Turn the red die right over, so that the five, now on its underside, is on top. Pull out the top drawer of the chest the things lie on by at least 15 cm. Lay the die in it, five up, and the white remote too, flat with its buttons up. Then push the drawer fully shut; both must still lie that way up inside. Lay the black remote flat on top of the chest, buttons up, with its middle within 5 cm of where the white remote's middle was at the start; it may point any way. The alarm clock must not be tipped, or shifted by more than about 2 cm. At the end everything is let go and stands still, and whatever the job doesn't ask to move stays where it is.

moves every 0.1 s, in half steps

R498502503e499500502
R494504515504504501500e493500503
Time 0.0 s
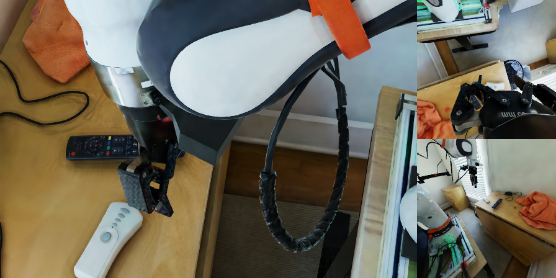C557 R497631322516598486455495411089e598522333

R483510534512508501500e486500505
R472516559518516503500e477500508
R460522582525522503500e466500513
R449526601530526507500e457500516
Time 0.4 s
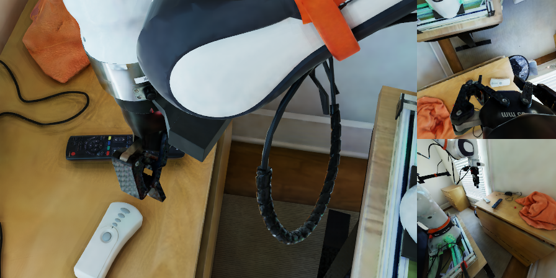C557 R494633330514599494449502414089e596522334

R439528619536530509500e447502519
R432532631539534511500e439504523
R428534641542536513500e434506524
R423536647543536516500e427510526
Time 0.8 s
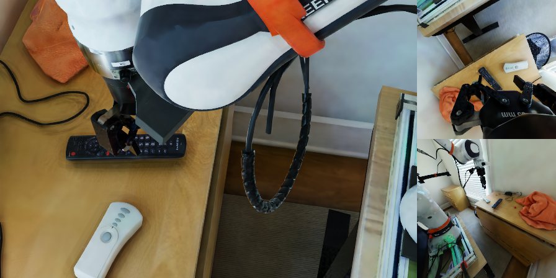C557 R485638350509599512436515425089e589522337

R418536651543536519500e421512527
R417538652542534523500e418516527
R416538651543532526500e417520529
R419542646542530530500e417524529
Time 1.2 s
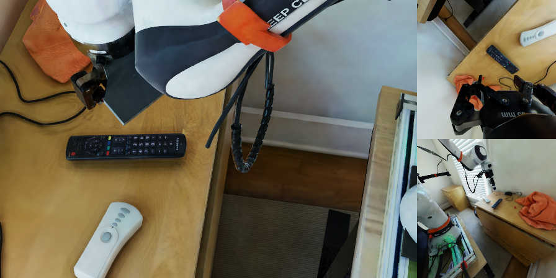C557 R474643373501594533422522441089e578524341

R421544640539526531500e416526528
R424548635535522533500e417530529
R430550627531518532500e417534529
R437556615528514533500e418536527
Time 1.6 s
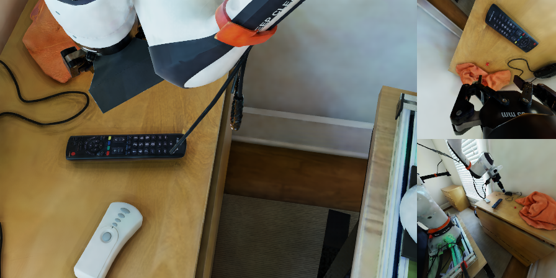C557 R465650393490586551413518454089e568528345

R443560599522508531500e421540527
R452566586519504528500e424542524
R462570576513502527500e429542523
R472572566510500524500e433544521
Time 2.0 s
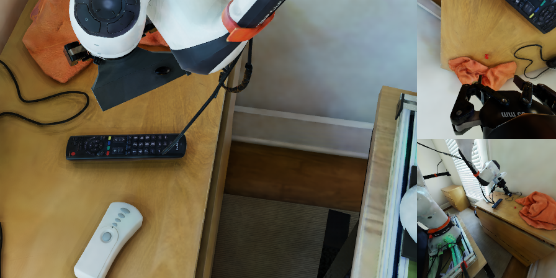C557 R460659407480578559410510457089e558534349

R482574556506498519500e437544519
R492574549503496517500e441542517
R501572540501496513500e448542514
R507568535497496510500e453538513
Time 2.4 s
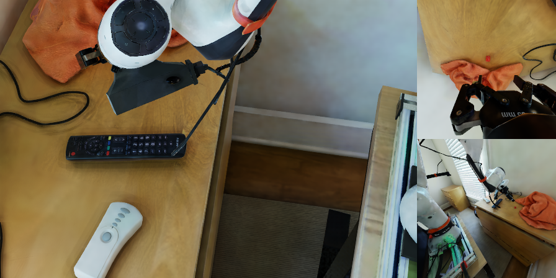C557 R460670414473576560410504456089e550539352

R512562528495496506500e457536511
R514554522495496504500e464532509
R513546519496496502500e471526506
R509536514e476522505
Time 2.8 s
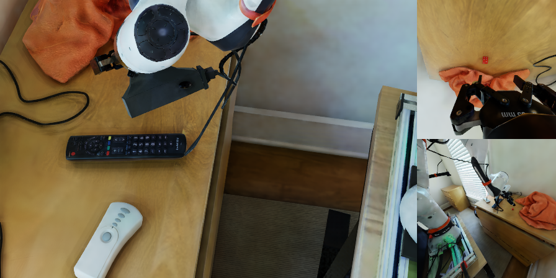C557 R464679417472577558411502454089e546543353

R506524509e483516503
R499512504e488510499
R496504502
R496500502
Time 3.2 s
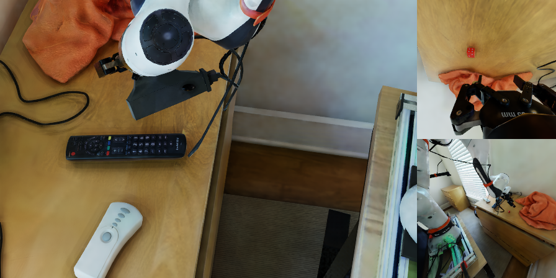C557 R464681418472577558411501454089e544545354

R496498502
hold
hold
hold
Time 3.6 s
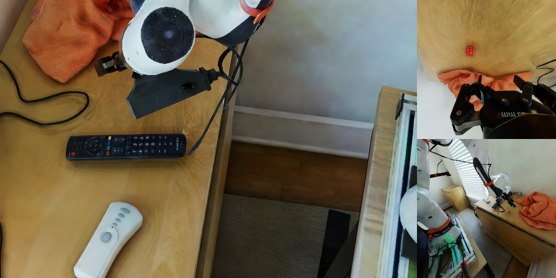C557 R464681418471577557411501454089e544545354

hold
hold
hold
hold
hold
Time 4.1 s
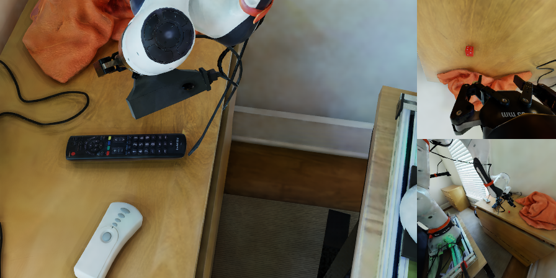C557 R464681418471577557411501454089e544545353

R529496491499504502460
R558494481499508502460
R583490474500510500460
R583484471500510500469
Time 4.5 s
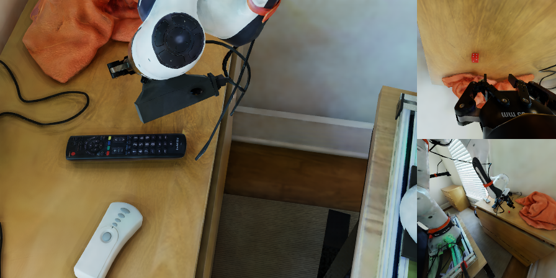C557 R469683417472577557410500456060e545544353

R582478473503510500479
R575476475503508500489
R570478479504508501500
R562478483504508501500
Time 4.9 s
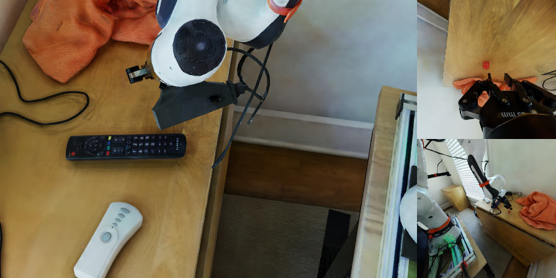C557 R478683414474578557409500459044e548540352

R554480487504506501500
R545480488504506501500
R540480489504504501500
R537480490504504501500
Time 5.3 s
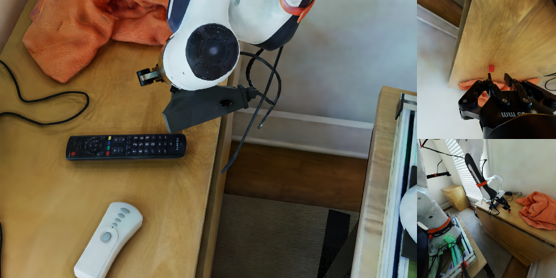C557 R482683412475578557408500460044e550539352

R534480490504504501500
R533480492506504502500
R529480494506504502500
R525480496506502502500
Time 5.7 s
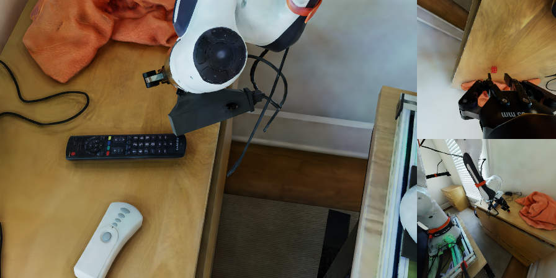C557 R485683411476578558408500461044e552538351

R520480497
R517480497
R514480498
R513480499
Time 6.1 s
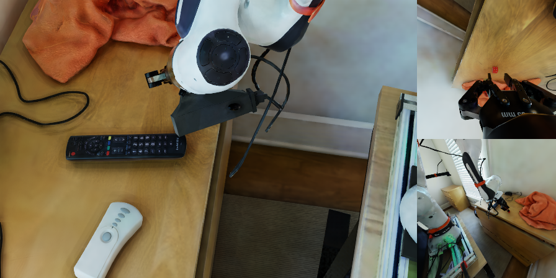C557 R486682411476577558408500462044e553537351

R511482498
R508488496
R505492496
hold
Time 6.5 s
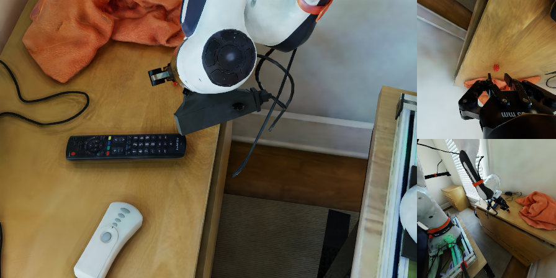C557 R488680411475576560407499462044e555535351

hold
R497504500
R496504502
R496504502
R498504503
R498504503
R498504503
R498504503
R498504503
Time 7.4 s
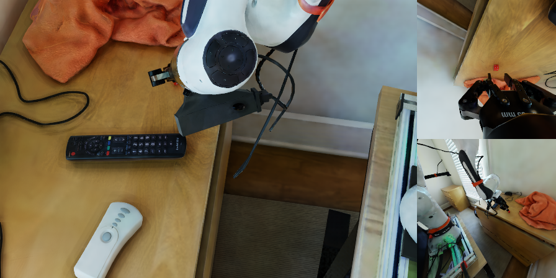C557 R488680411475576560408500462044e555535350

R498504503
R498504503
R498504503
R498504503
R499504502
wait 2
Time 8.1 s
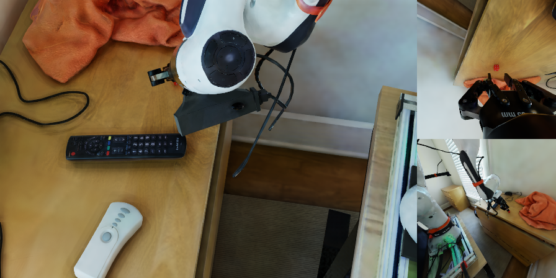C557 R487680411475576560408500462044e554536351

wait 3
R498522499
R497546500
R495554504
R493554507
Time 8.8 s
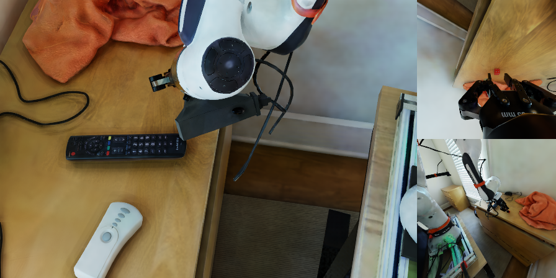C557 R488685411476577560408501461044e552538351

R491538509
R491520506e487514515
R492508504499500502461e498506513
R495500504500500503461
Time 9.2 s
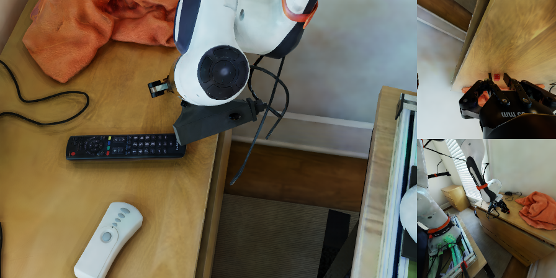C557 R487689411476577559408501462041e548541353

R499496504500500503464
R503498502502500501475
R504500501502502501484
R503500500502502501490
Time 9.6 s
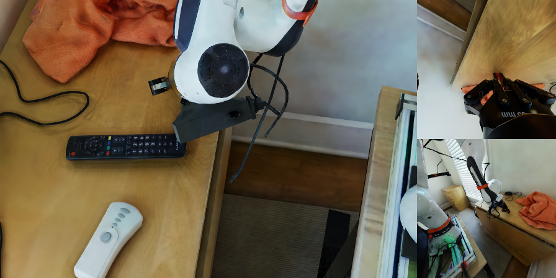C557 R486689412476577559408501461015e548541354

R504500498502502501490
R504500498500502500490
R504500498
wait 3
R504488498491514499490
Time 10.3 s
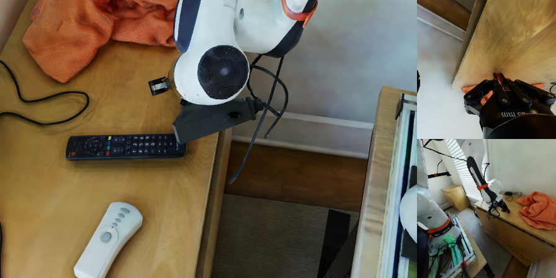C557 R486689412476577559407500463015e549541354

R504478498485530497490
R505470496477540494490
R505464494475542494490
R503464490465528494490
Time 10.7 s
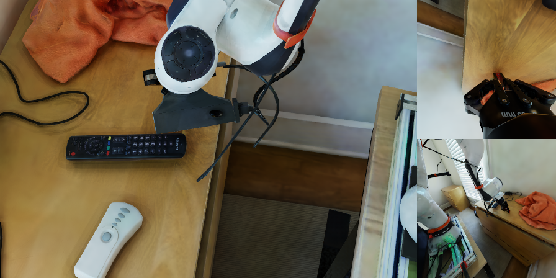C557 R487687412491583556401500484015e550540354

R505468486455514494490
R508474486446504496490
R509476487444500499490
R508478486446496500490
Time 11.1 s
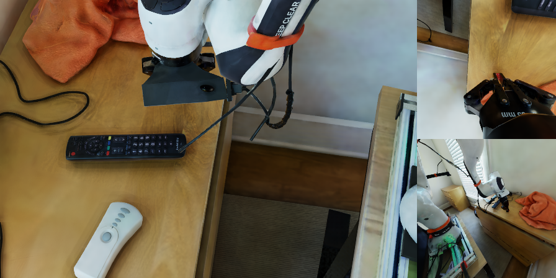C557 R489686410499594533400502491015e556537359

R504478484444496502490
R504480484446496500490
R503480485446496500490
R498480489447496501490
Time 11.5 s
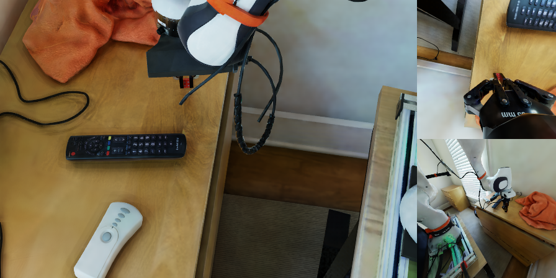C557 R492685406501600504400501492015e562536366

R494482491447496501490
R490486493446498500490
R486490495444498502490
R481496496443500503490
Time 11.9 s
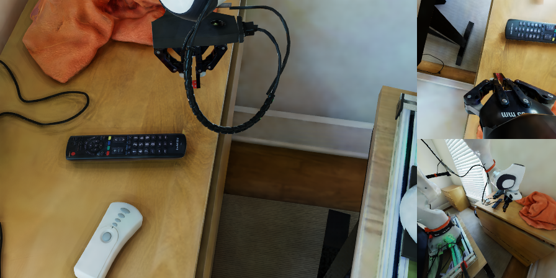C557 R495682403504597477400502492015e566537373

R478498496442502502490
R477500498442502502490
R477500498442502502490
R476500500442504505490
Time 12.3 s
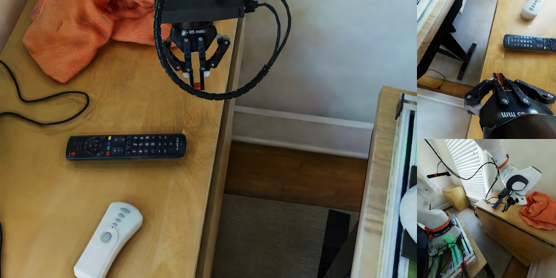C557 R497681400507587451400504492015e566543382

R474500501442504505490
R474504501442506505490
R473508503442506505490
R471518509458504507490
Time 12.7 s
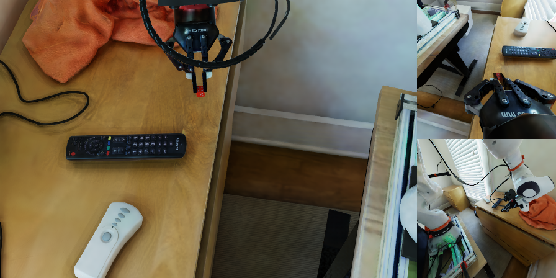C557 R499681398508570429400504493015e566553393

R469526512473504507490
R471524513487504508490
R473520510493504507490
R475516511495502506490
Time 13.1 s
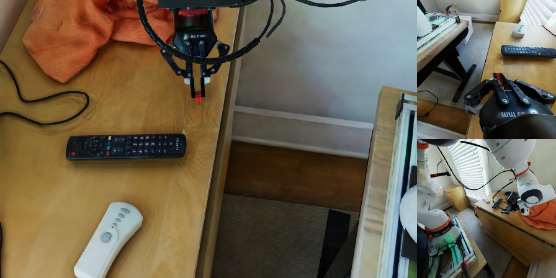C557 R498685398507565424400503493015e565559398

R479516512498502506490
R481518513498502506490
R482518514498502506490
R482514514501502506490
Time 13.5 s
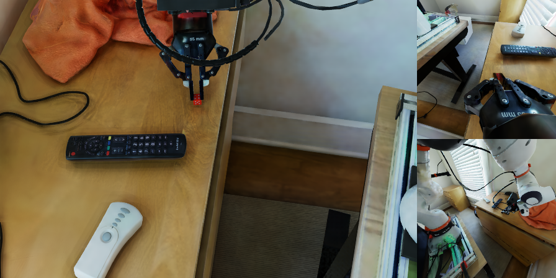C557 R497686398507564423400502493015e564561399

R484512515501502506490
R484508515501502506490
R483508517501502506490
R483508517501502506490
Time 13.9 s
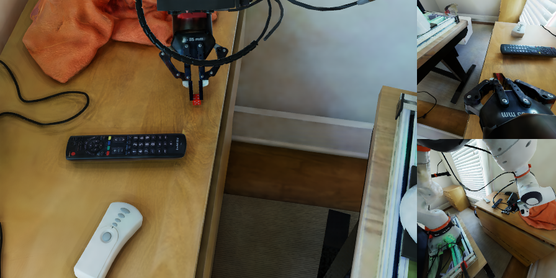C557 R496687398506564423400502493015e564562399

R485508514
R489508509
R494506505
R496504502
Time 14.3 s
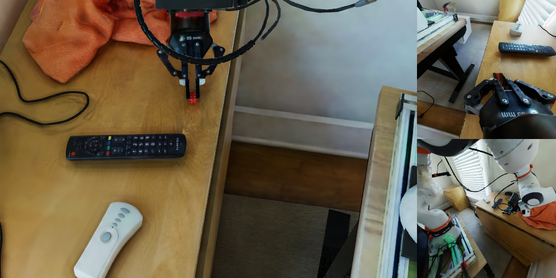C557 R495688400505564423400500494015e564563400

hold
hold
hold
hold
hold
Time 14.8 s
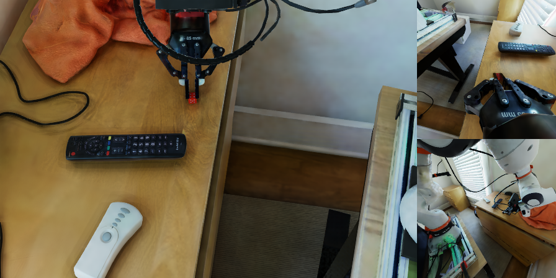C557 R495688400504564423400500494015e564563400

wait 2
R503496500
R503496500
R503496500
R503496500500500500529
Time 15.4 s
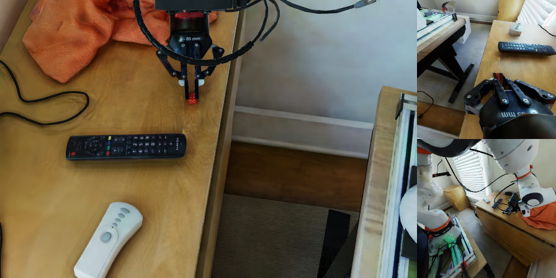C557 R495688400504564423400500494015e564563400

R503496500500500500529
R503496500500500500528
R503496500500500500518
R504498498500500500509
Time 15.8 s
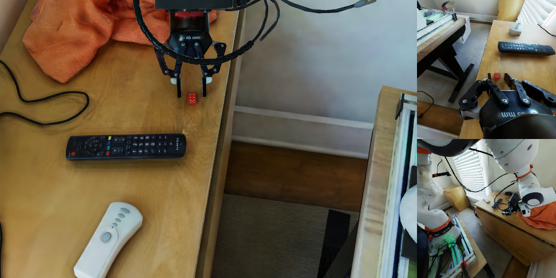C557 R494688400504564423400500494044e564563400

R502498497
R504500495
R504500495
R502500497
hold
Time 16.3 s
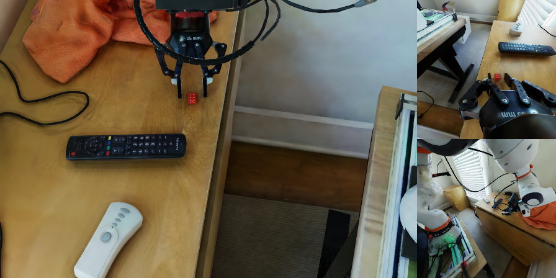C557 R495688400504564423400500494044e564563399

hold
hold
R500482503517500500500
R500462503533500502500
R501458498548500502500
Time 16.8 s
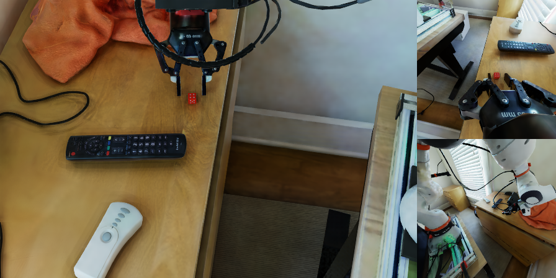C557 R494687401503570428400498495044e564559397

R506458492554498500500
R511470485558498498500
R513482485558500498500
R517492487560500496500
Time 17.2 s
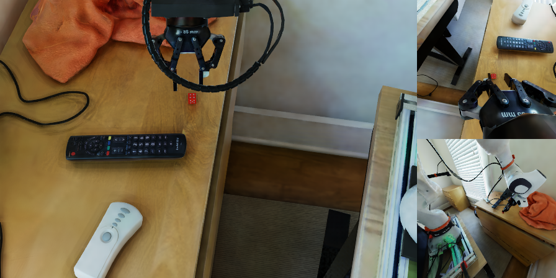C557 R493682400500586450400497495044e566545384

R515496489558500498500
R514496491558500498500
R512494494560500499500
R509492494560500499500
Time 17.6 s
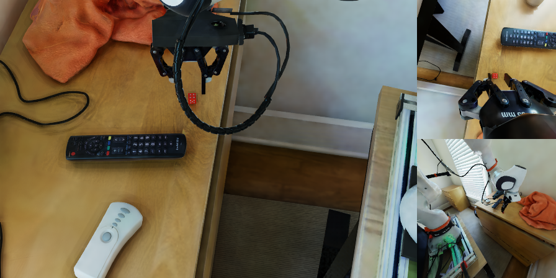C557 R494683400500596473400498494044e567537373

R507490493559500501500
R503490492556500501500
R501490491556500501500
R497490490555500503500
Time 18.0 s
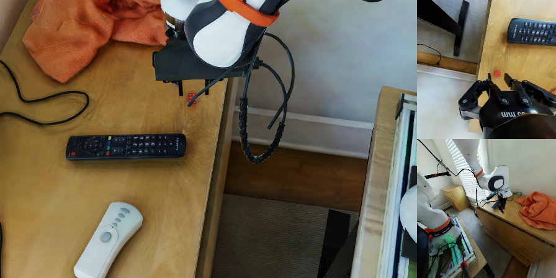C557 R496682400500600506400501494044e566532362

R494490491556500504500
R493492490555500505500
R490492493555502505500
R487494493554502507500
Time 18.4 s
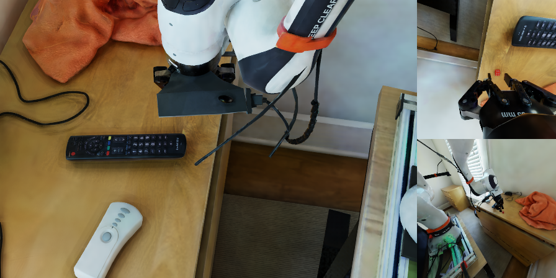C557 R496682397498594533400501493044e565531355

R488494499555502505500
R486492505558500505500
R484490508561500504500
R480492510544500504500
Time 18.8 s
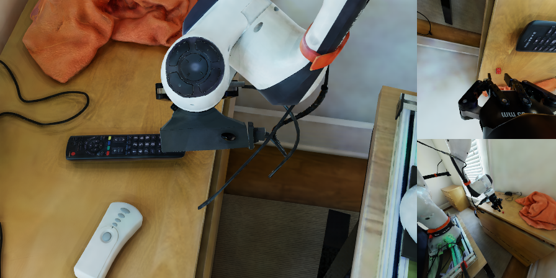C557 R497680396498582557400501495044e563531350

R479498512526498504500
R478502514515498503500
R482504519510498503500
R481504516509498501500
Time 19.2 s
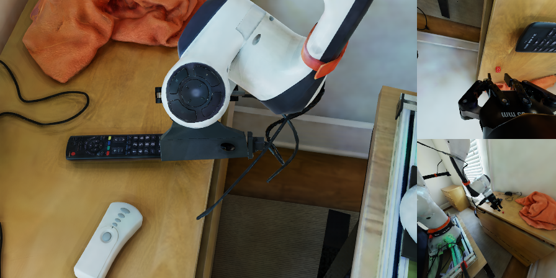C557 R497680396497579561400500495044e562531348

R479506515509496501500
R479506512507496500500
R481508506
R486506502
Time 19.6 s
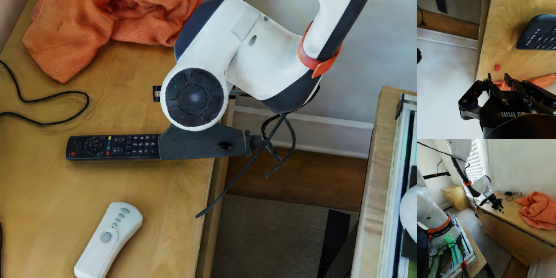C557 R496680398496577564400500494044e560532349

R491504499
R495500496
hold
R501496498
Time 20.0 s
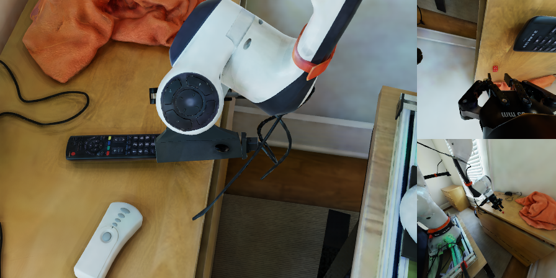C557 R494681398496576564400500493044e559533349

R503496500
R503496500
R503496500
R503496500
R503496500
R503496500
R503496500
R503496500
R503496500
R504498501
R506498499
R506500499
R506500499
R504500501
hold
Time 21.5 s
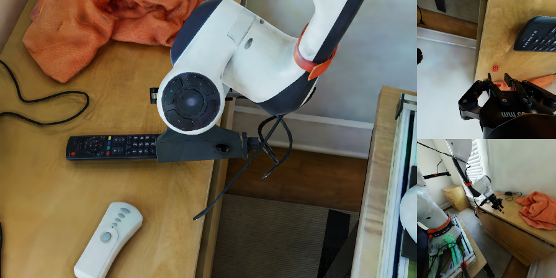C557 R495680398496576564400500493044e559533349

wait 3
R500524507500498500500
R499548514500494500500
R498556516
R498562516
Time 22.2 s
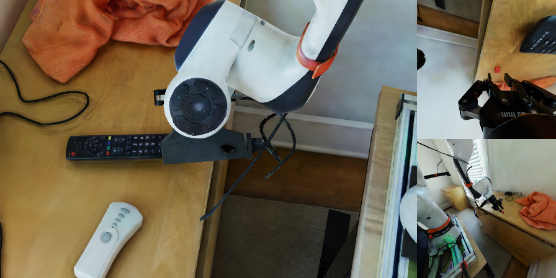C557 R496683399495575565400501492044e558534350

R490552510
R484538505
R480528503495498504460
R480524503495498504460
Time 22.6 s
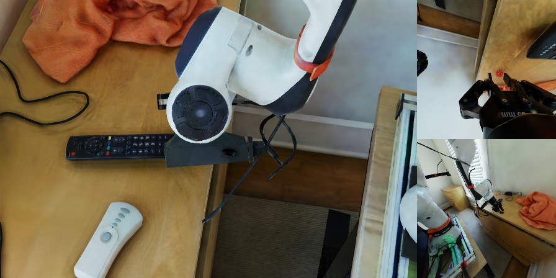C557 R497686400495575566400501492036e555536351

R483522503495498504464
R484522501494498501474
R488520503496500502484
R492518501497500500491
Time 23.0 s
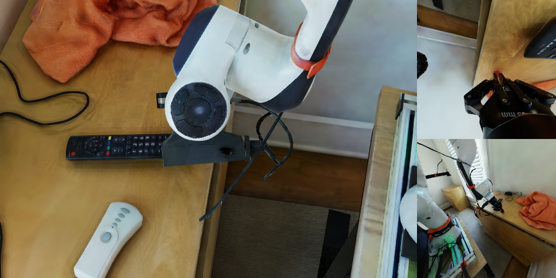C557 R495686400494576565400500491014e554536351

R496518499497500500491
R500518497497500498491
R501518496
R502518497
R504518495
R504518495
R504506495481500496490
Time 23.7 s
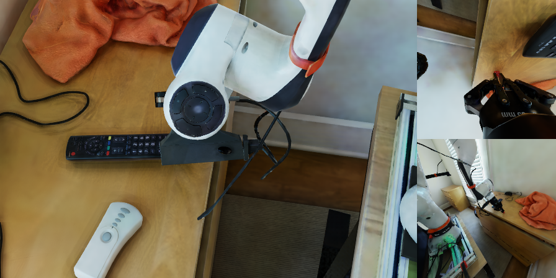C557 R494686401493576565400499491014e554536352

R503494492464500496490
R506488492450500494490
R505482489443500493490
R507482487442500495490
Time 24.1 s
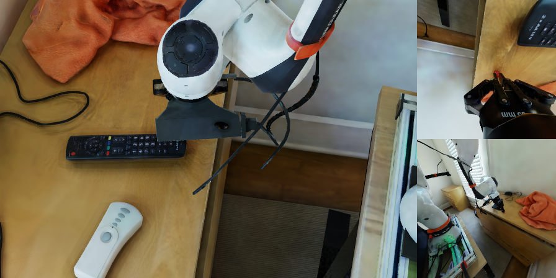C557 R494686401496589545400499493014e558535356

R507482487444498496490
R509482484446496496490
R513484482446496496490
R514484481446494496490
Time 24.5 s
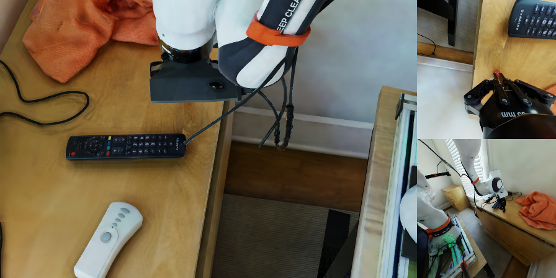C557 R493685402497598518400498495014e562534362

R515484479445494495490
R517484480444494492490
R508484481443494493490
R501488478440494494490
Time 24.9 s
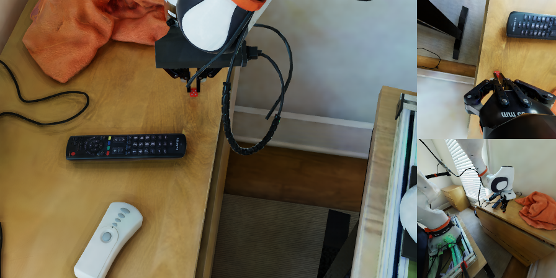C557 R496684403500600493400499495014e567535369

R495492476439494496490
R490494473436494496490
R487494473435494498490
R484490471434496499490
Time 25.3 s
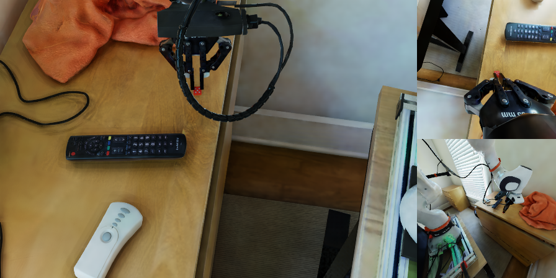C557 R497684404503594466400501495014e568540379

R481488472434496499490
R478486472433498501490
R475482472433498501490
R475484472434498502490
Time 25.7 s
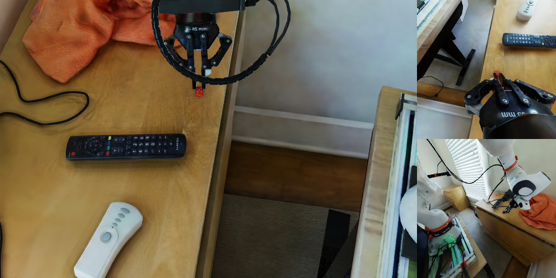C557 R498684403505581442400503495014e568549390

R473486473434498502490
R473494473450498504490
R472498475466498505490
R474494474478496506490
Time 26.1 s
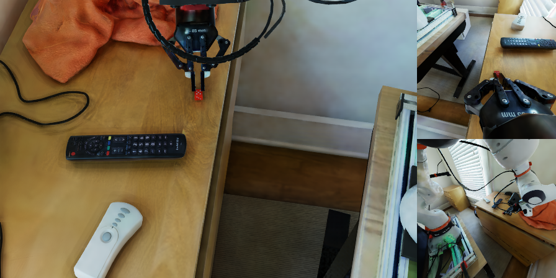C557 R497687404505569427400503496014e567560399

R477486471484496505490
R479490470488496506490
R481496472489496505490
R484502471491496506490
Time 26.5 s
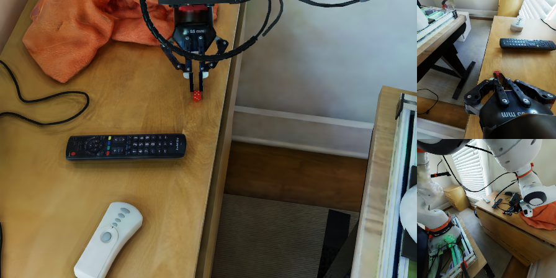C557 R497687404505567426400503495014e566562401

R484504471491496506490
R484502471491498506490
R484502471491498506490
R484502471492498504490
R484502471492498504490
R484502471492498504490
R484502471492498504490
R484502471492498504490
R484502471492498504490
R492502487495498504490
R500500500499500502490
R500500500499500502530
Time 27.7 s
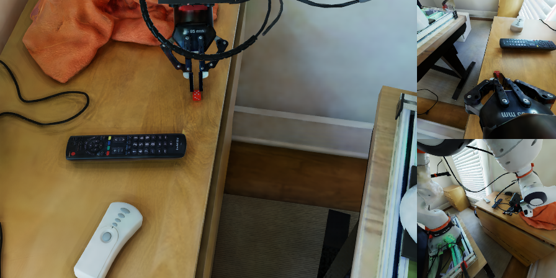C557 R497687404505567426400502496015e566563401

R500500500499500502530
R499500494497498500529
R497494488497496500519
R493490485497496500509
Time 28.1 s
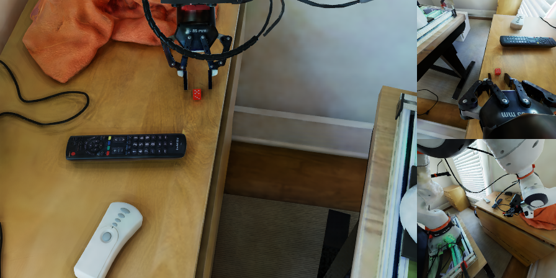C557 R497689406504567426400503497044e567563401

R493488485
R495488486
R497488490
R501490496
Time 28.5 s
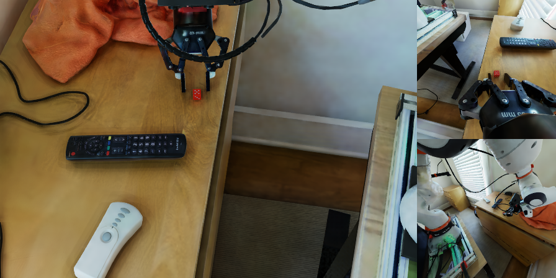C557 R496688404505567426400502495044e566563401

R501490498
R503492500
R503494500
R503456500499500502521
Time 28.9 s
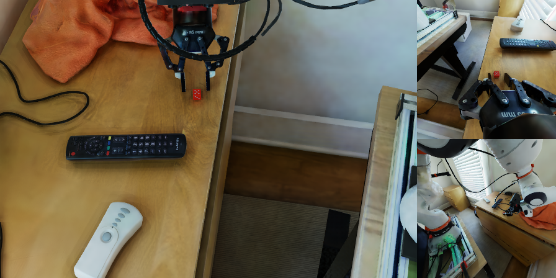C557 R496688404506566425400502495045e566563401

R503416500499500502521
R502420501500502500518
R502440501502502501509
R504470498
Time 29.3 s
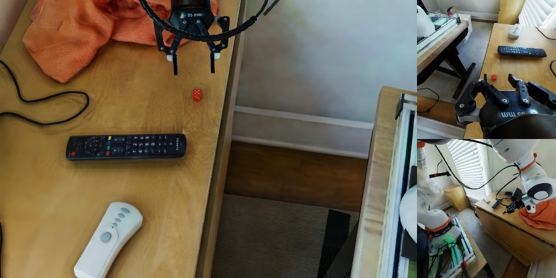C557 R496678405506566425400501493065e567559399

R506494492
R508502489
R507504490
R505502494
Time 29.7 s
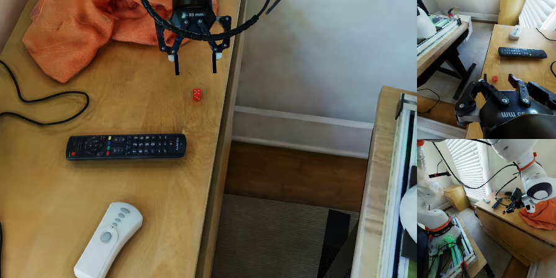C557 R497677404506566425400502494065e568558398

hold
hold
R496500502
R496500502
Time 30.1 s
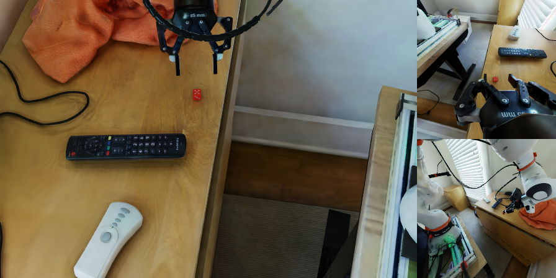C557 R497677404505566425400501495065e568557398

hold
hold
R500500500e498500499
R502502497498500503500e500498497
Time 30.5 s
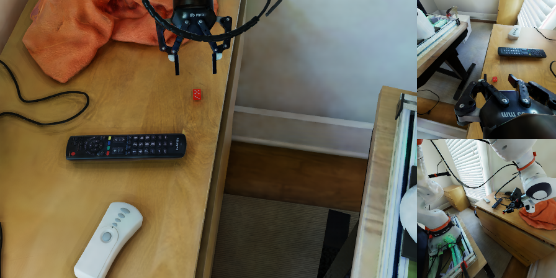C557 R497677404505566425400502495065e568557398

R505502494496500509500e502494497
R509502491494502515500e505490496
R514502491491502523500e509486491
R521502491491502530500e511480491
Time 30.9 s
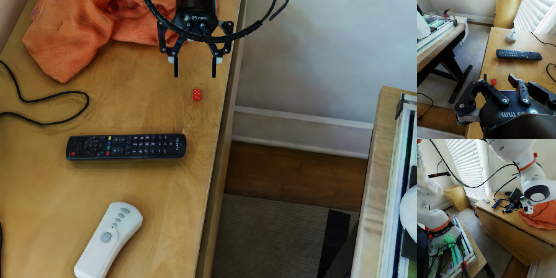C557 R496677402498563422400495498065e569556398

R524502490491504536500e514476488
R527502493494506540500e516472485
R529500494496508544500e518470481
R530498497499510546500e520466480
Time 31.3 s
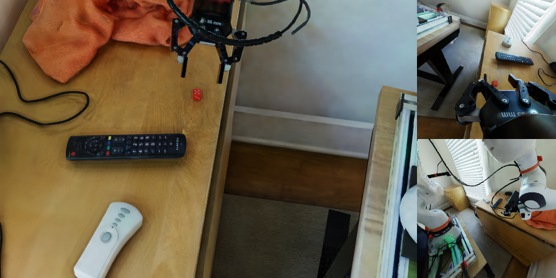C557 R499678401483557420403476504065e572553396

R530498502503514547500e520464475
R534498507509516549500e522462474
R537498514514520549500e523462472
R540498519519522548500e524460470
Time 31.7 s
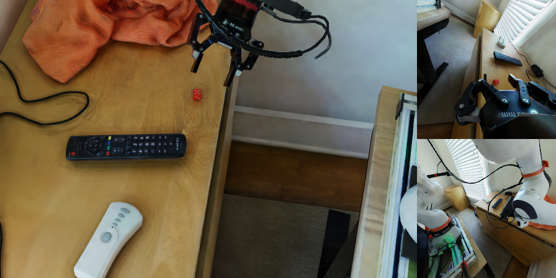C557 R503678402460553425412454514065e575549393

R542498523525524548500e525460469
R546500528530524544500e523462468
R549500531535524540500e525462466
R551500535539526535500e525464466
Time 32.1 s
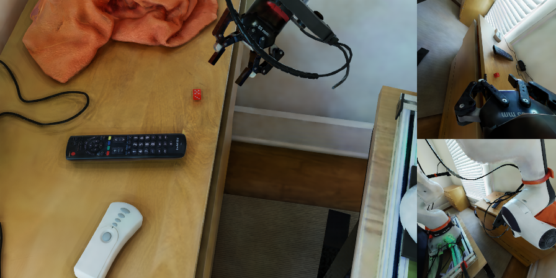C557 R510679407439551440427435520065e579544390

R554498534539526531500e523464465
R557498534541524525500e522466466
R555496533539522521500e521470468
R554496531538520515500e519472470
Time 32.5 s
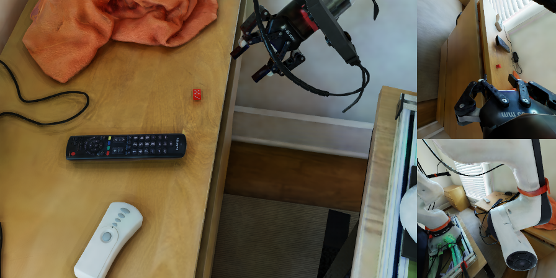C557 R519681412425552460438424518065e582540386

R549496528538518513500e517476470
R544494524535514510500e514478473
R536494521529510508500e511482478
R526492519524506505500e510486483
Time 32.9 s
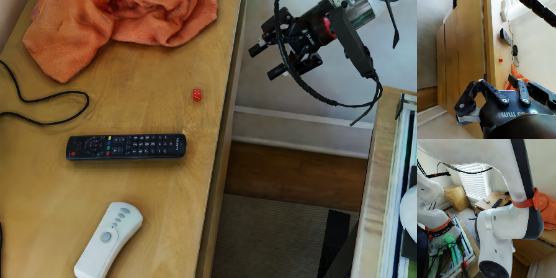C557 R527682415420554475442420513065e585537383

R515492516519504504500e507490487
R505492514515500503500e501494491
R497492510509498504500
R495492511508496503500
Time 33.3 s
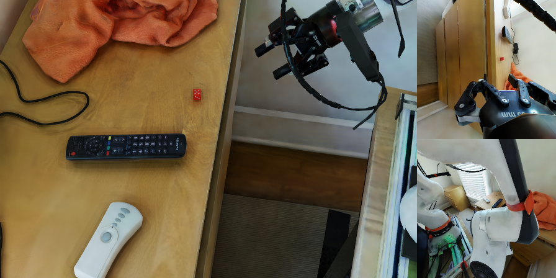C557 R529682415419555479442419511065e585536382

R493492513508496503500
R492492511508496503500
R492492511508496503500
R492494511506496502500
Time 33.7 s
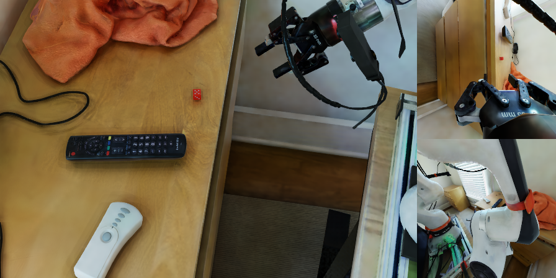C557 R529681416419555480443419509065e586536381

R493496510503496502500
R493498507
R495500504
R497502500
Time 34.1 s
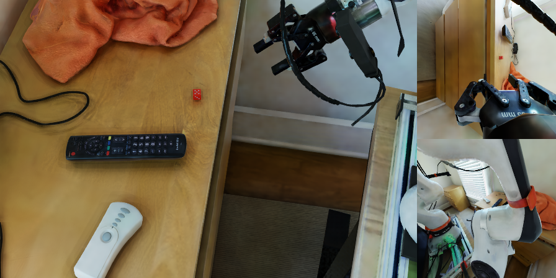C557 R528680417419555480443418507065e585535381

R498502499
hold
R496532499
R490564500
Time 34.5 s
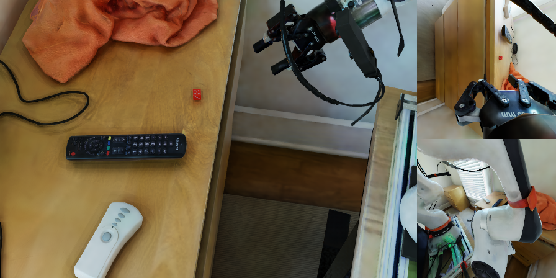C557 R528681417419555480443418507065e585536382

R487574501
R482592502
R479596505
R478592506
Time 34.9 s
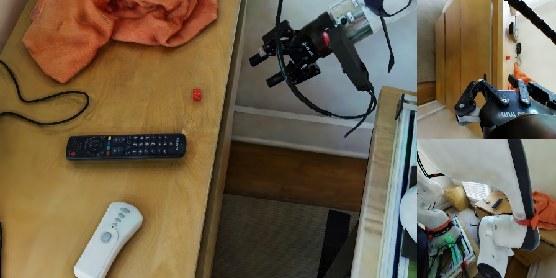C557 R527690417419554479444418507065e582542389

R481570506
R478558506
R475546507
R473540507
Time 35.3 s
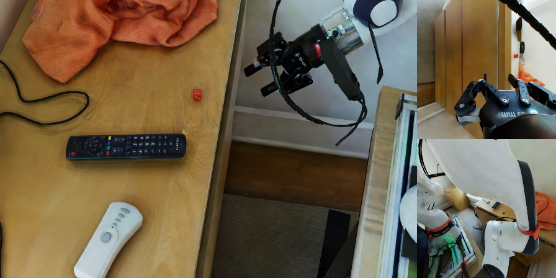C557 R524698417418553478444417508065e580549396

R474538506
R476536502
R479534502
R482532502
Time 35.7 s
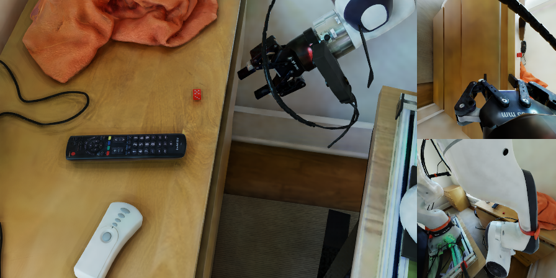C557 R521701418418553478444417508065e578552398

R484532501
R484530501
R487526501
R490522500
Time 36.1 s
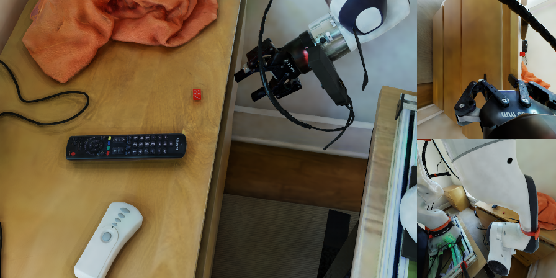C557 R520703418418553478444417508065e577554399

R493518500
R496514499
R496514499
R497510498
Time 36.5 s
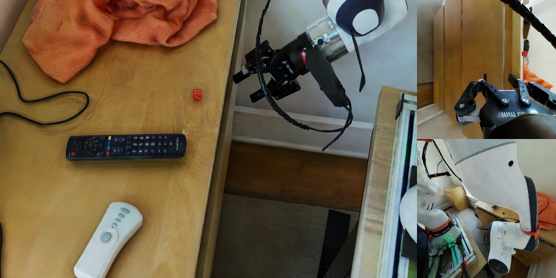C557 R519705418419554479443418508065e576555400

R498506499
hold
hold
hold
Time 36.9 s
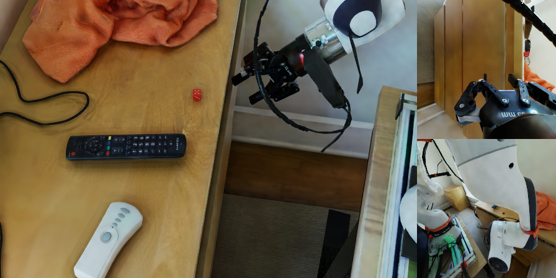C557 R519706418419555479443418508065e576555400

hold
hold
hold
hold
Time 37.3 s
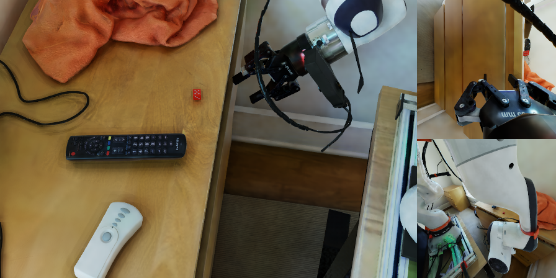C557 R519705418419555479443418508065e577555400

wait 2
R488506499
R480512500
R473518503
R472522505
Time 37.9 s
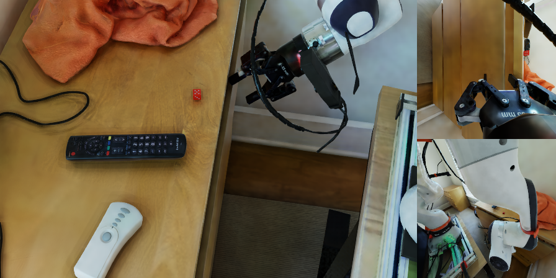C557 R517706418418554479444418508065e576556400

R472524505
R474522506
R475524504
R478526504
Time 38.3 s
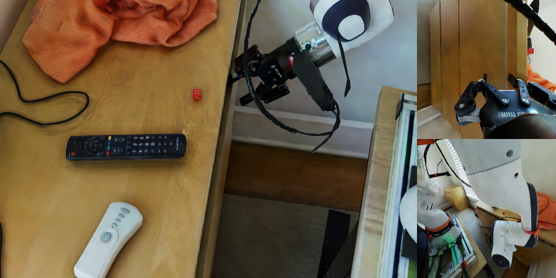C557 R513708419418553479444418508065e575559402

R489530502
R501534498
R522536496
R539538494500500493500
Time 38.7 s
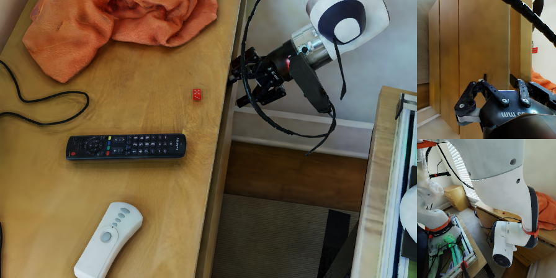C557 R512710419418553479445417508066e575561403

R566540491499502484500
R590544488500502476500
R618542484500504463500
R644540481500504453500
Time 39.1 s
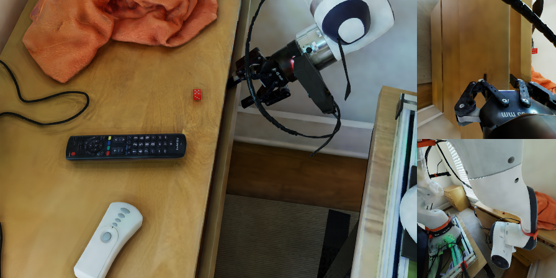C557 R516710418419555480443418508066e575559402

R632540482498504454500
R640536480497504449500
R644534481497504443500
R629534482496502448500
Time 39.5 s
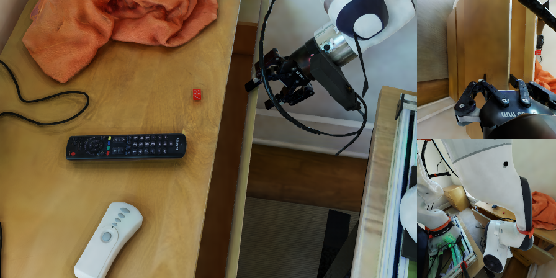C557 R528710417427566482432427509066e576553398

R634530481498502444500
R640526480497502443500
R628524479497502449500
R500500500500500500500
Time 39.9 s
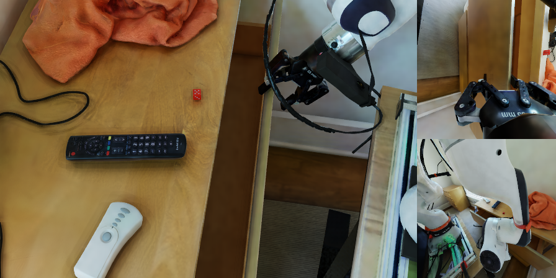C557 R535711417434573483425435509066e576550396

R500500500500500500500
R492502501
R498504503
R498502503
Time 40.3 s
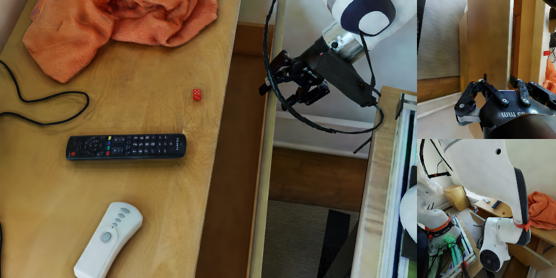C557 R535711416435574483424435509066e576550395

R496500505
R496500505
R496500505
R498500503
hold
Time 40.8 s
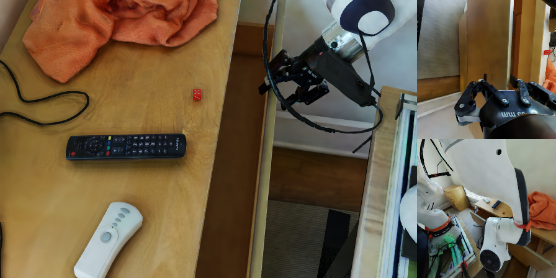C557 R535711417435574484425435509066e576550396

hold
hold
hold
hold
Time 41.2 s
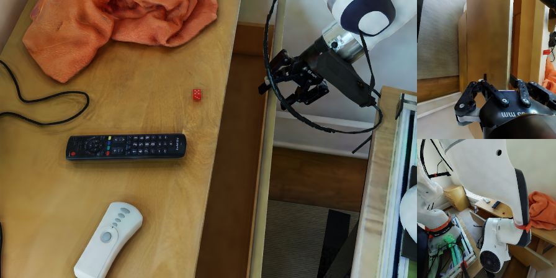C557 R535711417434573484425434509066e576550396

hold
hold
hold
hold
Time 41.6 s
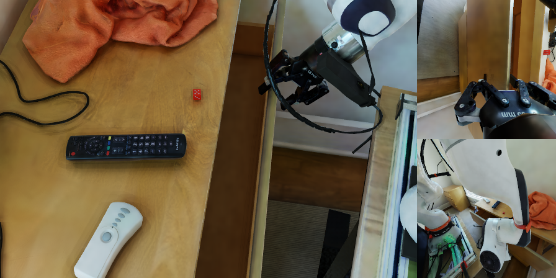C557 R535711417434573483425435509066e576550396

hold
hold
hold
R507502497498502486500
R512506497495502472500
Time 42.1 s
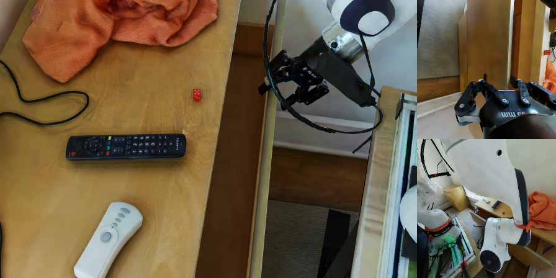C557 R535711417435575483424436509066e575550395

R525506493496504458500
R533498492496504450500
R551492490499502447500
R569486486499502450500
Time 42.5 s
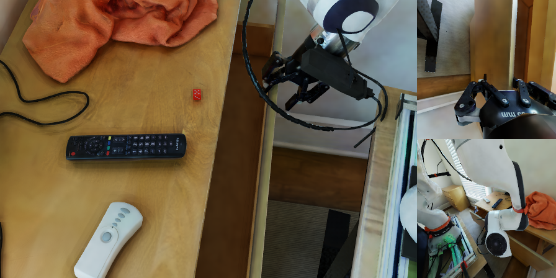C557 R537713417449584483414450512066e570549391

R587482482500502453500
R604480479500502456500
R617480478500502458500
R622478477501502461500
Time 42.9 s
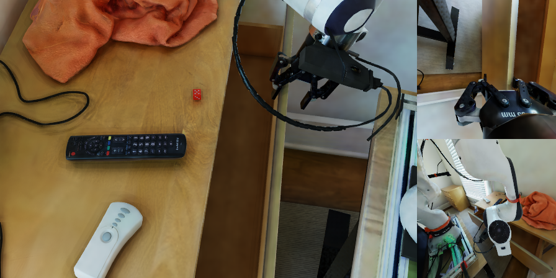C557 R546712416468593483405470512066e567546386

R620478478502502467500
R611478479503502472500
R584480482502500480500
R572480483502500484500
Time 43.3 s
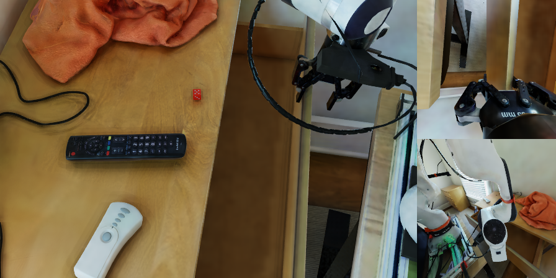C557 R559711414478596484403480513066e568544384

R561482484501500488500
R552482486501500491500
R541482488501498491500
R538482488502498494500
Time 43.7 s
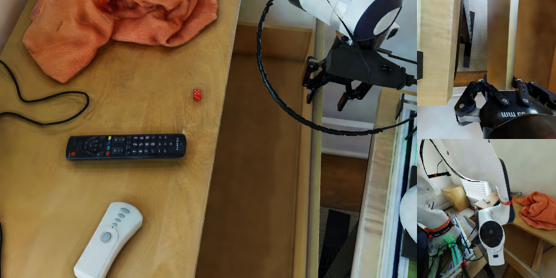C557 R563711413481597484402483514066e569543384

R538482488502498494500
R544482487502498494500
R547482487502498494500
R554482487502498494500
R559482486502498494500
R559482486502498494500
R559482486502498494500
R559482486502498494500
R559482486502498494500
R559482486502498494500
R559482486502498494500
R559482486502498494500
R559482486502498494500
R529476494501500498500
R502472501502500501500
R499470502
R490442503
R482414502
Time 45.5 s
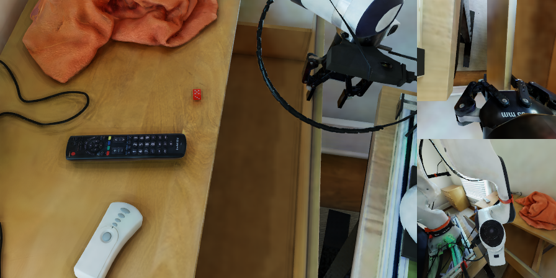C557 R563709415481597484402483514066e570541382

R474384498
R470366493
R476390485
R487424481
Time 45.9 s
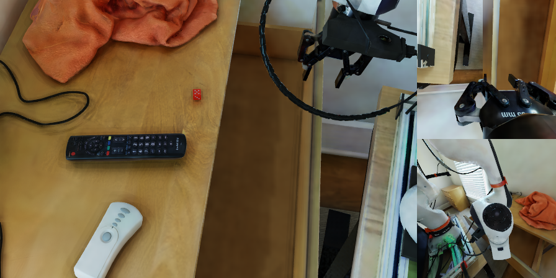C557 R559695417481597485402483513066e575533371

R498456479
R506478482
R507486487
R504488491
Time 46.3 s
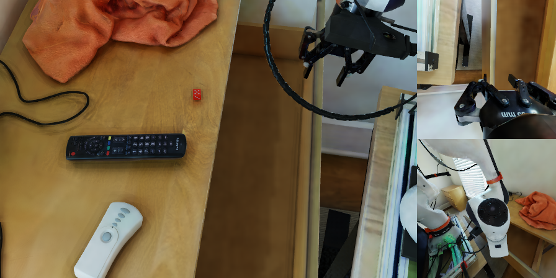C557 R559693415480597485403482514066e578530368

R502488494
R500488497
R498490499
R500494500
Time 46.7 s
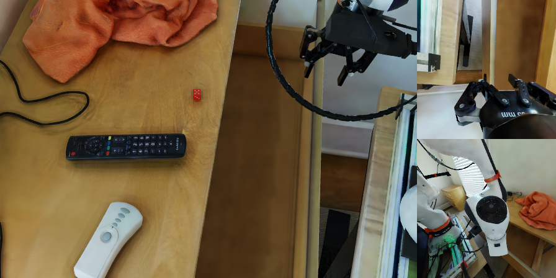C557 R559691414480597484403482514066e579529366

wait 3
R500504503
R500504503
R500504503
R500504503
R500504503
R500504503
R500504503
R500504503
R500504503
R500504503
hold
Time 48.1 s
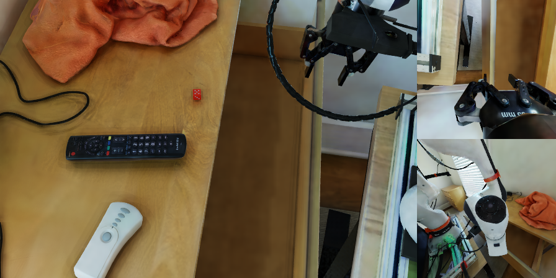C557 R559691414480597484403482514066e580529366

hold
R495500504e498502503
R483498503498498499500e494502501
R465496504498496496500e491502499
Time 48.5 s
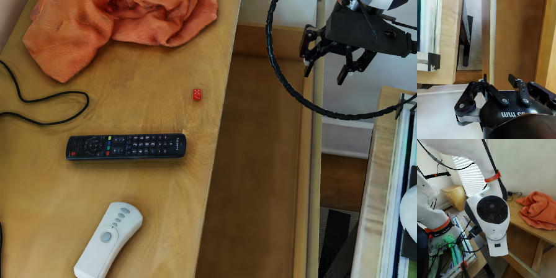C557 R559691415480597484402482513066e579529366

R443494503499494494500e484502496
R419492503500492490500e477504494
R398490498502490487500e470506491
R381490493503488485500e465506490
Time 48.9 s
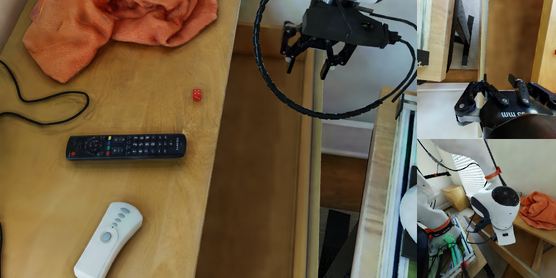C557 R548689416485598483401487509066e577530365

R371488488506488485500e462508487
R364486480509490484500e461508486
R360486475511490485500e459508485
R357484469512490487500e460508484
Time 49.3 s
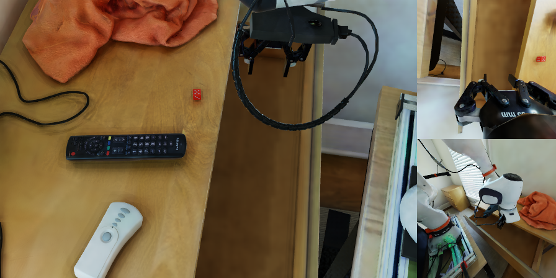C557 R528686414494599487400494501066e572531363

R358484461514492488500e461510482
R364482456514492491500e463508483
R372484452515494493500e466508483
R387484451514494495500e470508483
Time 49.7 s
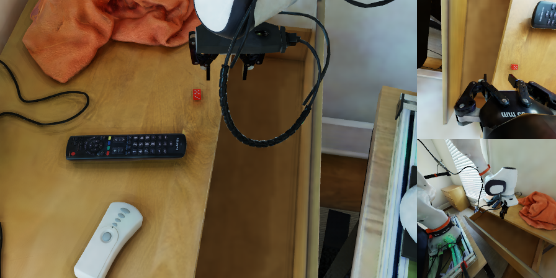C557 R509683408499600494400499496066e567532361

R404486453512496497500e475506484
R423488459510496500500e481504486
R448492470506498499500e487504491
R470496481e492502494
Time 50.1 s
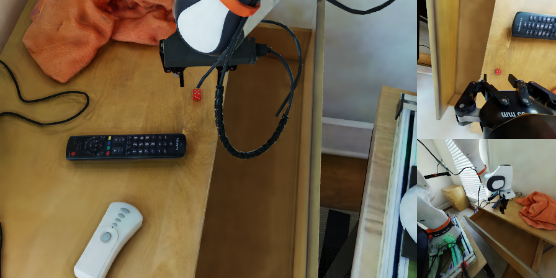C557 R498682403500600499400500494066e565532359

R484500488
R491500489
R491500489
R492500487
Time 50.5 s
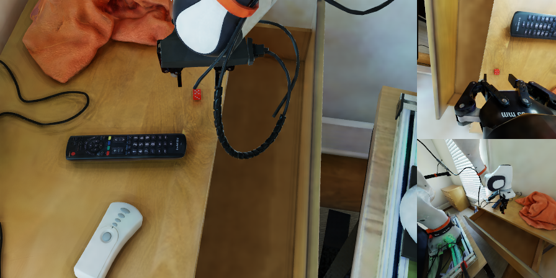C557 R498682404500600499400500494066e564532359

R492498487
R492498487
R493500490
R496500495
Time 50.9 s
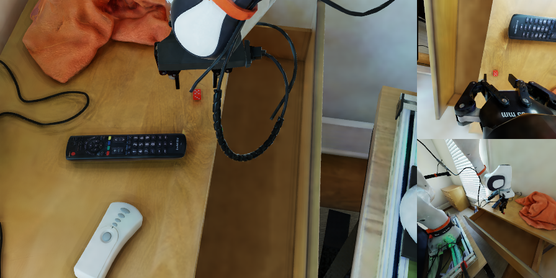C557 R496682402500600499400500494066e564532359

R498500499
hold
hold
R502504504500500500479
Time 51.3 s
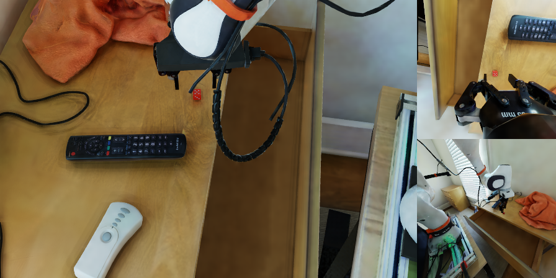C557 R496682402500600499400500494064e564533359

R503510507500500500479
R503526507500500500482
R501542508502500501492
R499548509
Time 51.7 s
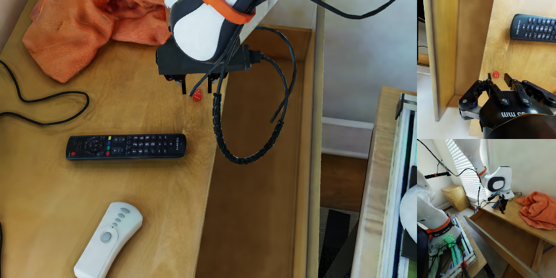C557 R497685401501600499400501494044e562534360

R497548510
R497534510
R495518511
R495506511502500504461
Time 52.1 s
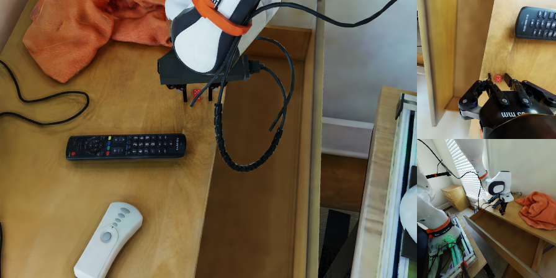C557 R497690401502600499400501494042e559536362

R495500511502500504461
R496500509502500504464
R499500509502500504475
R500502507503500502484
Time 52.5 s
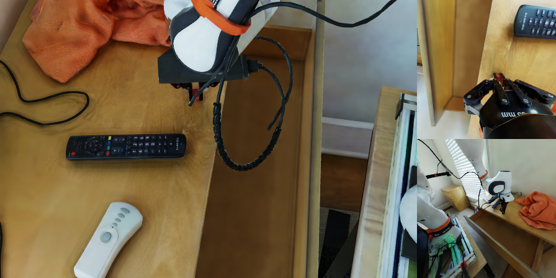C557 R496689402501600499400501494015e559536362

R503502507502500501490
R505502504502500501490
R504502501500500500490
R504502501
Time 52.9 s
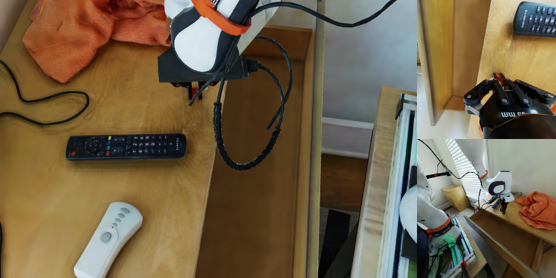C557 R496689403500600500400500494015e559536362

R506502499
R504502498
R504502498
R511462498500502500490
R518422498500504500490
R548420498500508500490
R577426496500512500490
R597444491498516499490
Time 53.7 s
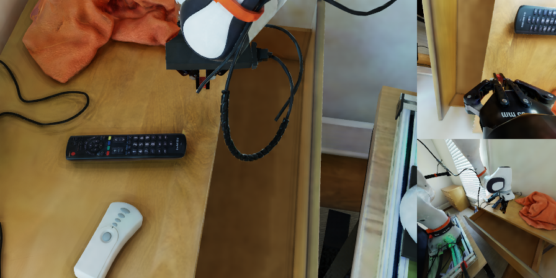C557 R502683405499600501400499498015e565532359

R610464488498518499490
R608474487498518499490
R604478486499518502490
R574478489500514503490
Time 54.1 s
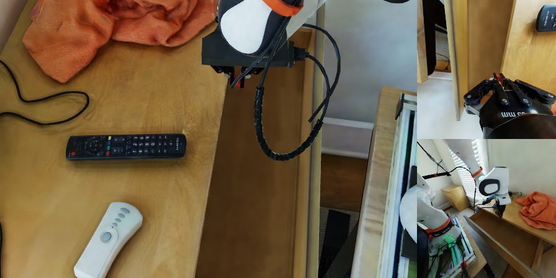C557 R518682404502600500400502506015e573528357

R571488490500512503490
R572498493500512503490
R564502494500510503490
R552526496501508506490
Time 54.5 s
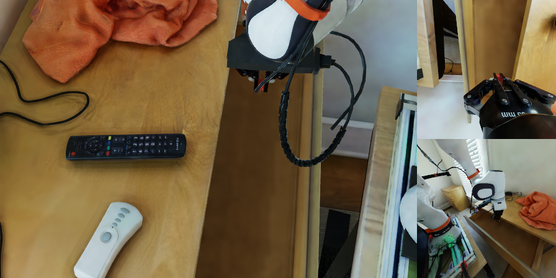C557 R528684404502600500401502512015e576527356

R538546495
R522548496
R511566498
R497580500
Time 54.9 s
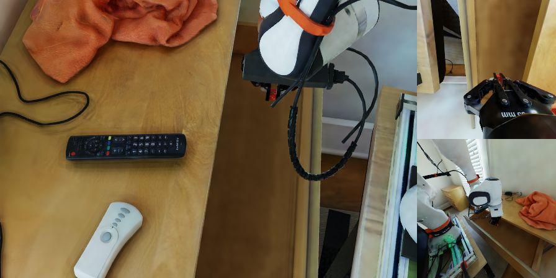C557 R534691403500600500401500513015e572530360

R492572501
R488582503
R484588508
R482576512
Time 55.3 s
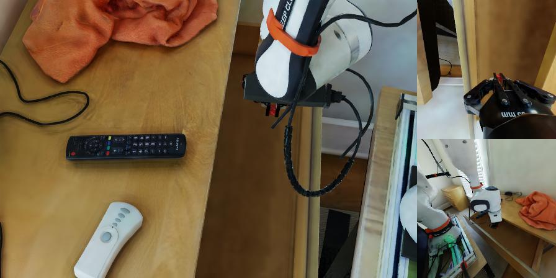C557 R535702402500600501401500513015e564537369

R483584510
R482590512
R483574510
R481582509
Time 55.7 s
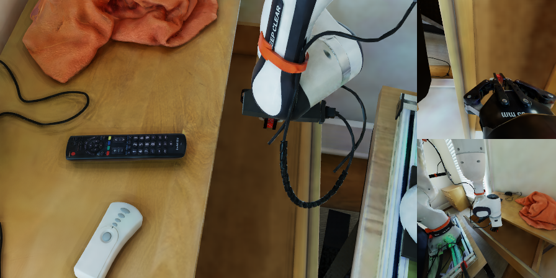C557 R535714402500600500401500513015e556546378

R480588510
R480568510
R480574510
R477574511
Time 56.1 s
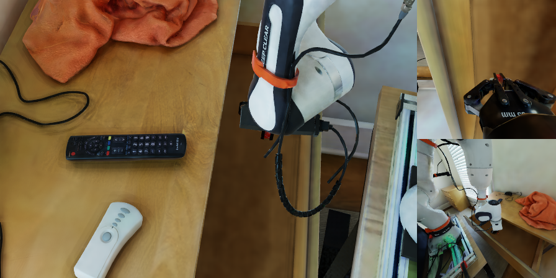C557 R534724402500600500401500513015e551555384

R477560511
R479558509
R481554509
R481550509
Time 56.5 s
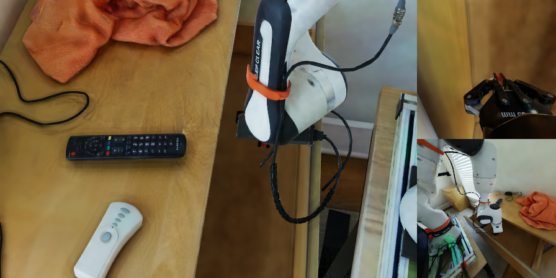C557 R533732402500600500401500513015e547563388

R484546508
R484540508
R485534507
R485528507
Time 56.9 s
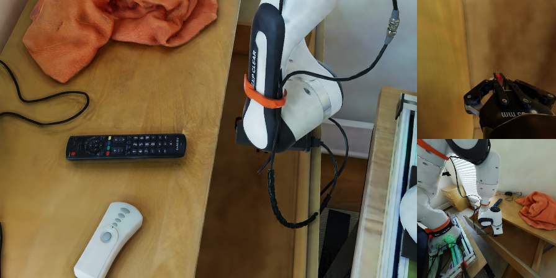C557 R533737402500600500401500513015e546569390

R485520507
R485518507
R485518507
R485520507
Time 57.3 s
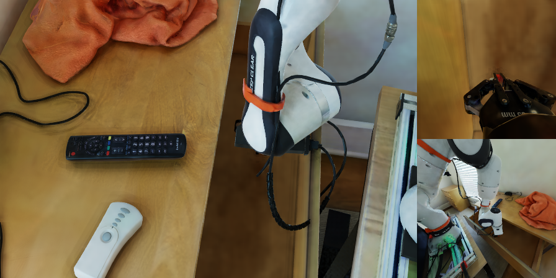C557 R533740402500600500401500514015e545571390

R486516505
R486512505
R486506505
R486504505
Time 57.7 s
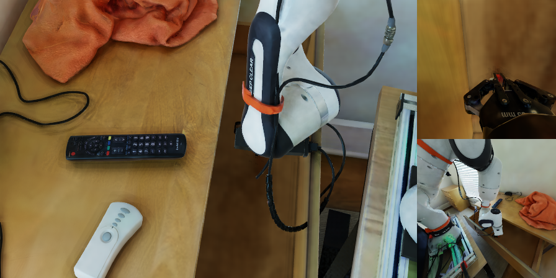C557 R533741402500600500401500514015e544573391

R486502505
R488502506
R491502506
R495502504
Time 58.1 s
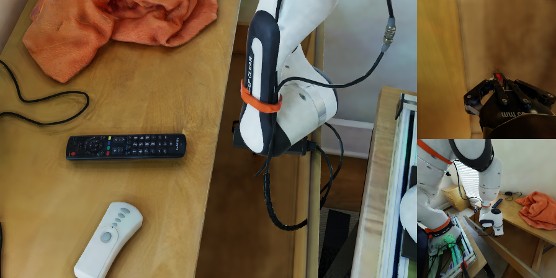C557 R531741403499600500401499513015e545573392

hold
hold
hold
hold
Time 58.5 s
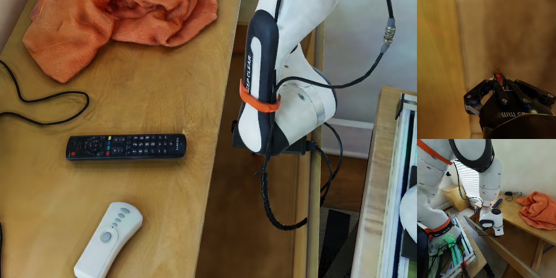C557 R531742403499600500401499513015e545574392

hold
hold
R501498498500500497529
R501498498500500497529
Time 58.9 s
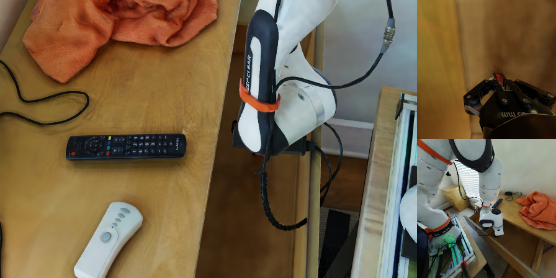C557 R531742403499600500401499513021e545574392

R501498498500498497527
R500498500501498498518
R500498500501498498508
hold
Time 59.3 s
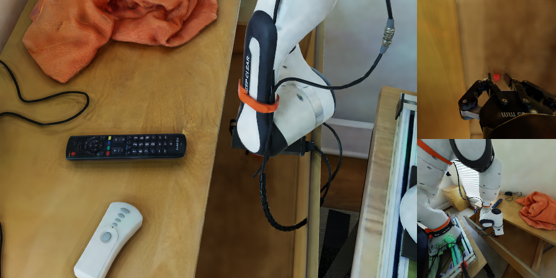C557 R531742403500600500401500513044e544574392

R503498502
R504498505
R504496505
R503496502
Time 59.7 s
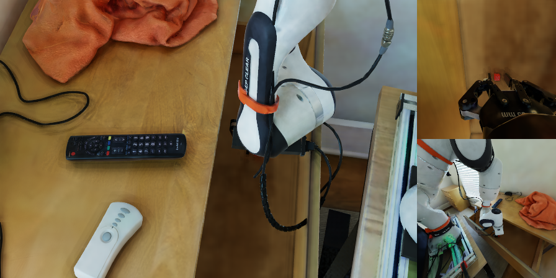C557 R531742403500600500401500512044e544574391

R500496500
hold
R501454498
R501410498
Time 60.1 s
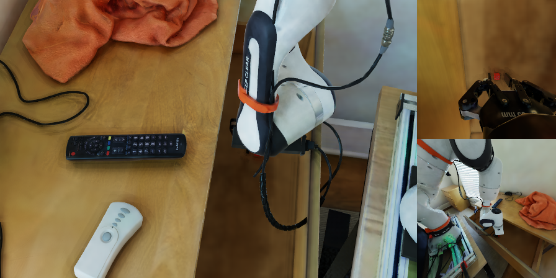C557 R531740404500600500401500512044e545571390

R505368496
R509340494
R514328491
R518326486
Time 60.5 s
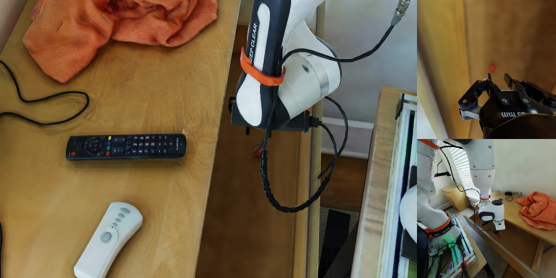C557 R530722405500600500401500512044e551554382

R519328484
R517332483
R508334486500502500538
R499336487500504503538
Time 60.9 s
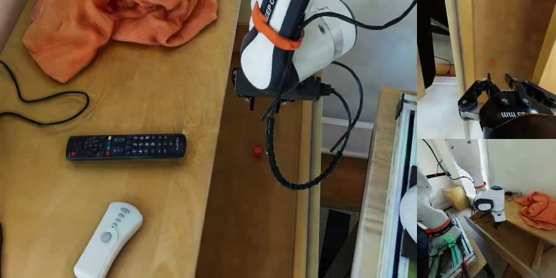C557 R531699405501600499401501512052e564536367

R498380489500504503535
R503424490503502502525
R510466493503502500516
R512492497503502500506
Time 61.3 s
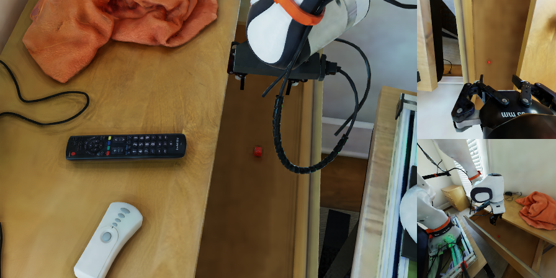C557 R530687403500600499401500513082e574528357

R510502500
R506502505
R503500507
R501500508
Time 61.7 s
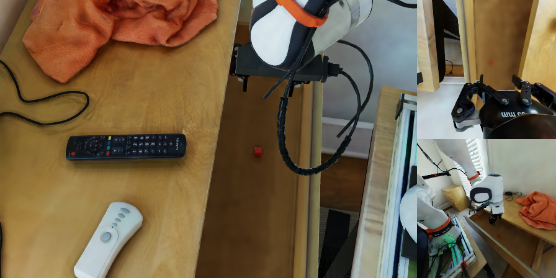C557 R531687402500600499401501513082e574528357

R500500507
R499500504
hold
R494500501e497500500
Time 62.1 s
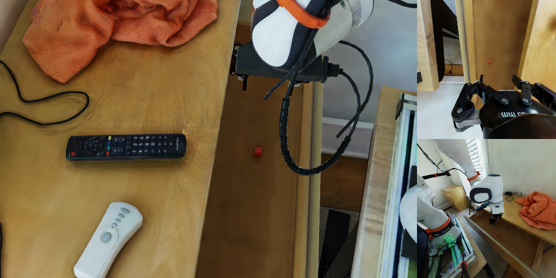C557 R530687403500600500401500513082e574528357

R479498495e493502500
R453498486500504500500e485504497
R421496470500508500500e473506493
R386494452498512499500e462510487
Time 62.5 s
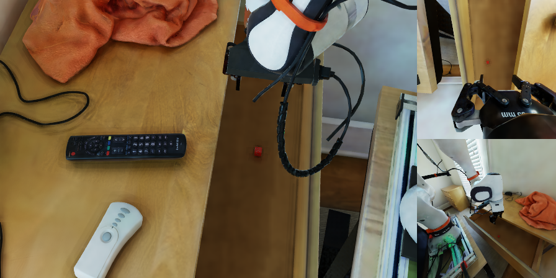C557 R527686402499600501401499515082e574528356

R363494433497514498500e450514484
R347496414495516496500e440518481
R338500396496518495500e432522478
R335502376496520495500e428526473
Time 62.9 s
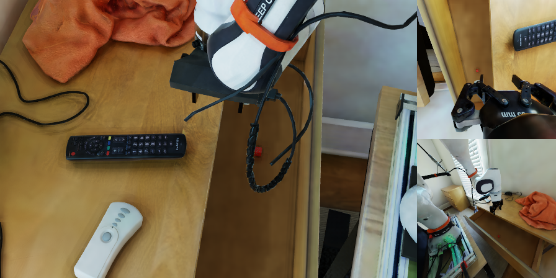C557 R504683389498600501403497524082e568529352

R337502357496520495500e426528466
R344502340496522495500e426530462
R355502329497522493500e430530457
R370500322497522493500e434532452
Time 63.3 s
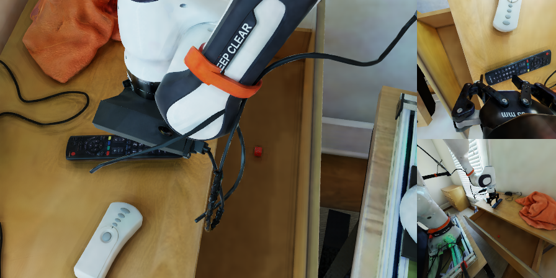C557 R481680365497600501406497535082e561531345

R387502322497520493500e439532451
R405502328497520493500e445530450
R424504339497518493500e451530455
R441504359497516493500e458526460
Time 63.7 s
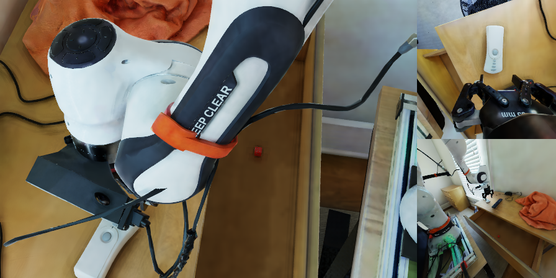C557 R468678339497600501410497544082e556534338

R458506388499512492500e463524466
R472510423499508492500e470520476
R483512456500504493500e476516485
R490514476499502494500
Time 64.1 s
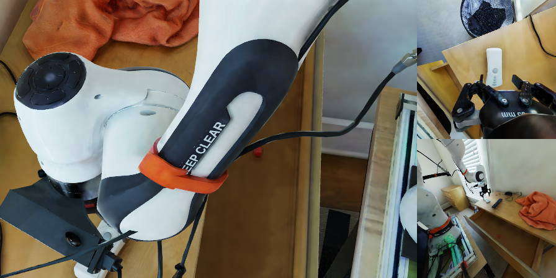C557 R464677329497600501412497548082e554535335

R495514486499500494500
R497512488499500494500
R497512488499500494500
R497512488499500494500
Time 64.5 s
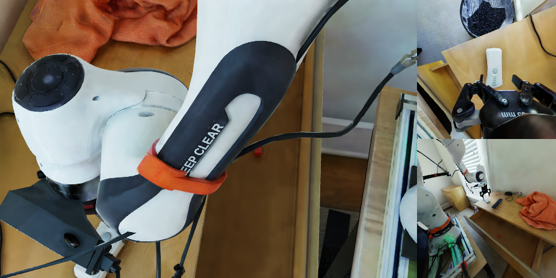C557 R464678329498600501412498548082e553536335

R497512488
R497508488
R498504489
R500500493
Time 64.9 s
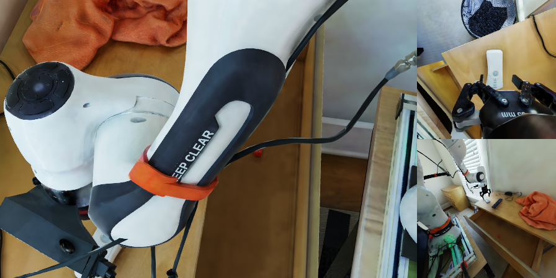C557 R463679327500600501412500548082e551537334

hold
hold
hold
hold
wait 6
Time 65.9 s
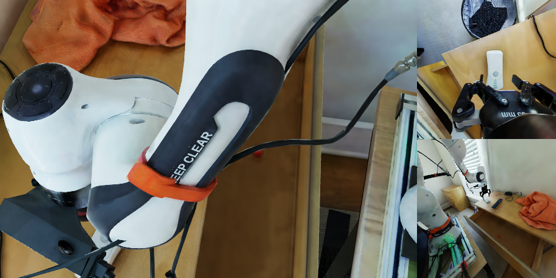C557 R463679327500600500412500548082e551537334

hold
hold
hold
hold
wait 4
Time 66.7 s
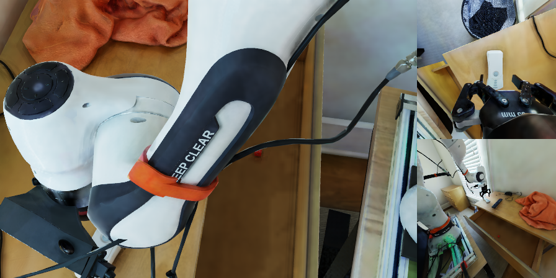C557 R463679327500600500412500548082e552537334

hold
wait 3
R500512503500488500500
R502524504500478500500
R500538503500482500500
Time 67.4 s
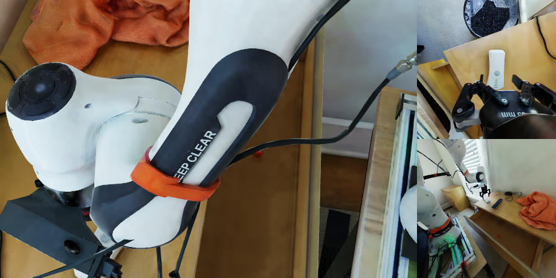C557 R465680327501600500410500544082e551537334

R496552502500488500500
R490558503499494502500
R486560502
R483548503499496504460
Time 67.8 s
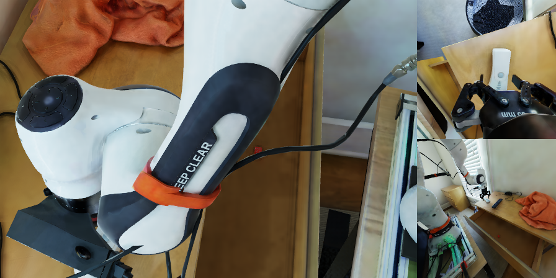C557 R466685327502600500409501541080e549538334

R482534502499498504460
R482522502499498504460
R482514502499498504460
R482514502500498503460
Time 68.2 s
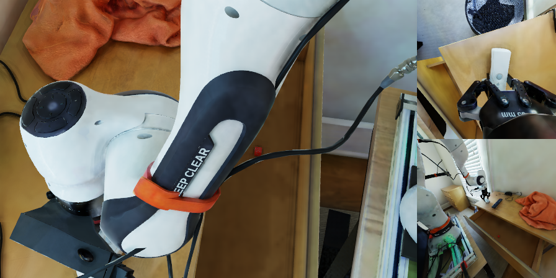C557 R466687327501600500409501541051e548539334

R483514500500498503460
R483514500500498503460
R484514501500498503460
R487514501
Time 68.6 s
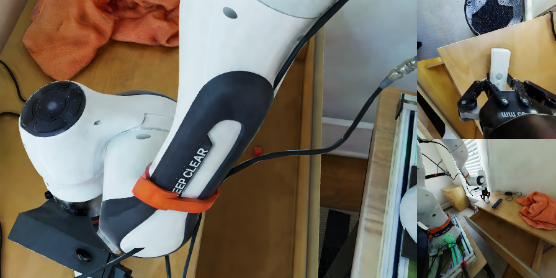C557 R465687327500600500409500541051e547540334

R490514503
R493514503
R494514501
R500474503500496500490
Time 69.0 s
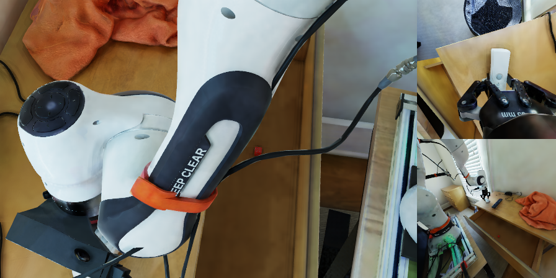C557 R464687327500600500408500540051e547540334

R508436503500494500490
R539432508500490500490
R571430512501488498490
R589438513501488496490
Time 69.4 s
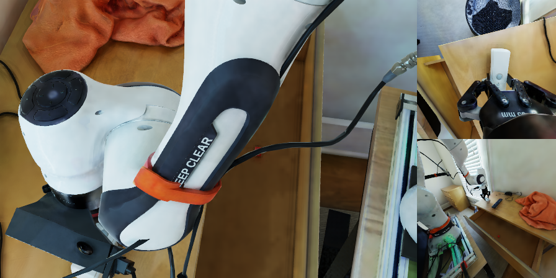C557 R465683328498600500407499536051e550538335

R612448516501488496490
R620456518502488497490
R625462519501488498490
R626466517502488501490
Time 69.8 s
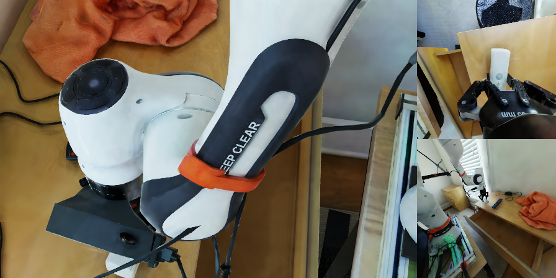C557 R478682330501600500405501530051e558533336

R628466518500488503490
R625468519500488503490
R625466519500488503490
R623466517500488503490
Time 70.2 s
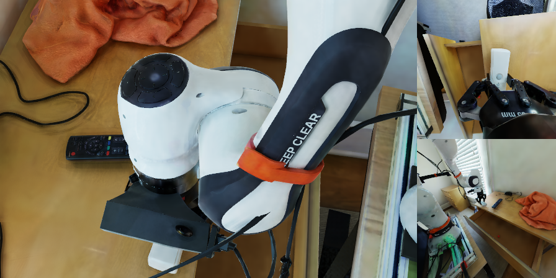C557 R493682333501600500403501524051e566528337

R620468518500488503490
R622470516500488503490
R620472518500488503490
R613474518499490504490
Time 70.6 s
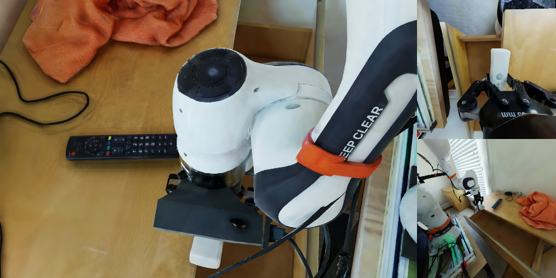C557 R508682335502600500401502517051e575525337

R605492514499492504490
R598510514499494504490
R582538510
R563558508
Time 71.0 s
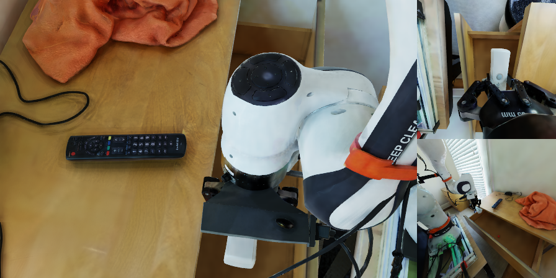C557 R519685336500600500401500513051e578524337

R541550508
R527564507
R516576509
R510566510
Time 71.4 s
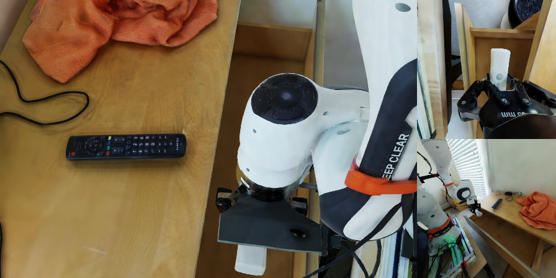C557 R523695336499600500401499512051e566529338

R505578506
R500584503
R499572502
R500580503
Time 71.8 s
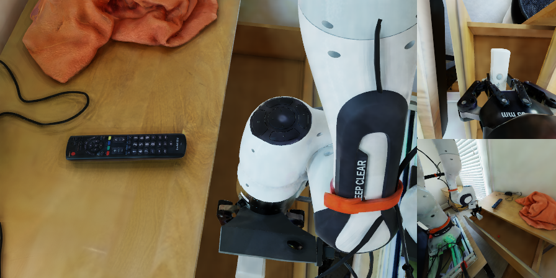C557 R524706336499600499401499512051e550538338

R499584504
R500568507
R497576508
R496580509
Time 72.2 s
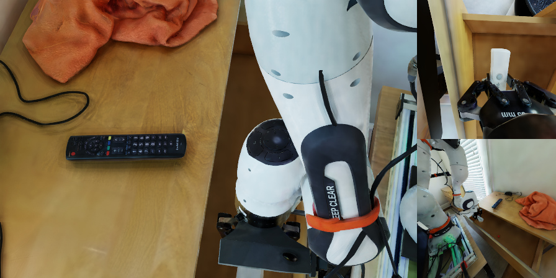C557 R524717336500600499401500512051e537550338

R494560508
R494564508
R493562510
R492546511
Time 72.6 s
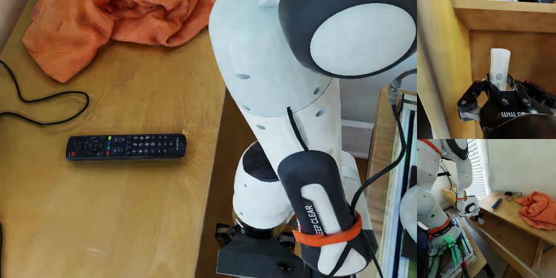C557 R524727336500600498401500512051e529560338

R492546511
R492540511
R492534511
R495530511
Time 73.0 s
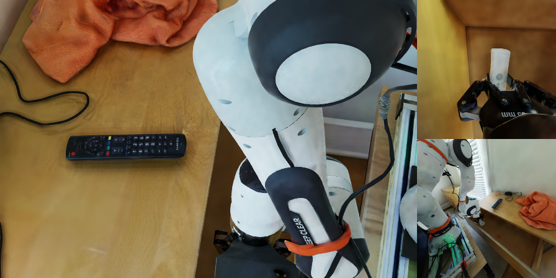C557 R523735335500600498401500512051e524569338

R495524511
R496518512
R496512512
R496504512
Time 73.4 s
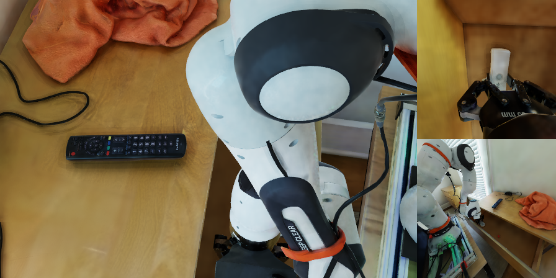C557 R523740335500600498401500512051e522574338

R496502512
R496502512
R496504512
R496502512
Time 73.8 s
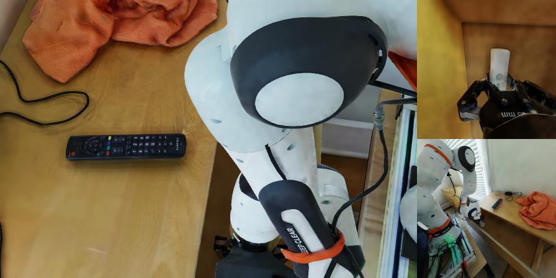C557 R523741335500600498401500512051e521576337

R496502512
R496502512
R496502512
R496502512
R496502512
R496502512
R496502512
R496502512
R498502506503500500490
R500500500
R500500500500500500522
R500500500500500500522
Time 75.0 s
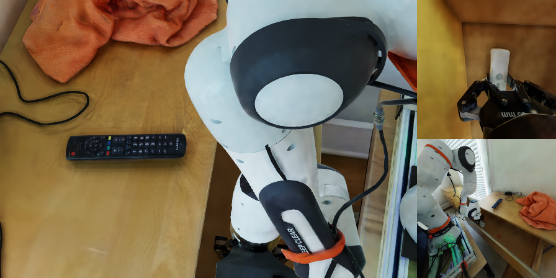C557 R523741335499600498401500512054e521576337

R500500500500500500522
R500498503501502498514
R499494504503502500505
R498492506
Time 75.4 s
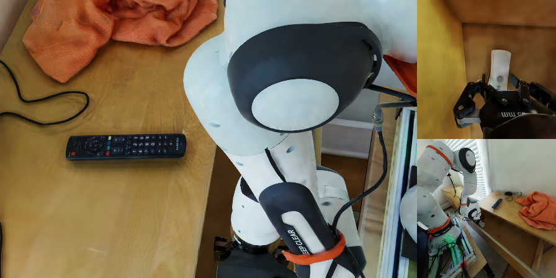C557 R523742335499600497401500512072e521577337

R500492507
R499492504
R499492504
R499492502
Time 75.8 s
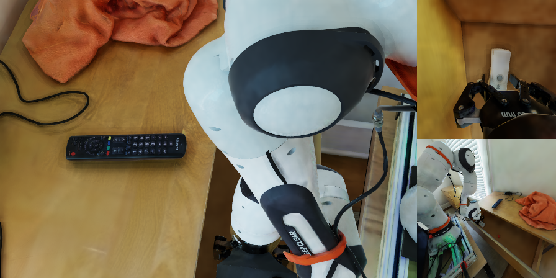C557 R523742335499600498401499512072e521577336

R502492501
R502492501
R504444501
R506398502
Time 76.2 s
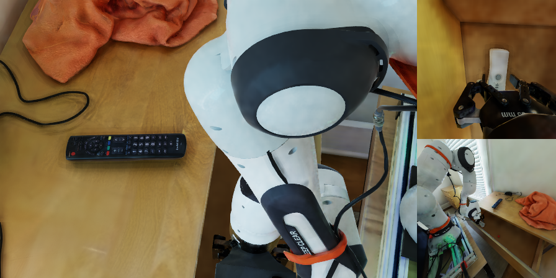C557 R522740335498600499401499512072e523574336

R507354500
R510326500
R512314504
R515358503
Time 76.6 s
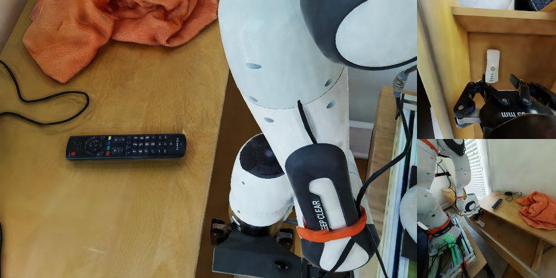C557 R521720335499600499401499512072e535553336

R516360509
R512364528498502499496
R503354547
R494346570496502499491
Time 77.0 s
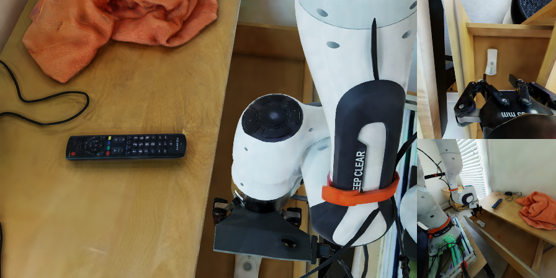C557 R522702337501600497401501513067e555535339

R490342592496500502494
R496382581500498503488e670434455
R502402586499496502492e638454439
R508420585499494502494
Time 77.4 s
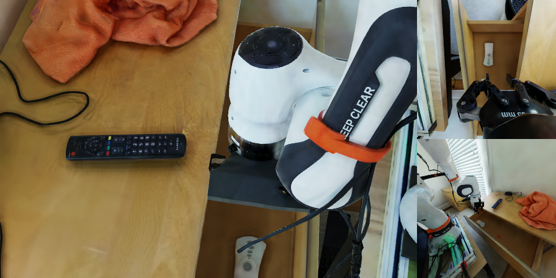C557 R521686348501600496401501515054e577525339

R509436583498494503500
R511458587498496503488
R513474591498496503488
R515486595496496502492
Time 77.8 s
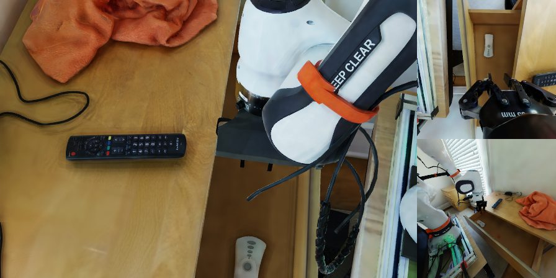C557 R524680361500600496401500515042e586523336

R511494574496496502500
R509496576496496502489
R506496581496494502488
R507496593494494501489
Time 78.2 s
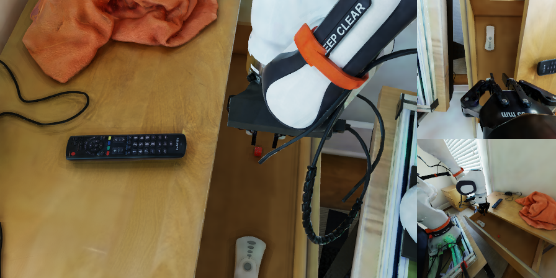C557 R527679371499600495401500515031e586523338

R501498580494496501500
R506504583494496501489
R514510584493494503489
R520514591492494501489
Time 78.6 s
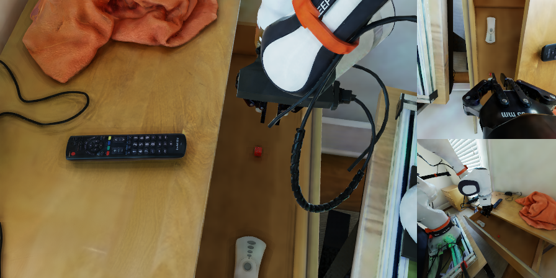C557 R531679383499600494401500515021e586523342

R537524586493494503492
R550530578492496504495
R560536571494494505494
R540530551495496506500
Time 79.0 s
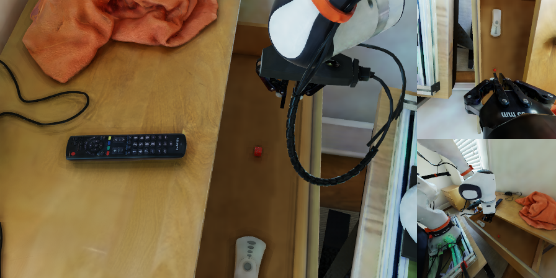C557 R540681392498600491401500514014e586523347

R544532549497496508495
R550534546499498509495
R564538551499498509500
R556534545500498507500
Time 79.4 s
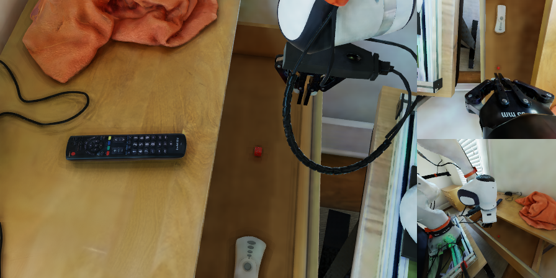C557 R548685397495599488401497514009e585524352

R562536547500498507495
R566538548500498507495
R576540552501498508500
R564536548501498506500
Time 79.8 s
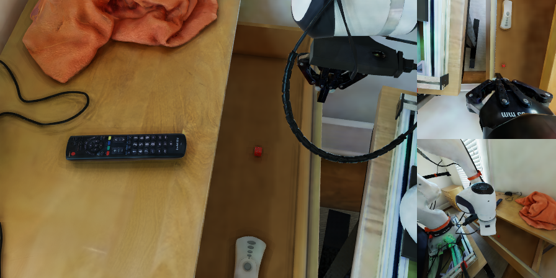C557 R558688401492599487401494514004e584525357

R559548548501498506500
R550556546501498506500
R546562548501498506490
R532552541
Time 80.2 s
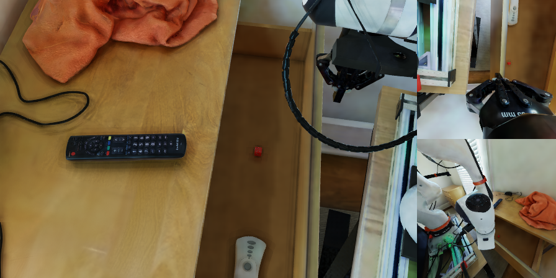C557 R566693405490599486401492514001e583528364

R515556533
R501556526
R495554521e468542571
R496552519e471542568
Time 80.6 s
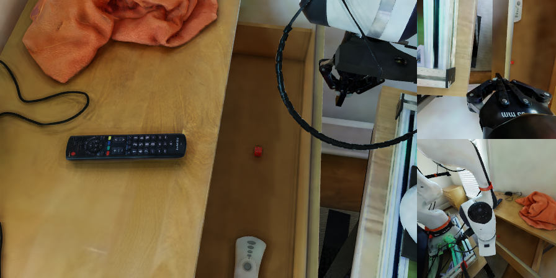C557 R568699406489598486401491514000e581531372

R496548519
R496544519
R496540516
R498538516
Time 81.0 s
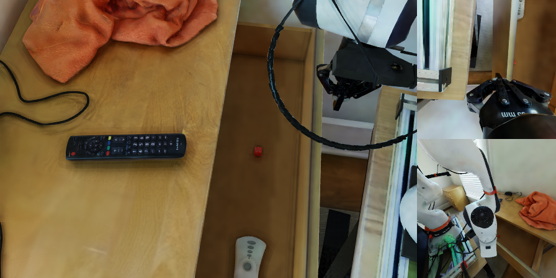C557 R567703406490598486401492514000e579535377

R498538516
R501534516
R501528516
R501522516
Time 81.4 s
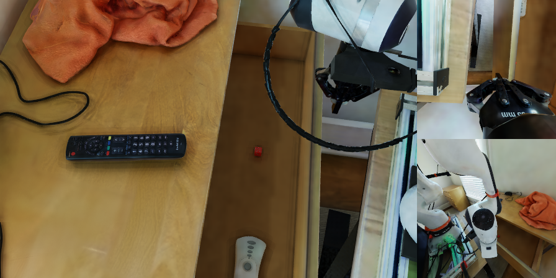C557 R568705407490598485401492514000e578537380

R499518514
R499514514
R499514514
R499514512
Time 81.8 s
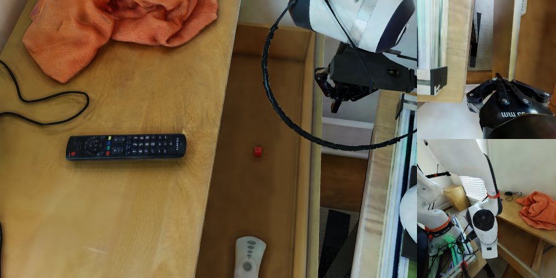C557 R567706407489599486401491514000e578537381

R501512508
R500508503
hold
hold
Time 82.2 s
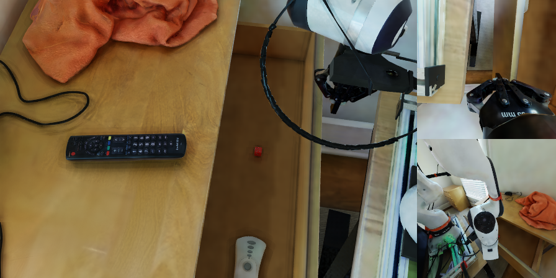C557 R568708408489599487401491513000e578539383

R500496500
R500494500
R500494500
R500494500
R500494500
R500494500
R500494500
R500494500
R501496498
R501496498
R501498496
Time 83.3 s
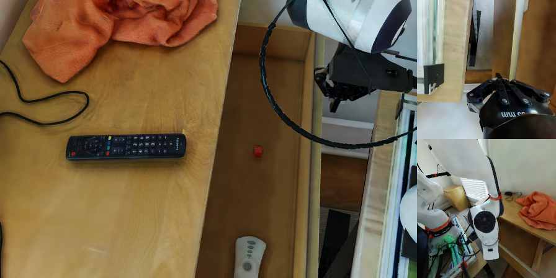C557 R567707409489599487401491513000e578539383

R502498494
R502500494
R501500496
hold
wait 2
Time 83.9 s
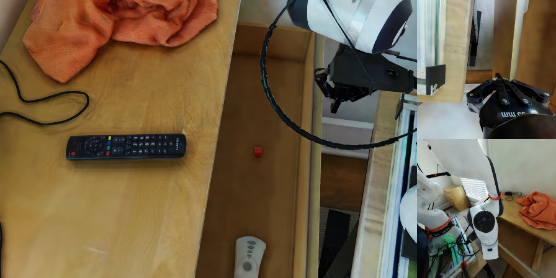C557 R568707408489599487401491513000e578539383

R487500501
R476500502
R468500504
R464500506
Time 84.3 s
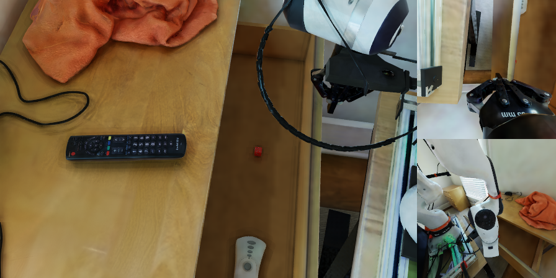C557 R565707408490599487401492513000e577538382

R461502509500500503500
R459502512499500504500
R442504515498500513500
R423504518495500521500
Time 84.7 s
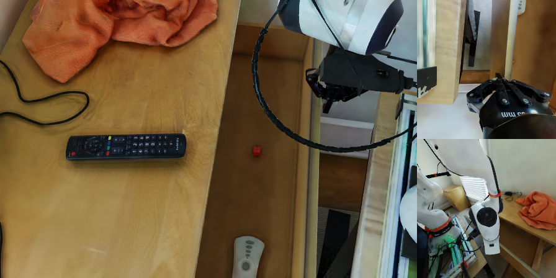C557 R563707408489599487401491513000e576538382

R396506521492498531500
R374506525491496540500
R394508524493496534500
R387512527493496534500
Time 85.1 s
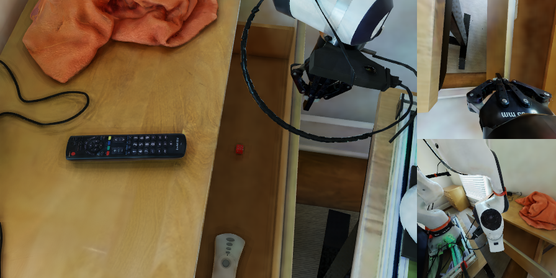C557 R553706409478596484403480513000e578539383

R385514526493496537500
R399516523494498533500
R392516523493498537500
R384516525492498539500
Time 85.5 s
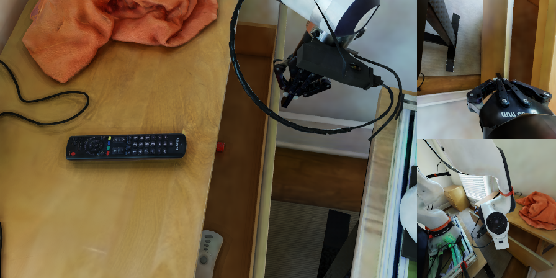C557 R540706411465592481406466511000e579541387

R395516523491498536500
R386516524492496539500
R381516525492496539500
R395516523494498535500
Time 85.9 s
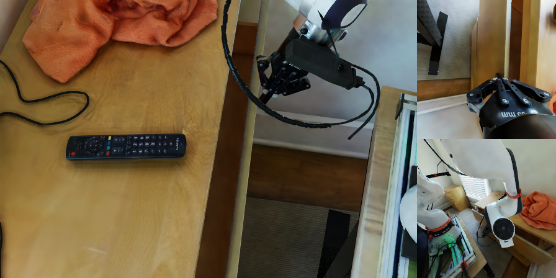C557 R529706412453585476412454510000e580545392

R398516522495500528500
R408516522496502522500
R416516521497502518500
R428514517498502513500
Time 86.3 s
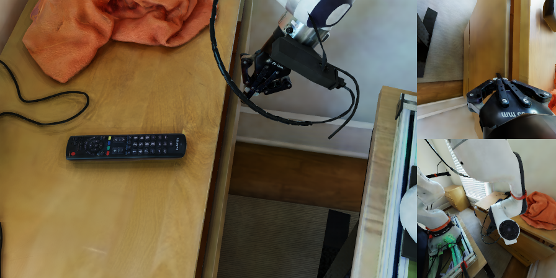C557 R519707414447581474415448509000e580549395

R436512518499502512500
R442512515499504509500
R445512515499504509500
R448512514498504506500
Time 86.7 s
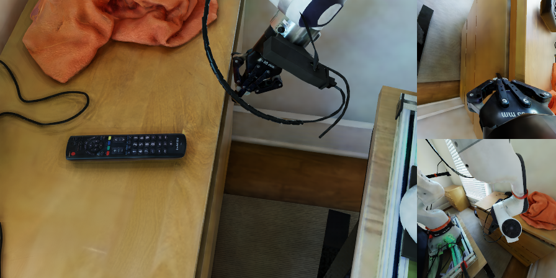C557 R515707414446580474416446509000e579550396

R451512514498504506500
R451512514498506506500
R451512514496506505500
R451512514496506505500
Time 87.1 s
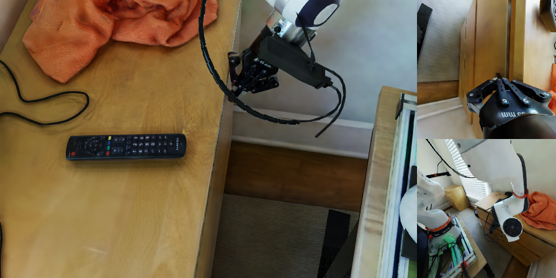C557 R514707415446580474416446508000e578550396

R451512514496506505500
R451512514496506505500
R451512514496506505500
R451512514496506505500
R451512514496506505500
R451512514496506505500
R451512514496506505500
R451512514496506505500
R488490503499502502500
R522468494500498500500
R526430482507484497514
R528394468514470495512
R518368461517462493520
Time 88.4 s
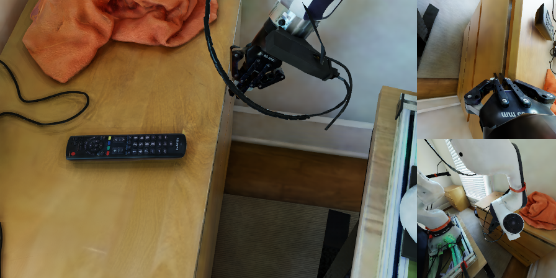C557 R516699413449581472416446498013e579544390

R508354454520456492510
R491370447521454491518
R481392444523454489509
R467426444523454489516
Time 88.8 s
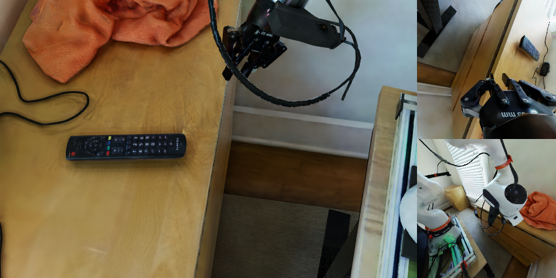C557 R513681407459586470418451472033e579531371

R455454446521454491507
R446474449521454491513
R441484455520454492507
R436488462523454492514
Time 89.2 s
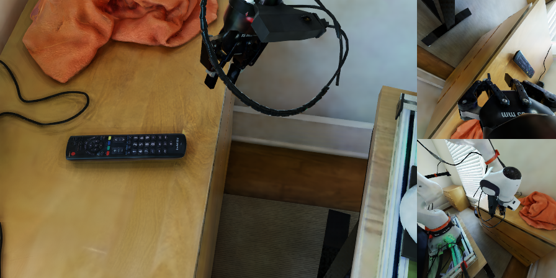C557 R506676398471591470426459447048e578528362

R430488467523454492508
R422486471524454495513
R418484470524454495507
R415484471522454496513
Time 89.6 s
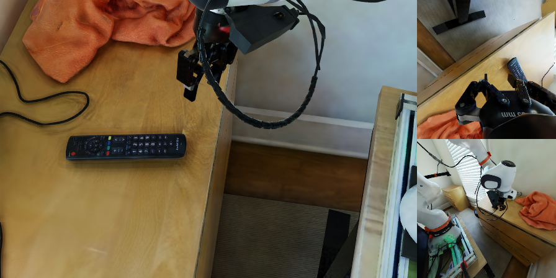C557 R499674392481595474439468428062e575528359

R415484471522454496507
R412486468521454498513
R411490466521454498507
R409502462520454497510
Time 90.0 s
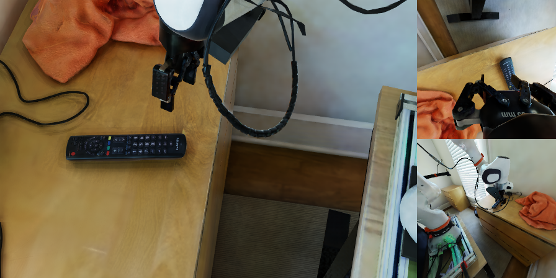C557 R488670385491598484461482410078e572528357

R407514455518454496500
R408528453516458495500
R414538455512462494500
R421542463508468496500
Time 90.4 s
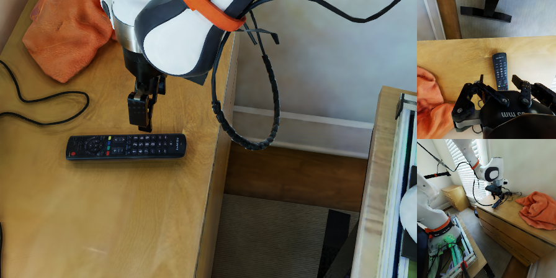C557 R478671377496600494482493402082e567531357

R442536481502480497500
R449534488502484497500
R454530492502486497500
R454528489504486498500
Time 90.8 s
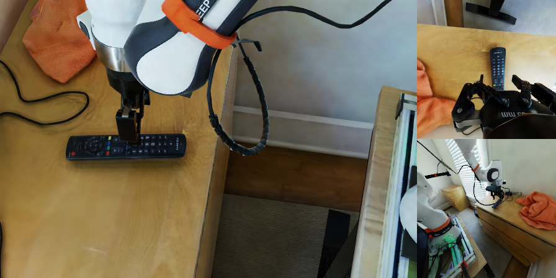C557 R473674373498600497492497400082e562533358

R456526486504488498500
R461526486501490498500
R465524490501492498500
R466524493501492498500
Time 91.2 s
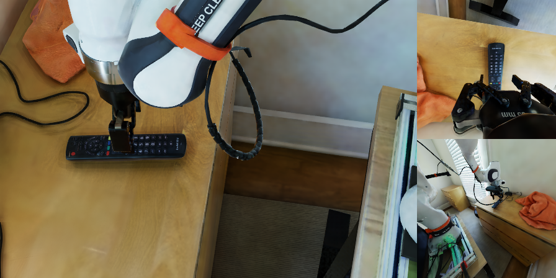C557 R470676371499600499498499400082e559535359

R467524494501494498500
R467524494501494498500
R471522496
R476520500
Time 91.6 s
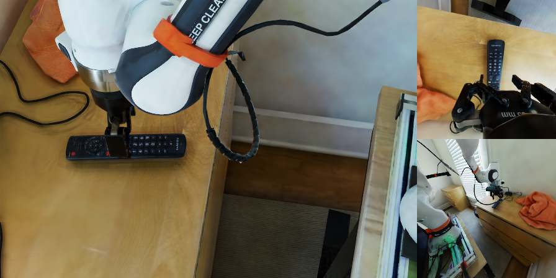C557 R468677369499600501501501400082e558536359

R479518502
R480516503
R482516504
R482516502
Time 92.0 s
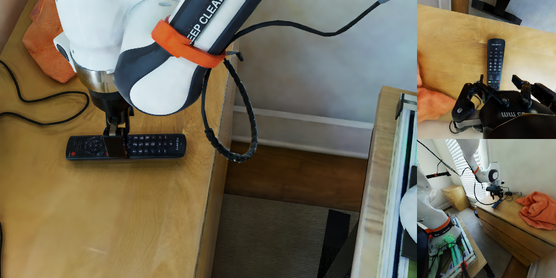C557 R467677369500600501501501400082e557536359

R484514501
R487512501
R493506500
hold
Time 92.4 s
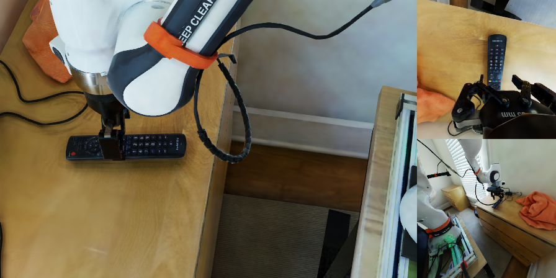C557 R465680370500600500501500400082e555538361

hold
R503496500
R503496500
R504496501
R504496501
R504496501
R504496501
R504496501
R504496501
R504496501
R504496501
R504498501
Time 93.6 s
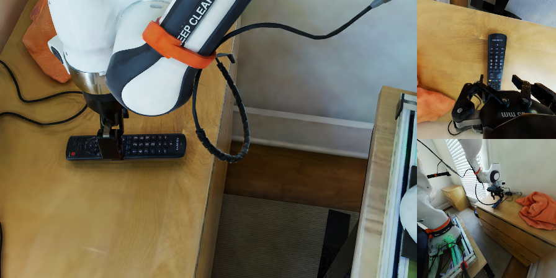C557 R465679370500600500501500400082e555538361

R504500501
R506500499
hold
hold
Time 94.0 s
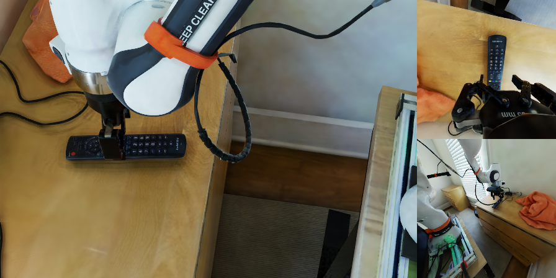C557 R466679370500600500501500400082e555538360

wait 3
R502518501500498500500
R507536500
R506550502
R498560499
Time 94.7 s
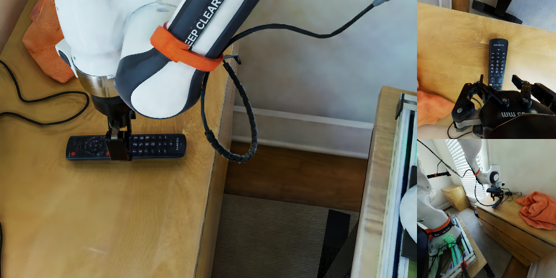C557 R468682370501600501502501400082e555538361

R491560496
R486560495
R485546494498498503460
R484532496498498503460
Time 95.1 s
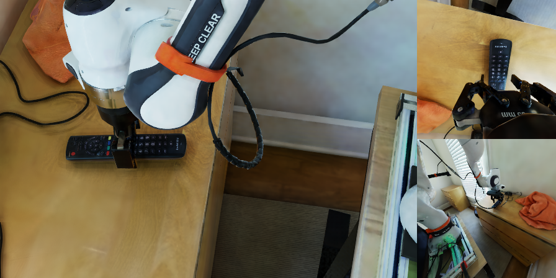C557 R469688370501600501502501400073e552541362

R481520496498500503460
R480514498498500503460
R480514498498500503460
R481514499498500503460
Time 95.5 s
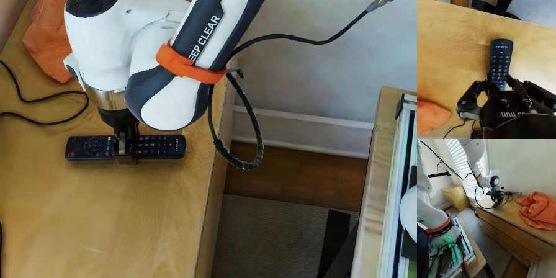C557 R469688370501600500502500400050e551541363

R481514499498500503460
R481514499499500502460
R486512499
R490512497
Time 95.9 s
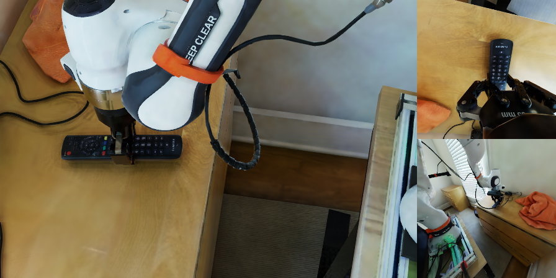C557 R467688370500600500502500400050e551542363

R494512498
R497512498
R500470490
R500430483
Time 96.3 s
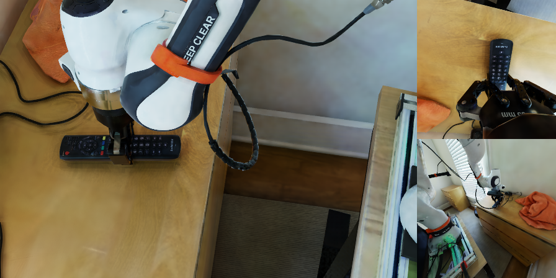C557 R467688370500600500502500400050e551542362

R500426453
R505430427
R512442408
R521460426
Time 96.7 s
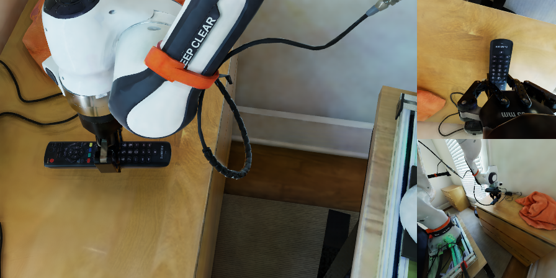C557 R463682361498600500503500400050e552539359

R526470423
R526474423
R526476413
R525474424
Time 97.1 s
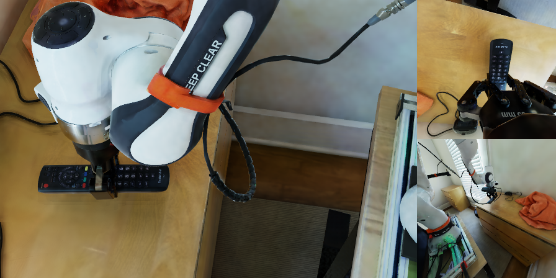C557 R463681349499600499503499400050e552539355

R525474422
R523472420
R524472416
R523474430
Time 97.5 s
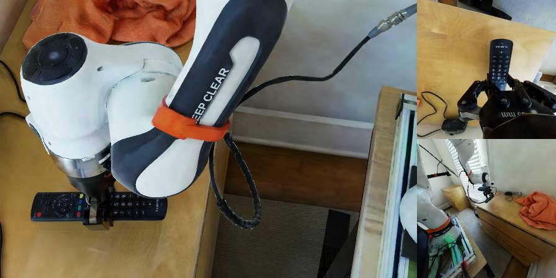C557 R463681336499600499503499400050e551538351

R524488443
R523500458
R522508466
R518508478
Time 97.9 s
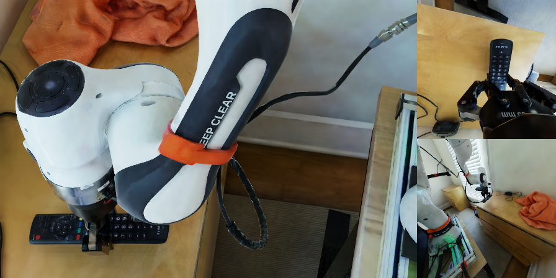C557 R465682328500600499503499400050e550539348

R513514492
R509516501
R505516506
R504516505
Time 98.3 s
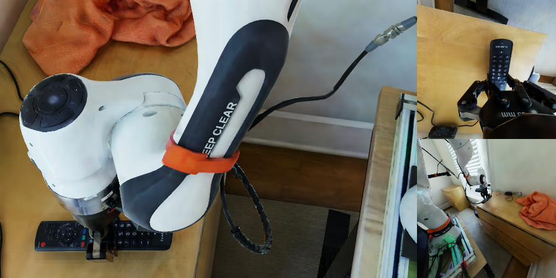C557 R466685327501600499502499400050e548540348

R502508504
R502506501
R500506503
R499508502
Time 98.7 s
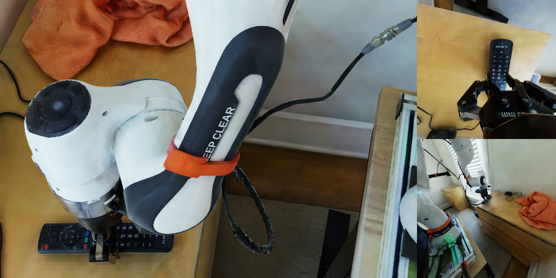C557 R466688327501600499502499400050e547541349

R499504502
hold
hold
hold
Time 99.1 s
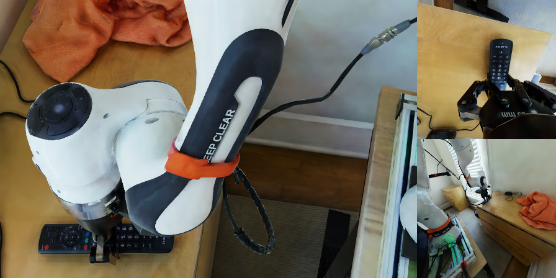C557 R466688327501600500502500400050e546541348

R500498503502500501532
R500498503502500501532
R500498503500500500532
R502498501500500500524
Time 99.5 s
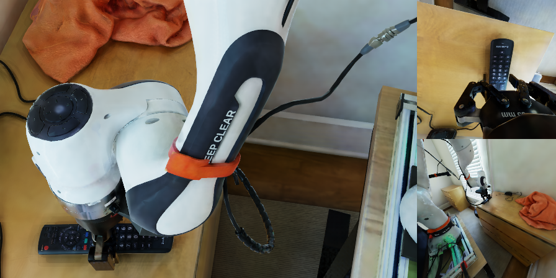C557 R466688327500600500502500400073e546541348

R502498501500500500514
R502498501500500500505
hold
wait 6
R503454500
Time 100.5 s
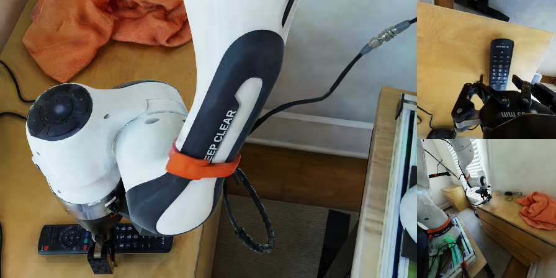C557 R466688327500600500502500400083e546541348

R503412500
R504372501
R512346501
R519338501
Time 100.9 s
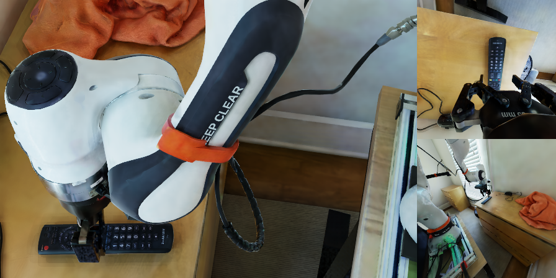C557 R463673327498600500501500400083e555535346

R523340502
R524388500499496494500
R523434499498496496500
R521476498496496495500
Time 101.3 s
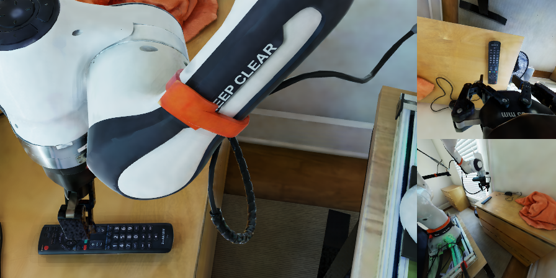C557 R464656328498600502501502400083e566529341

R520498497496496495500
R518504496496496495500
R516502495496496495500
R512500494496498495500
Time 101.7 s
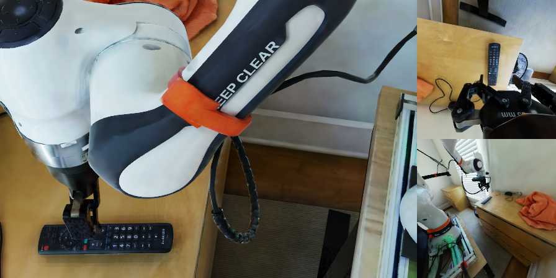C557 R465656328499600501502501400083e567528341

R508498496
R502496497
R498496499
R497496500
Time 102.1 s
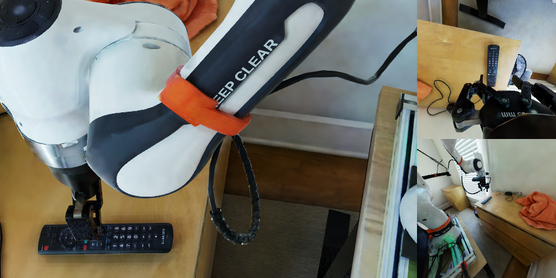C557 R466656327501600500502500400083e567528341

R497496500
R497496500
R497496500
hold
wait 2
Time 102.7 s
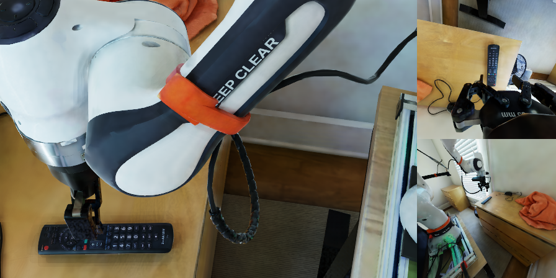C557 R466656327500600500502500400083e567528341

hold
hold
hold
hold
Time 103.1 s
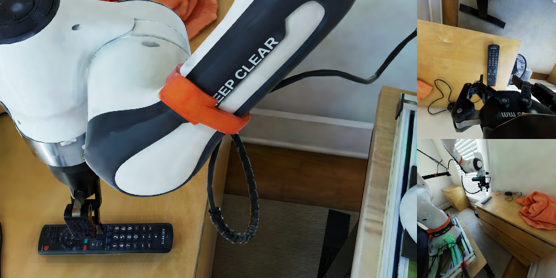C557 R466655327500600500502500400083e567528341

hold
hold
hold
hold
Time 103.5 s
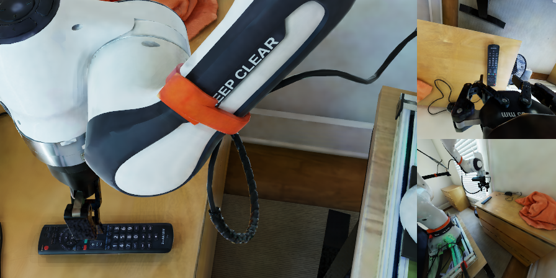C557 R466655327500600500502500400083e567528341

hold
hold
hold
hold
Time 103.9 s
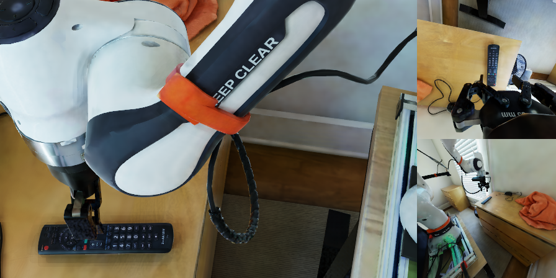C557 R466655327500600500502500400083e567528341

done
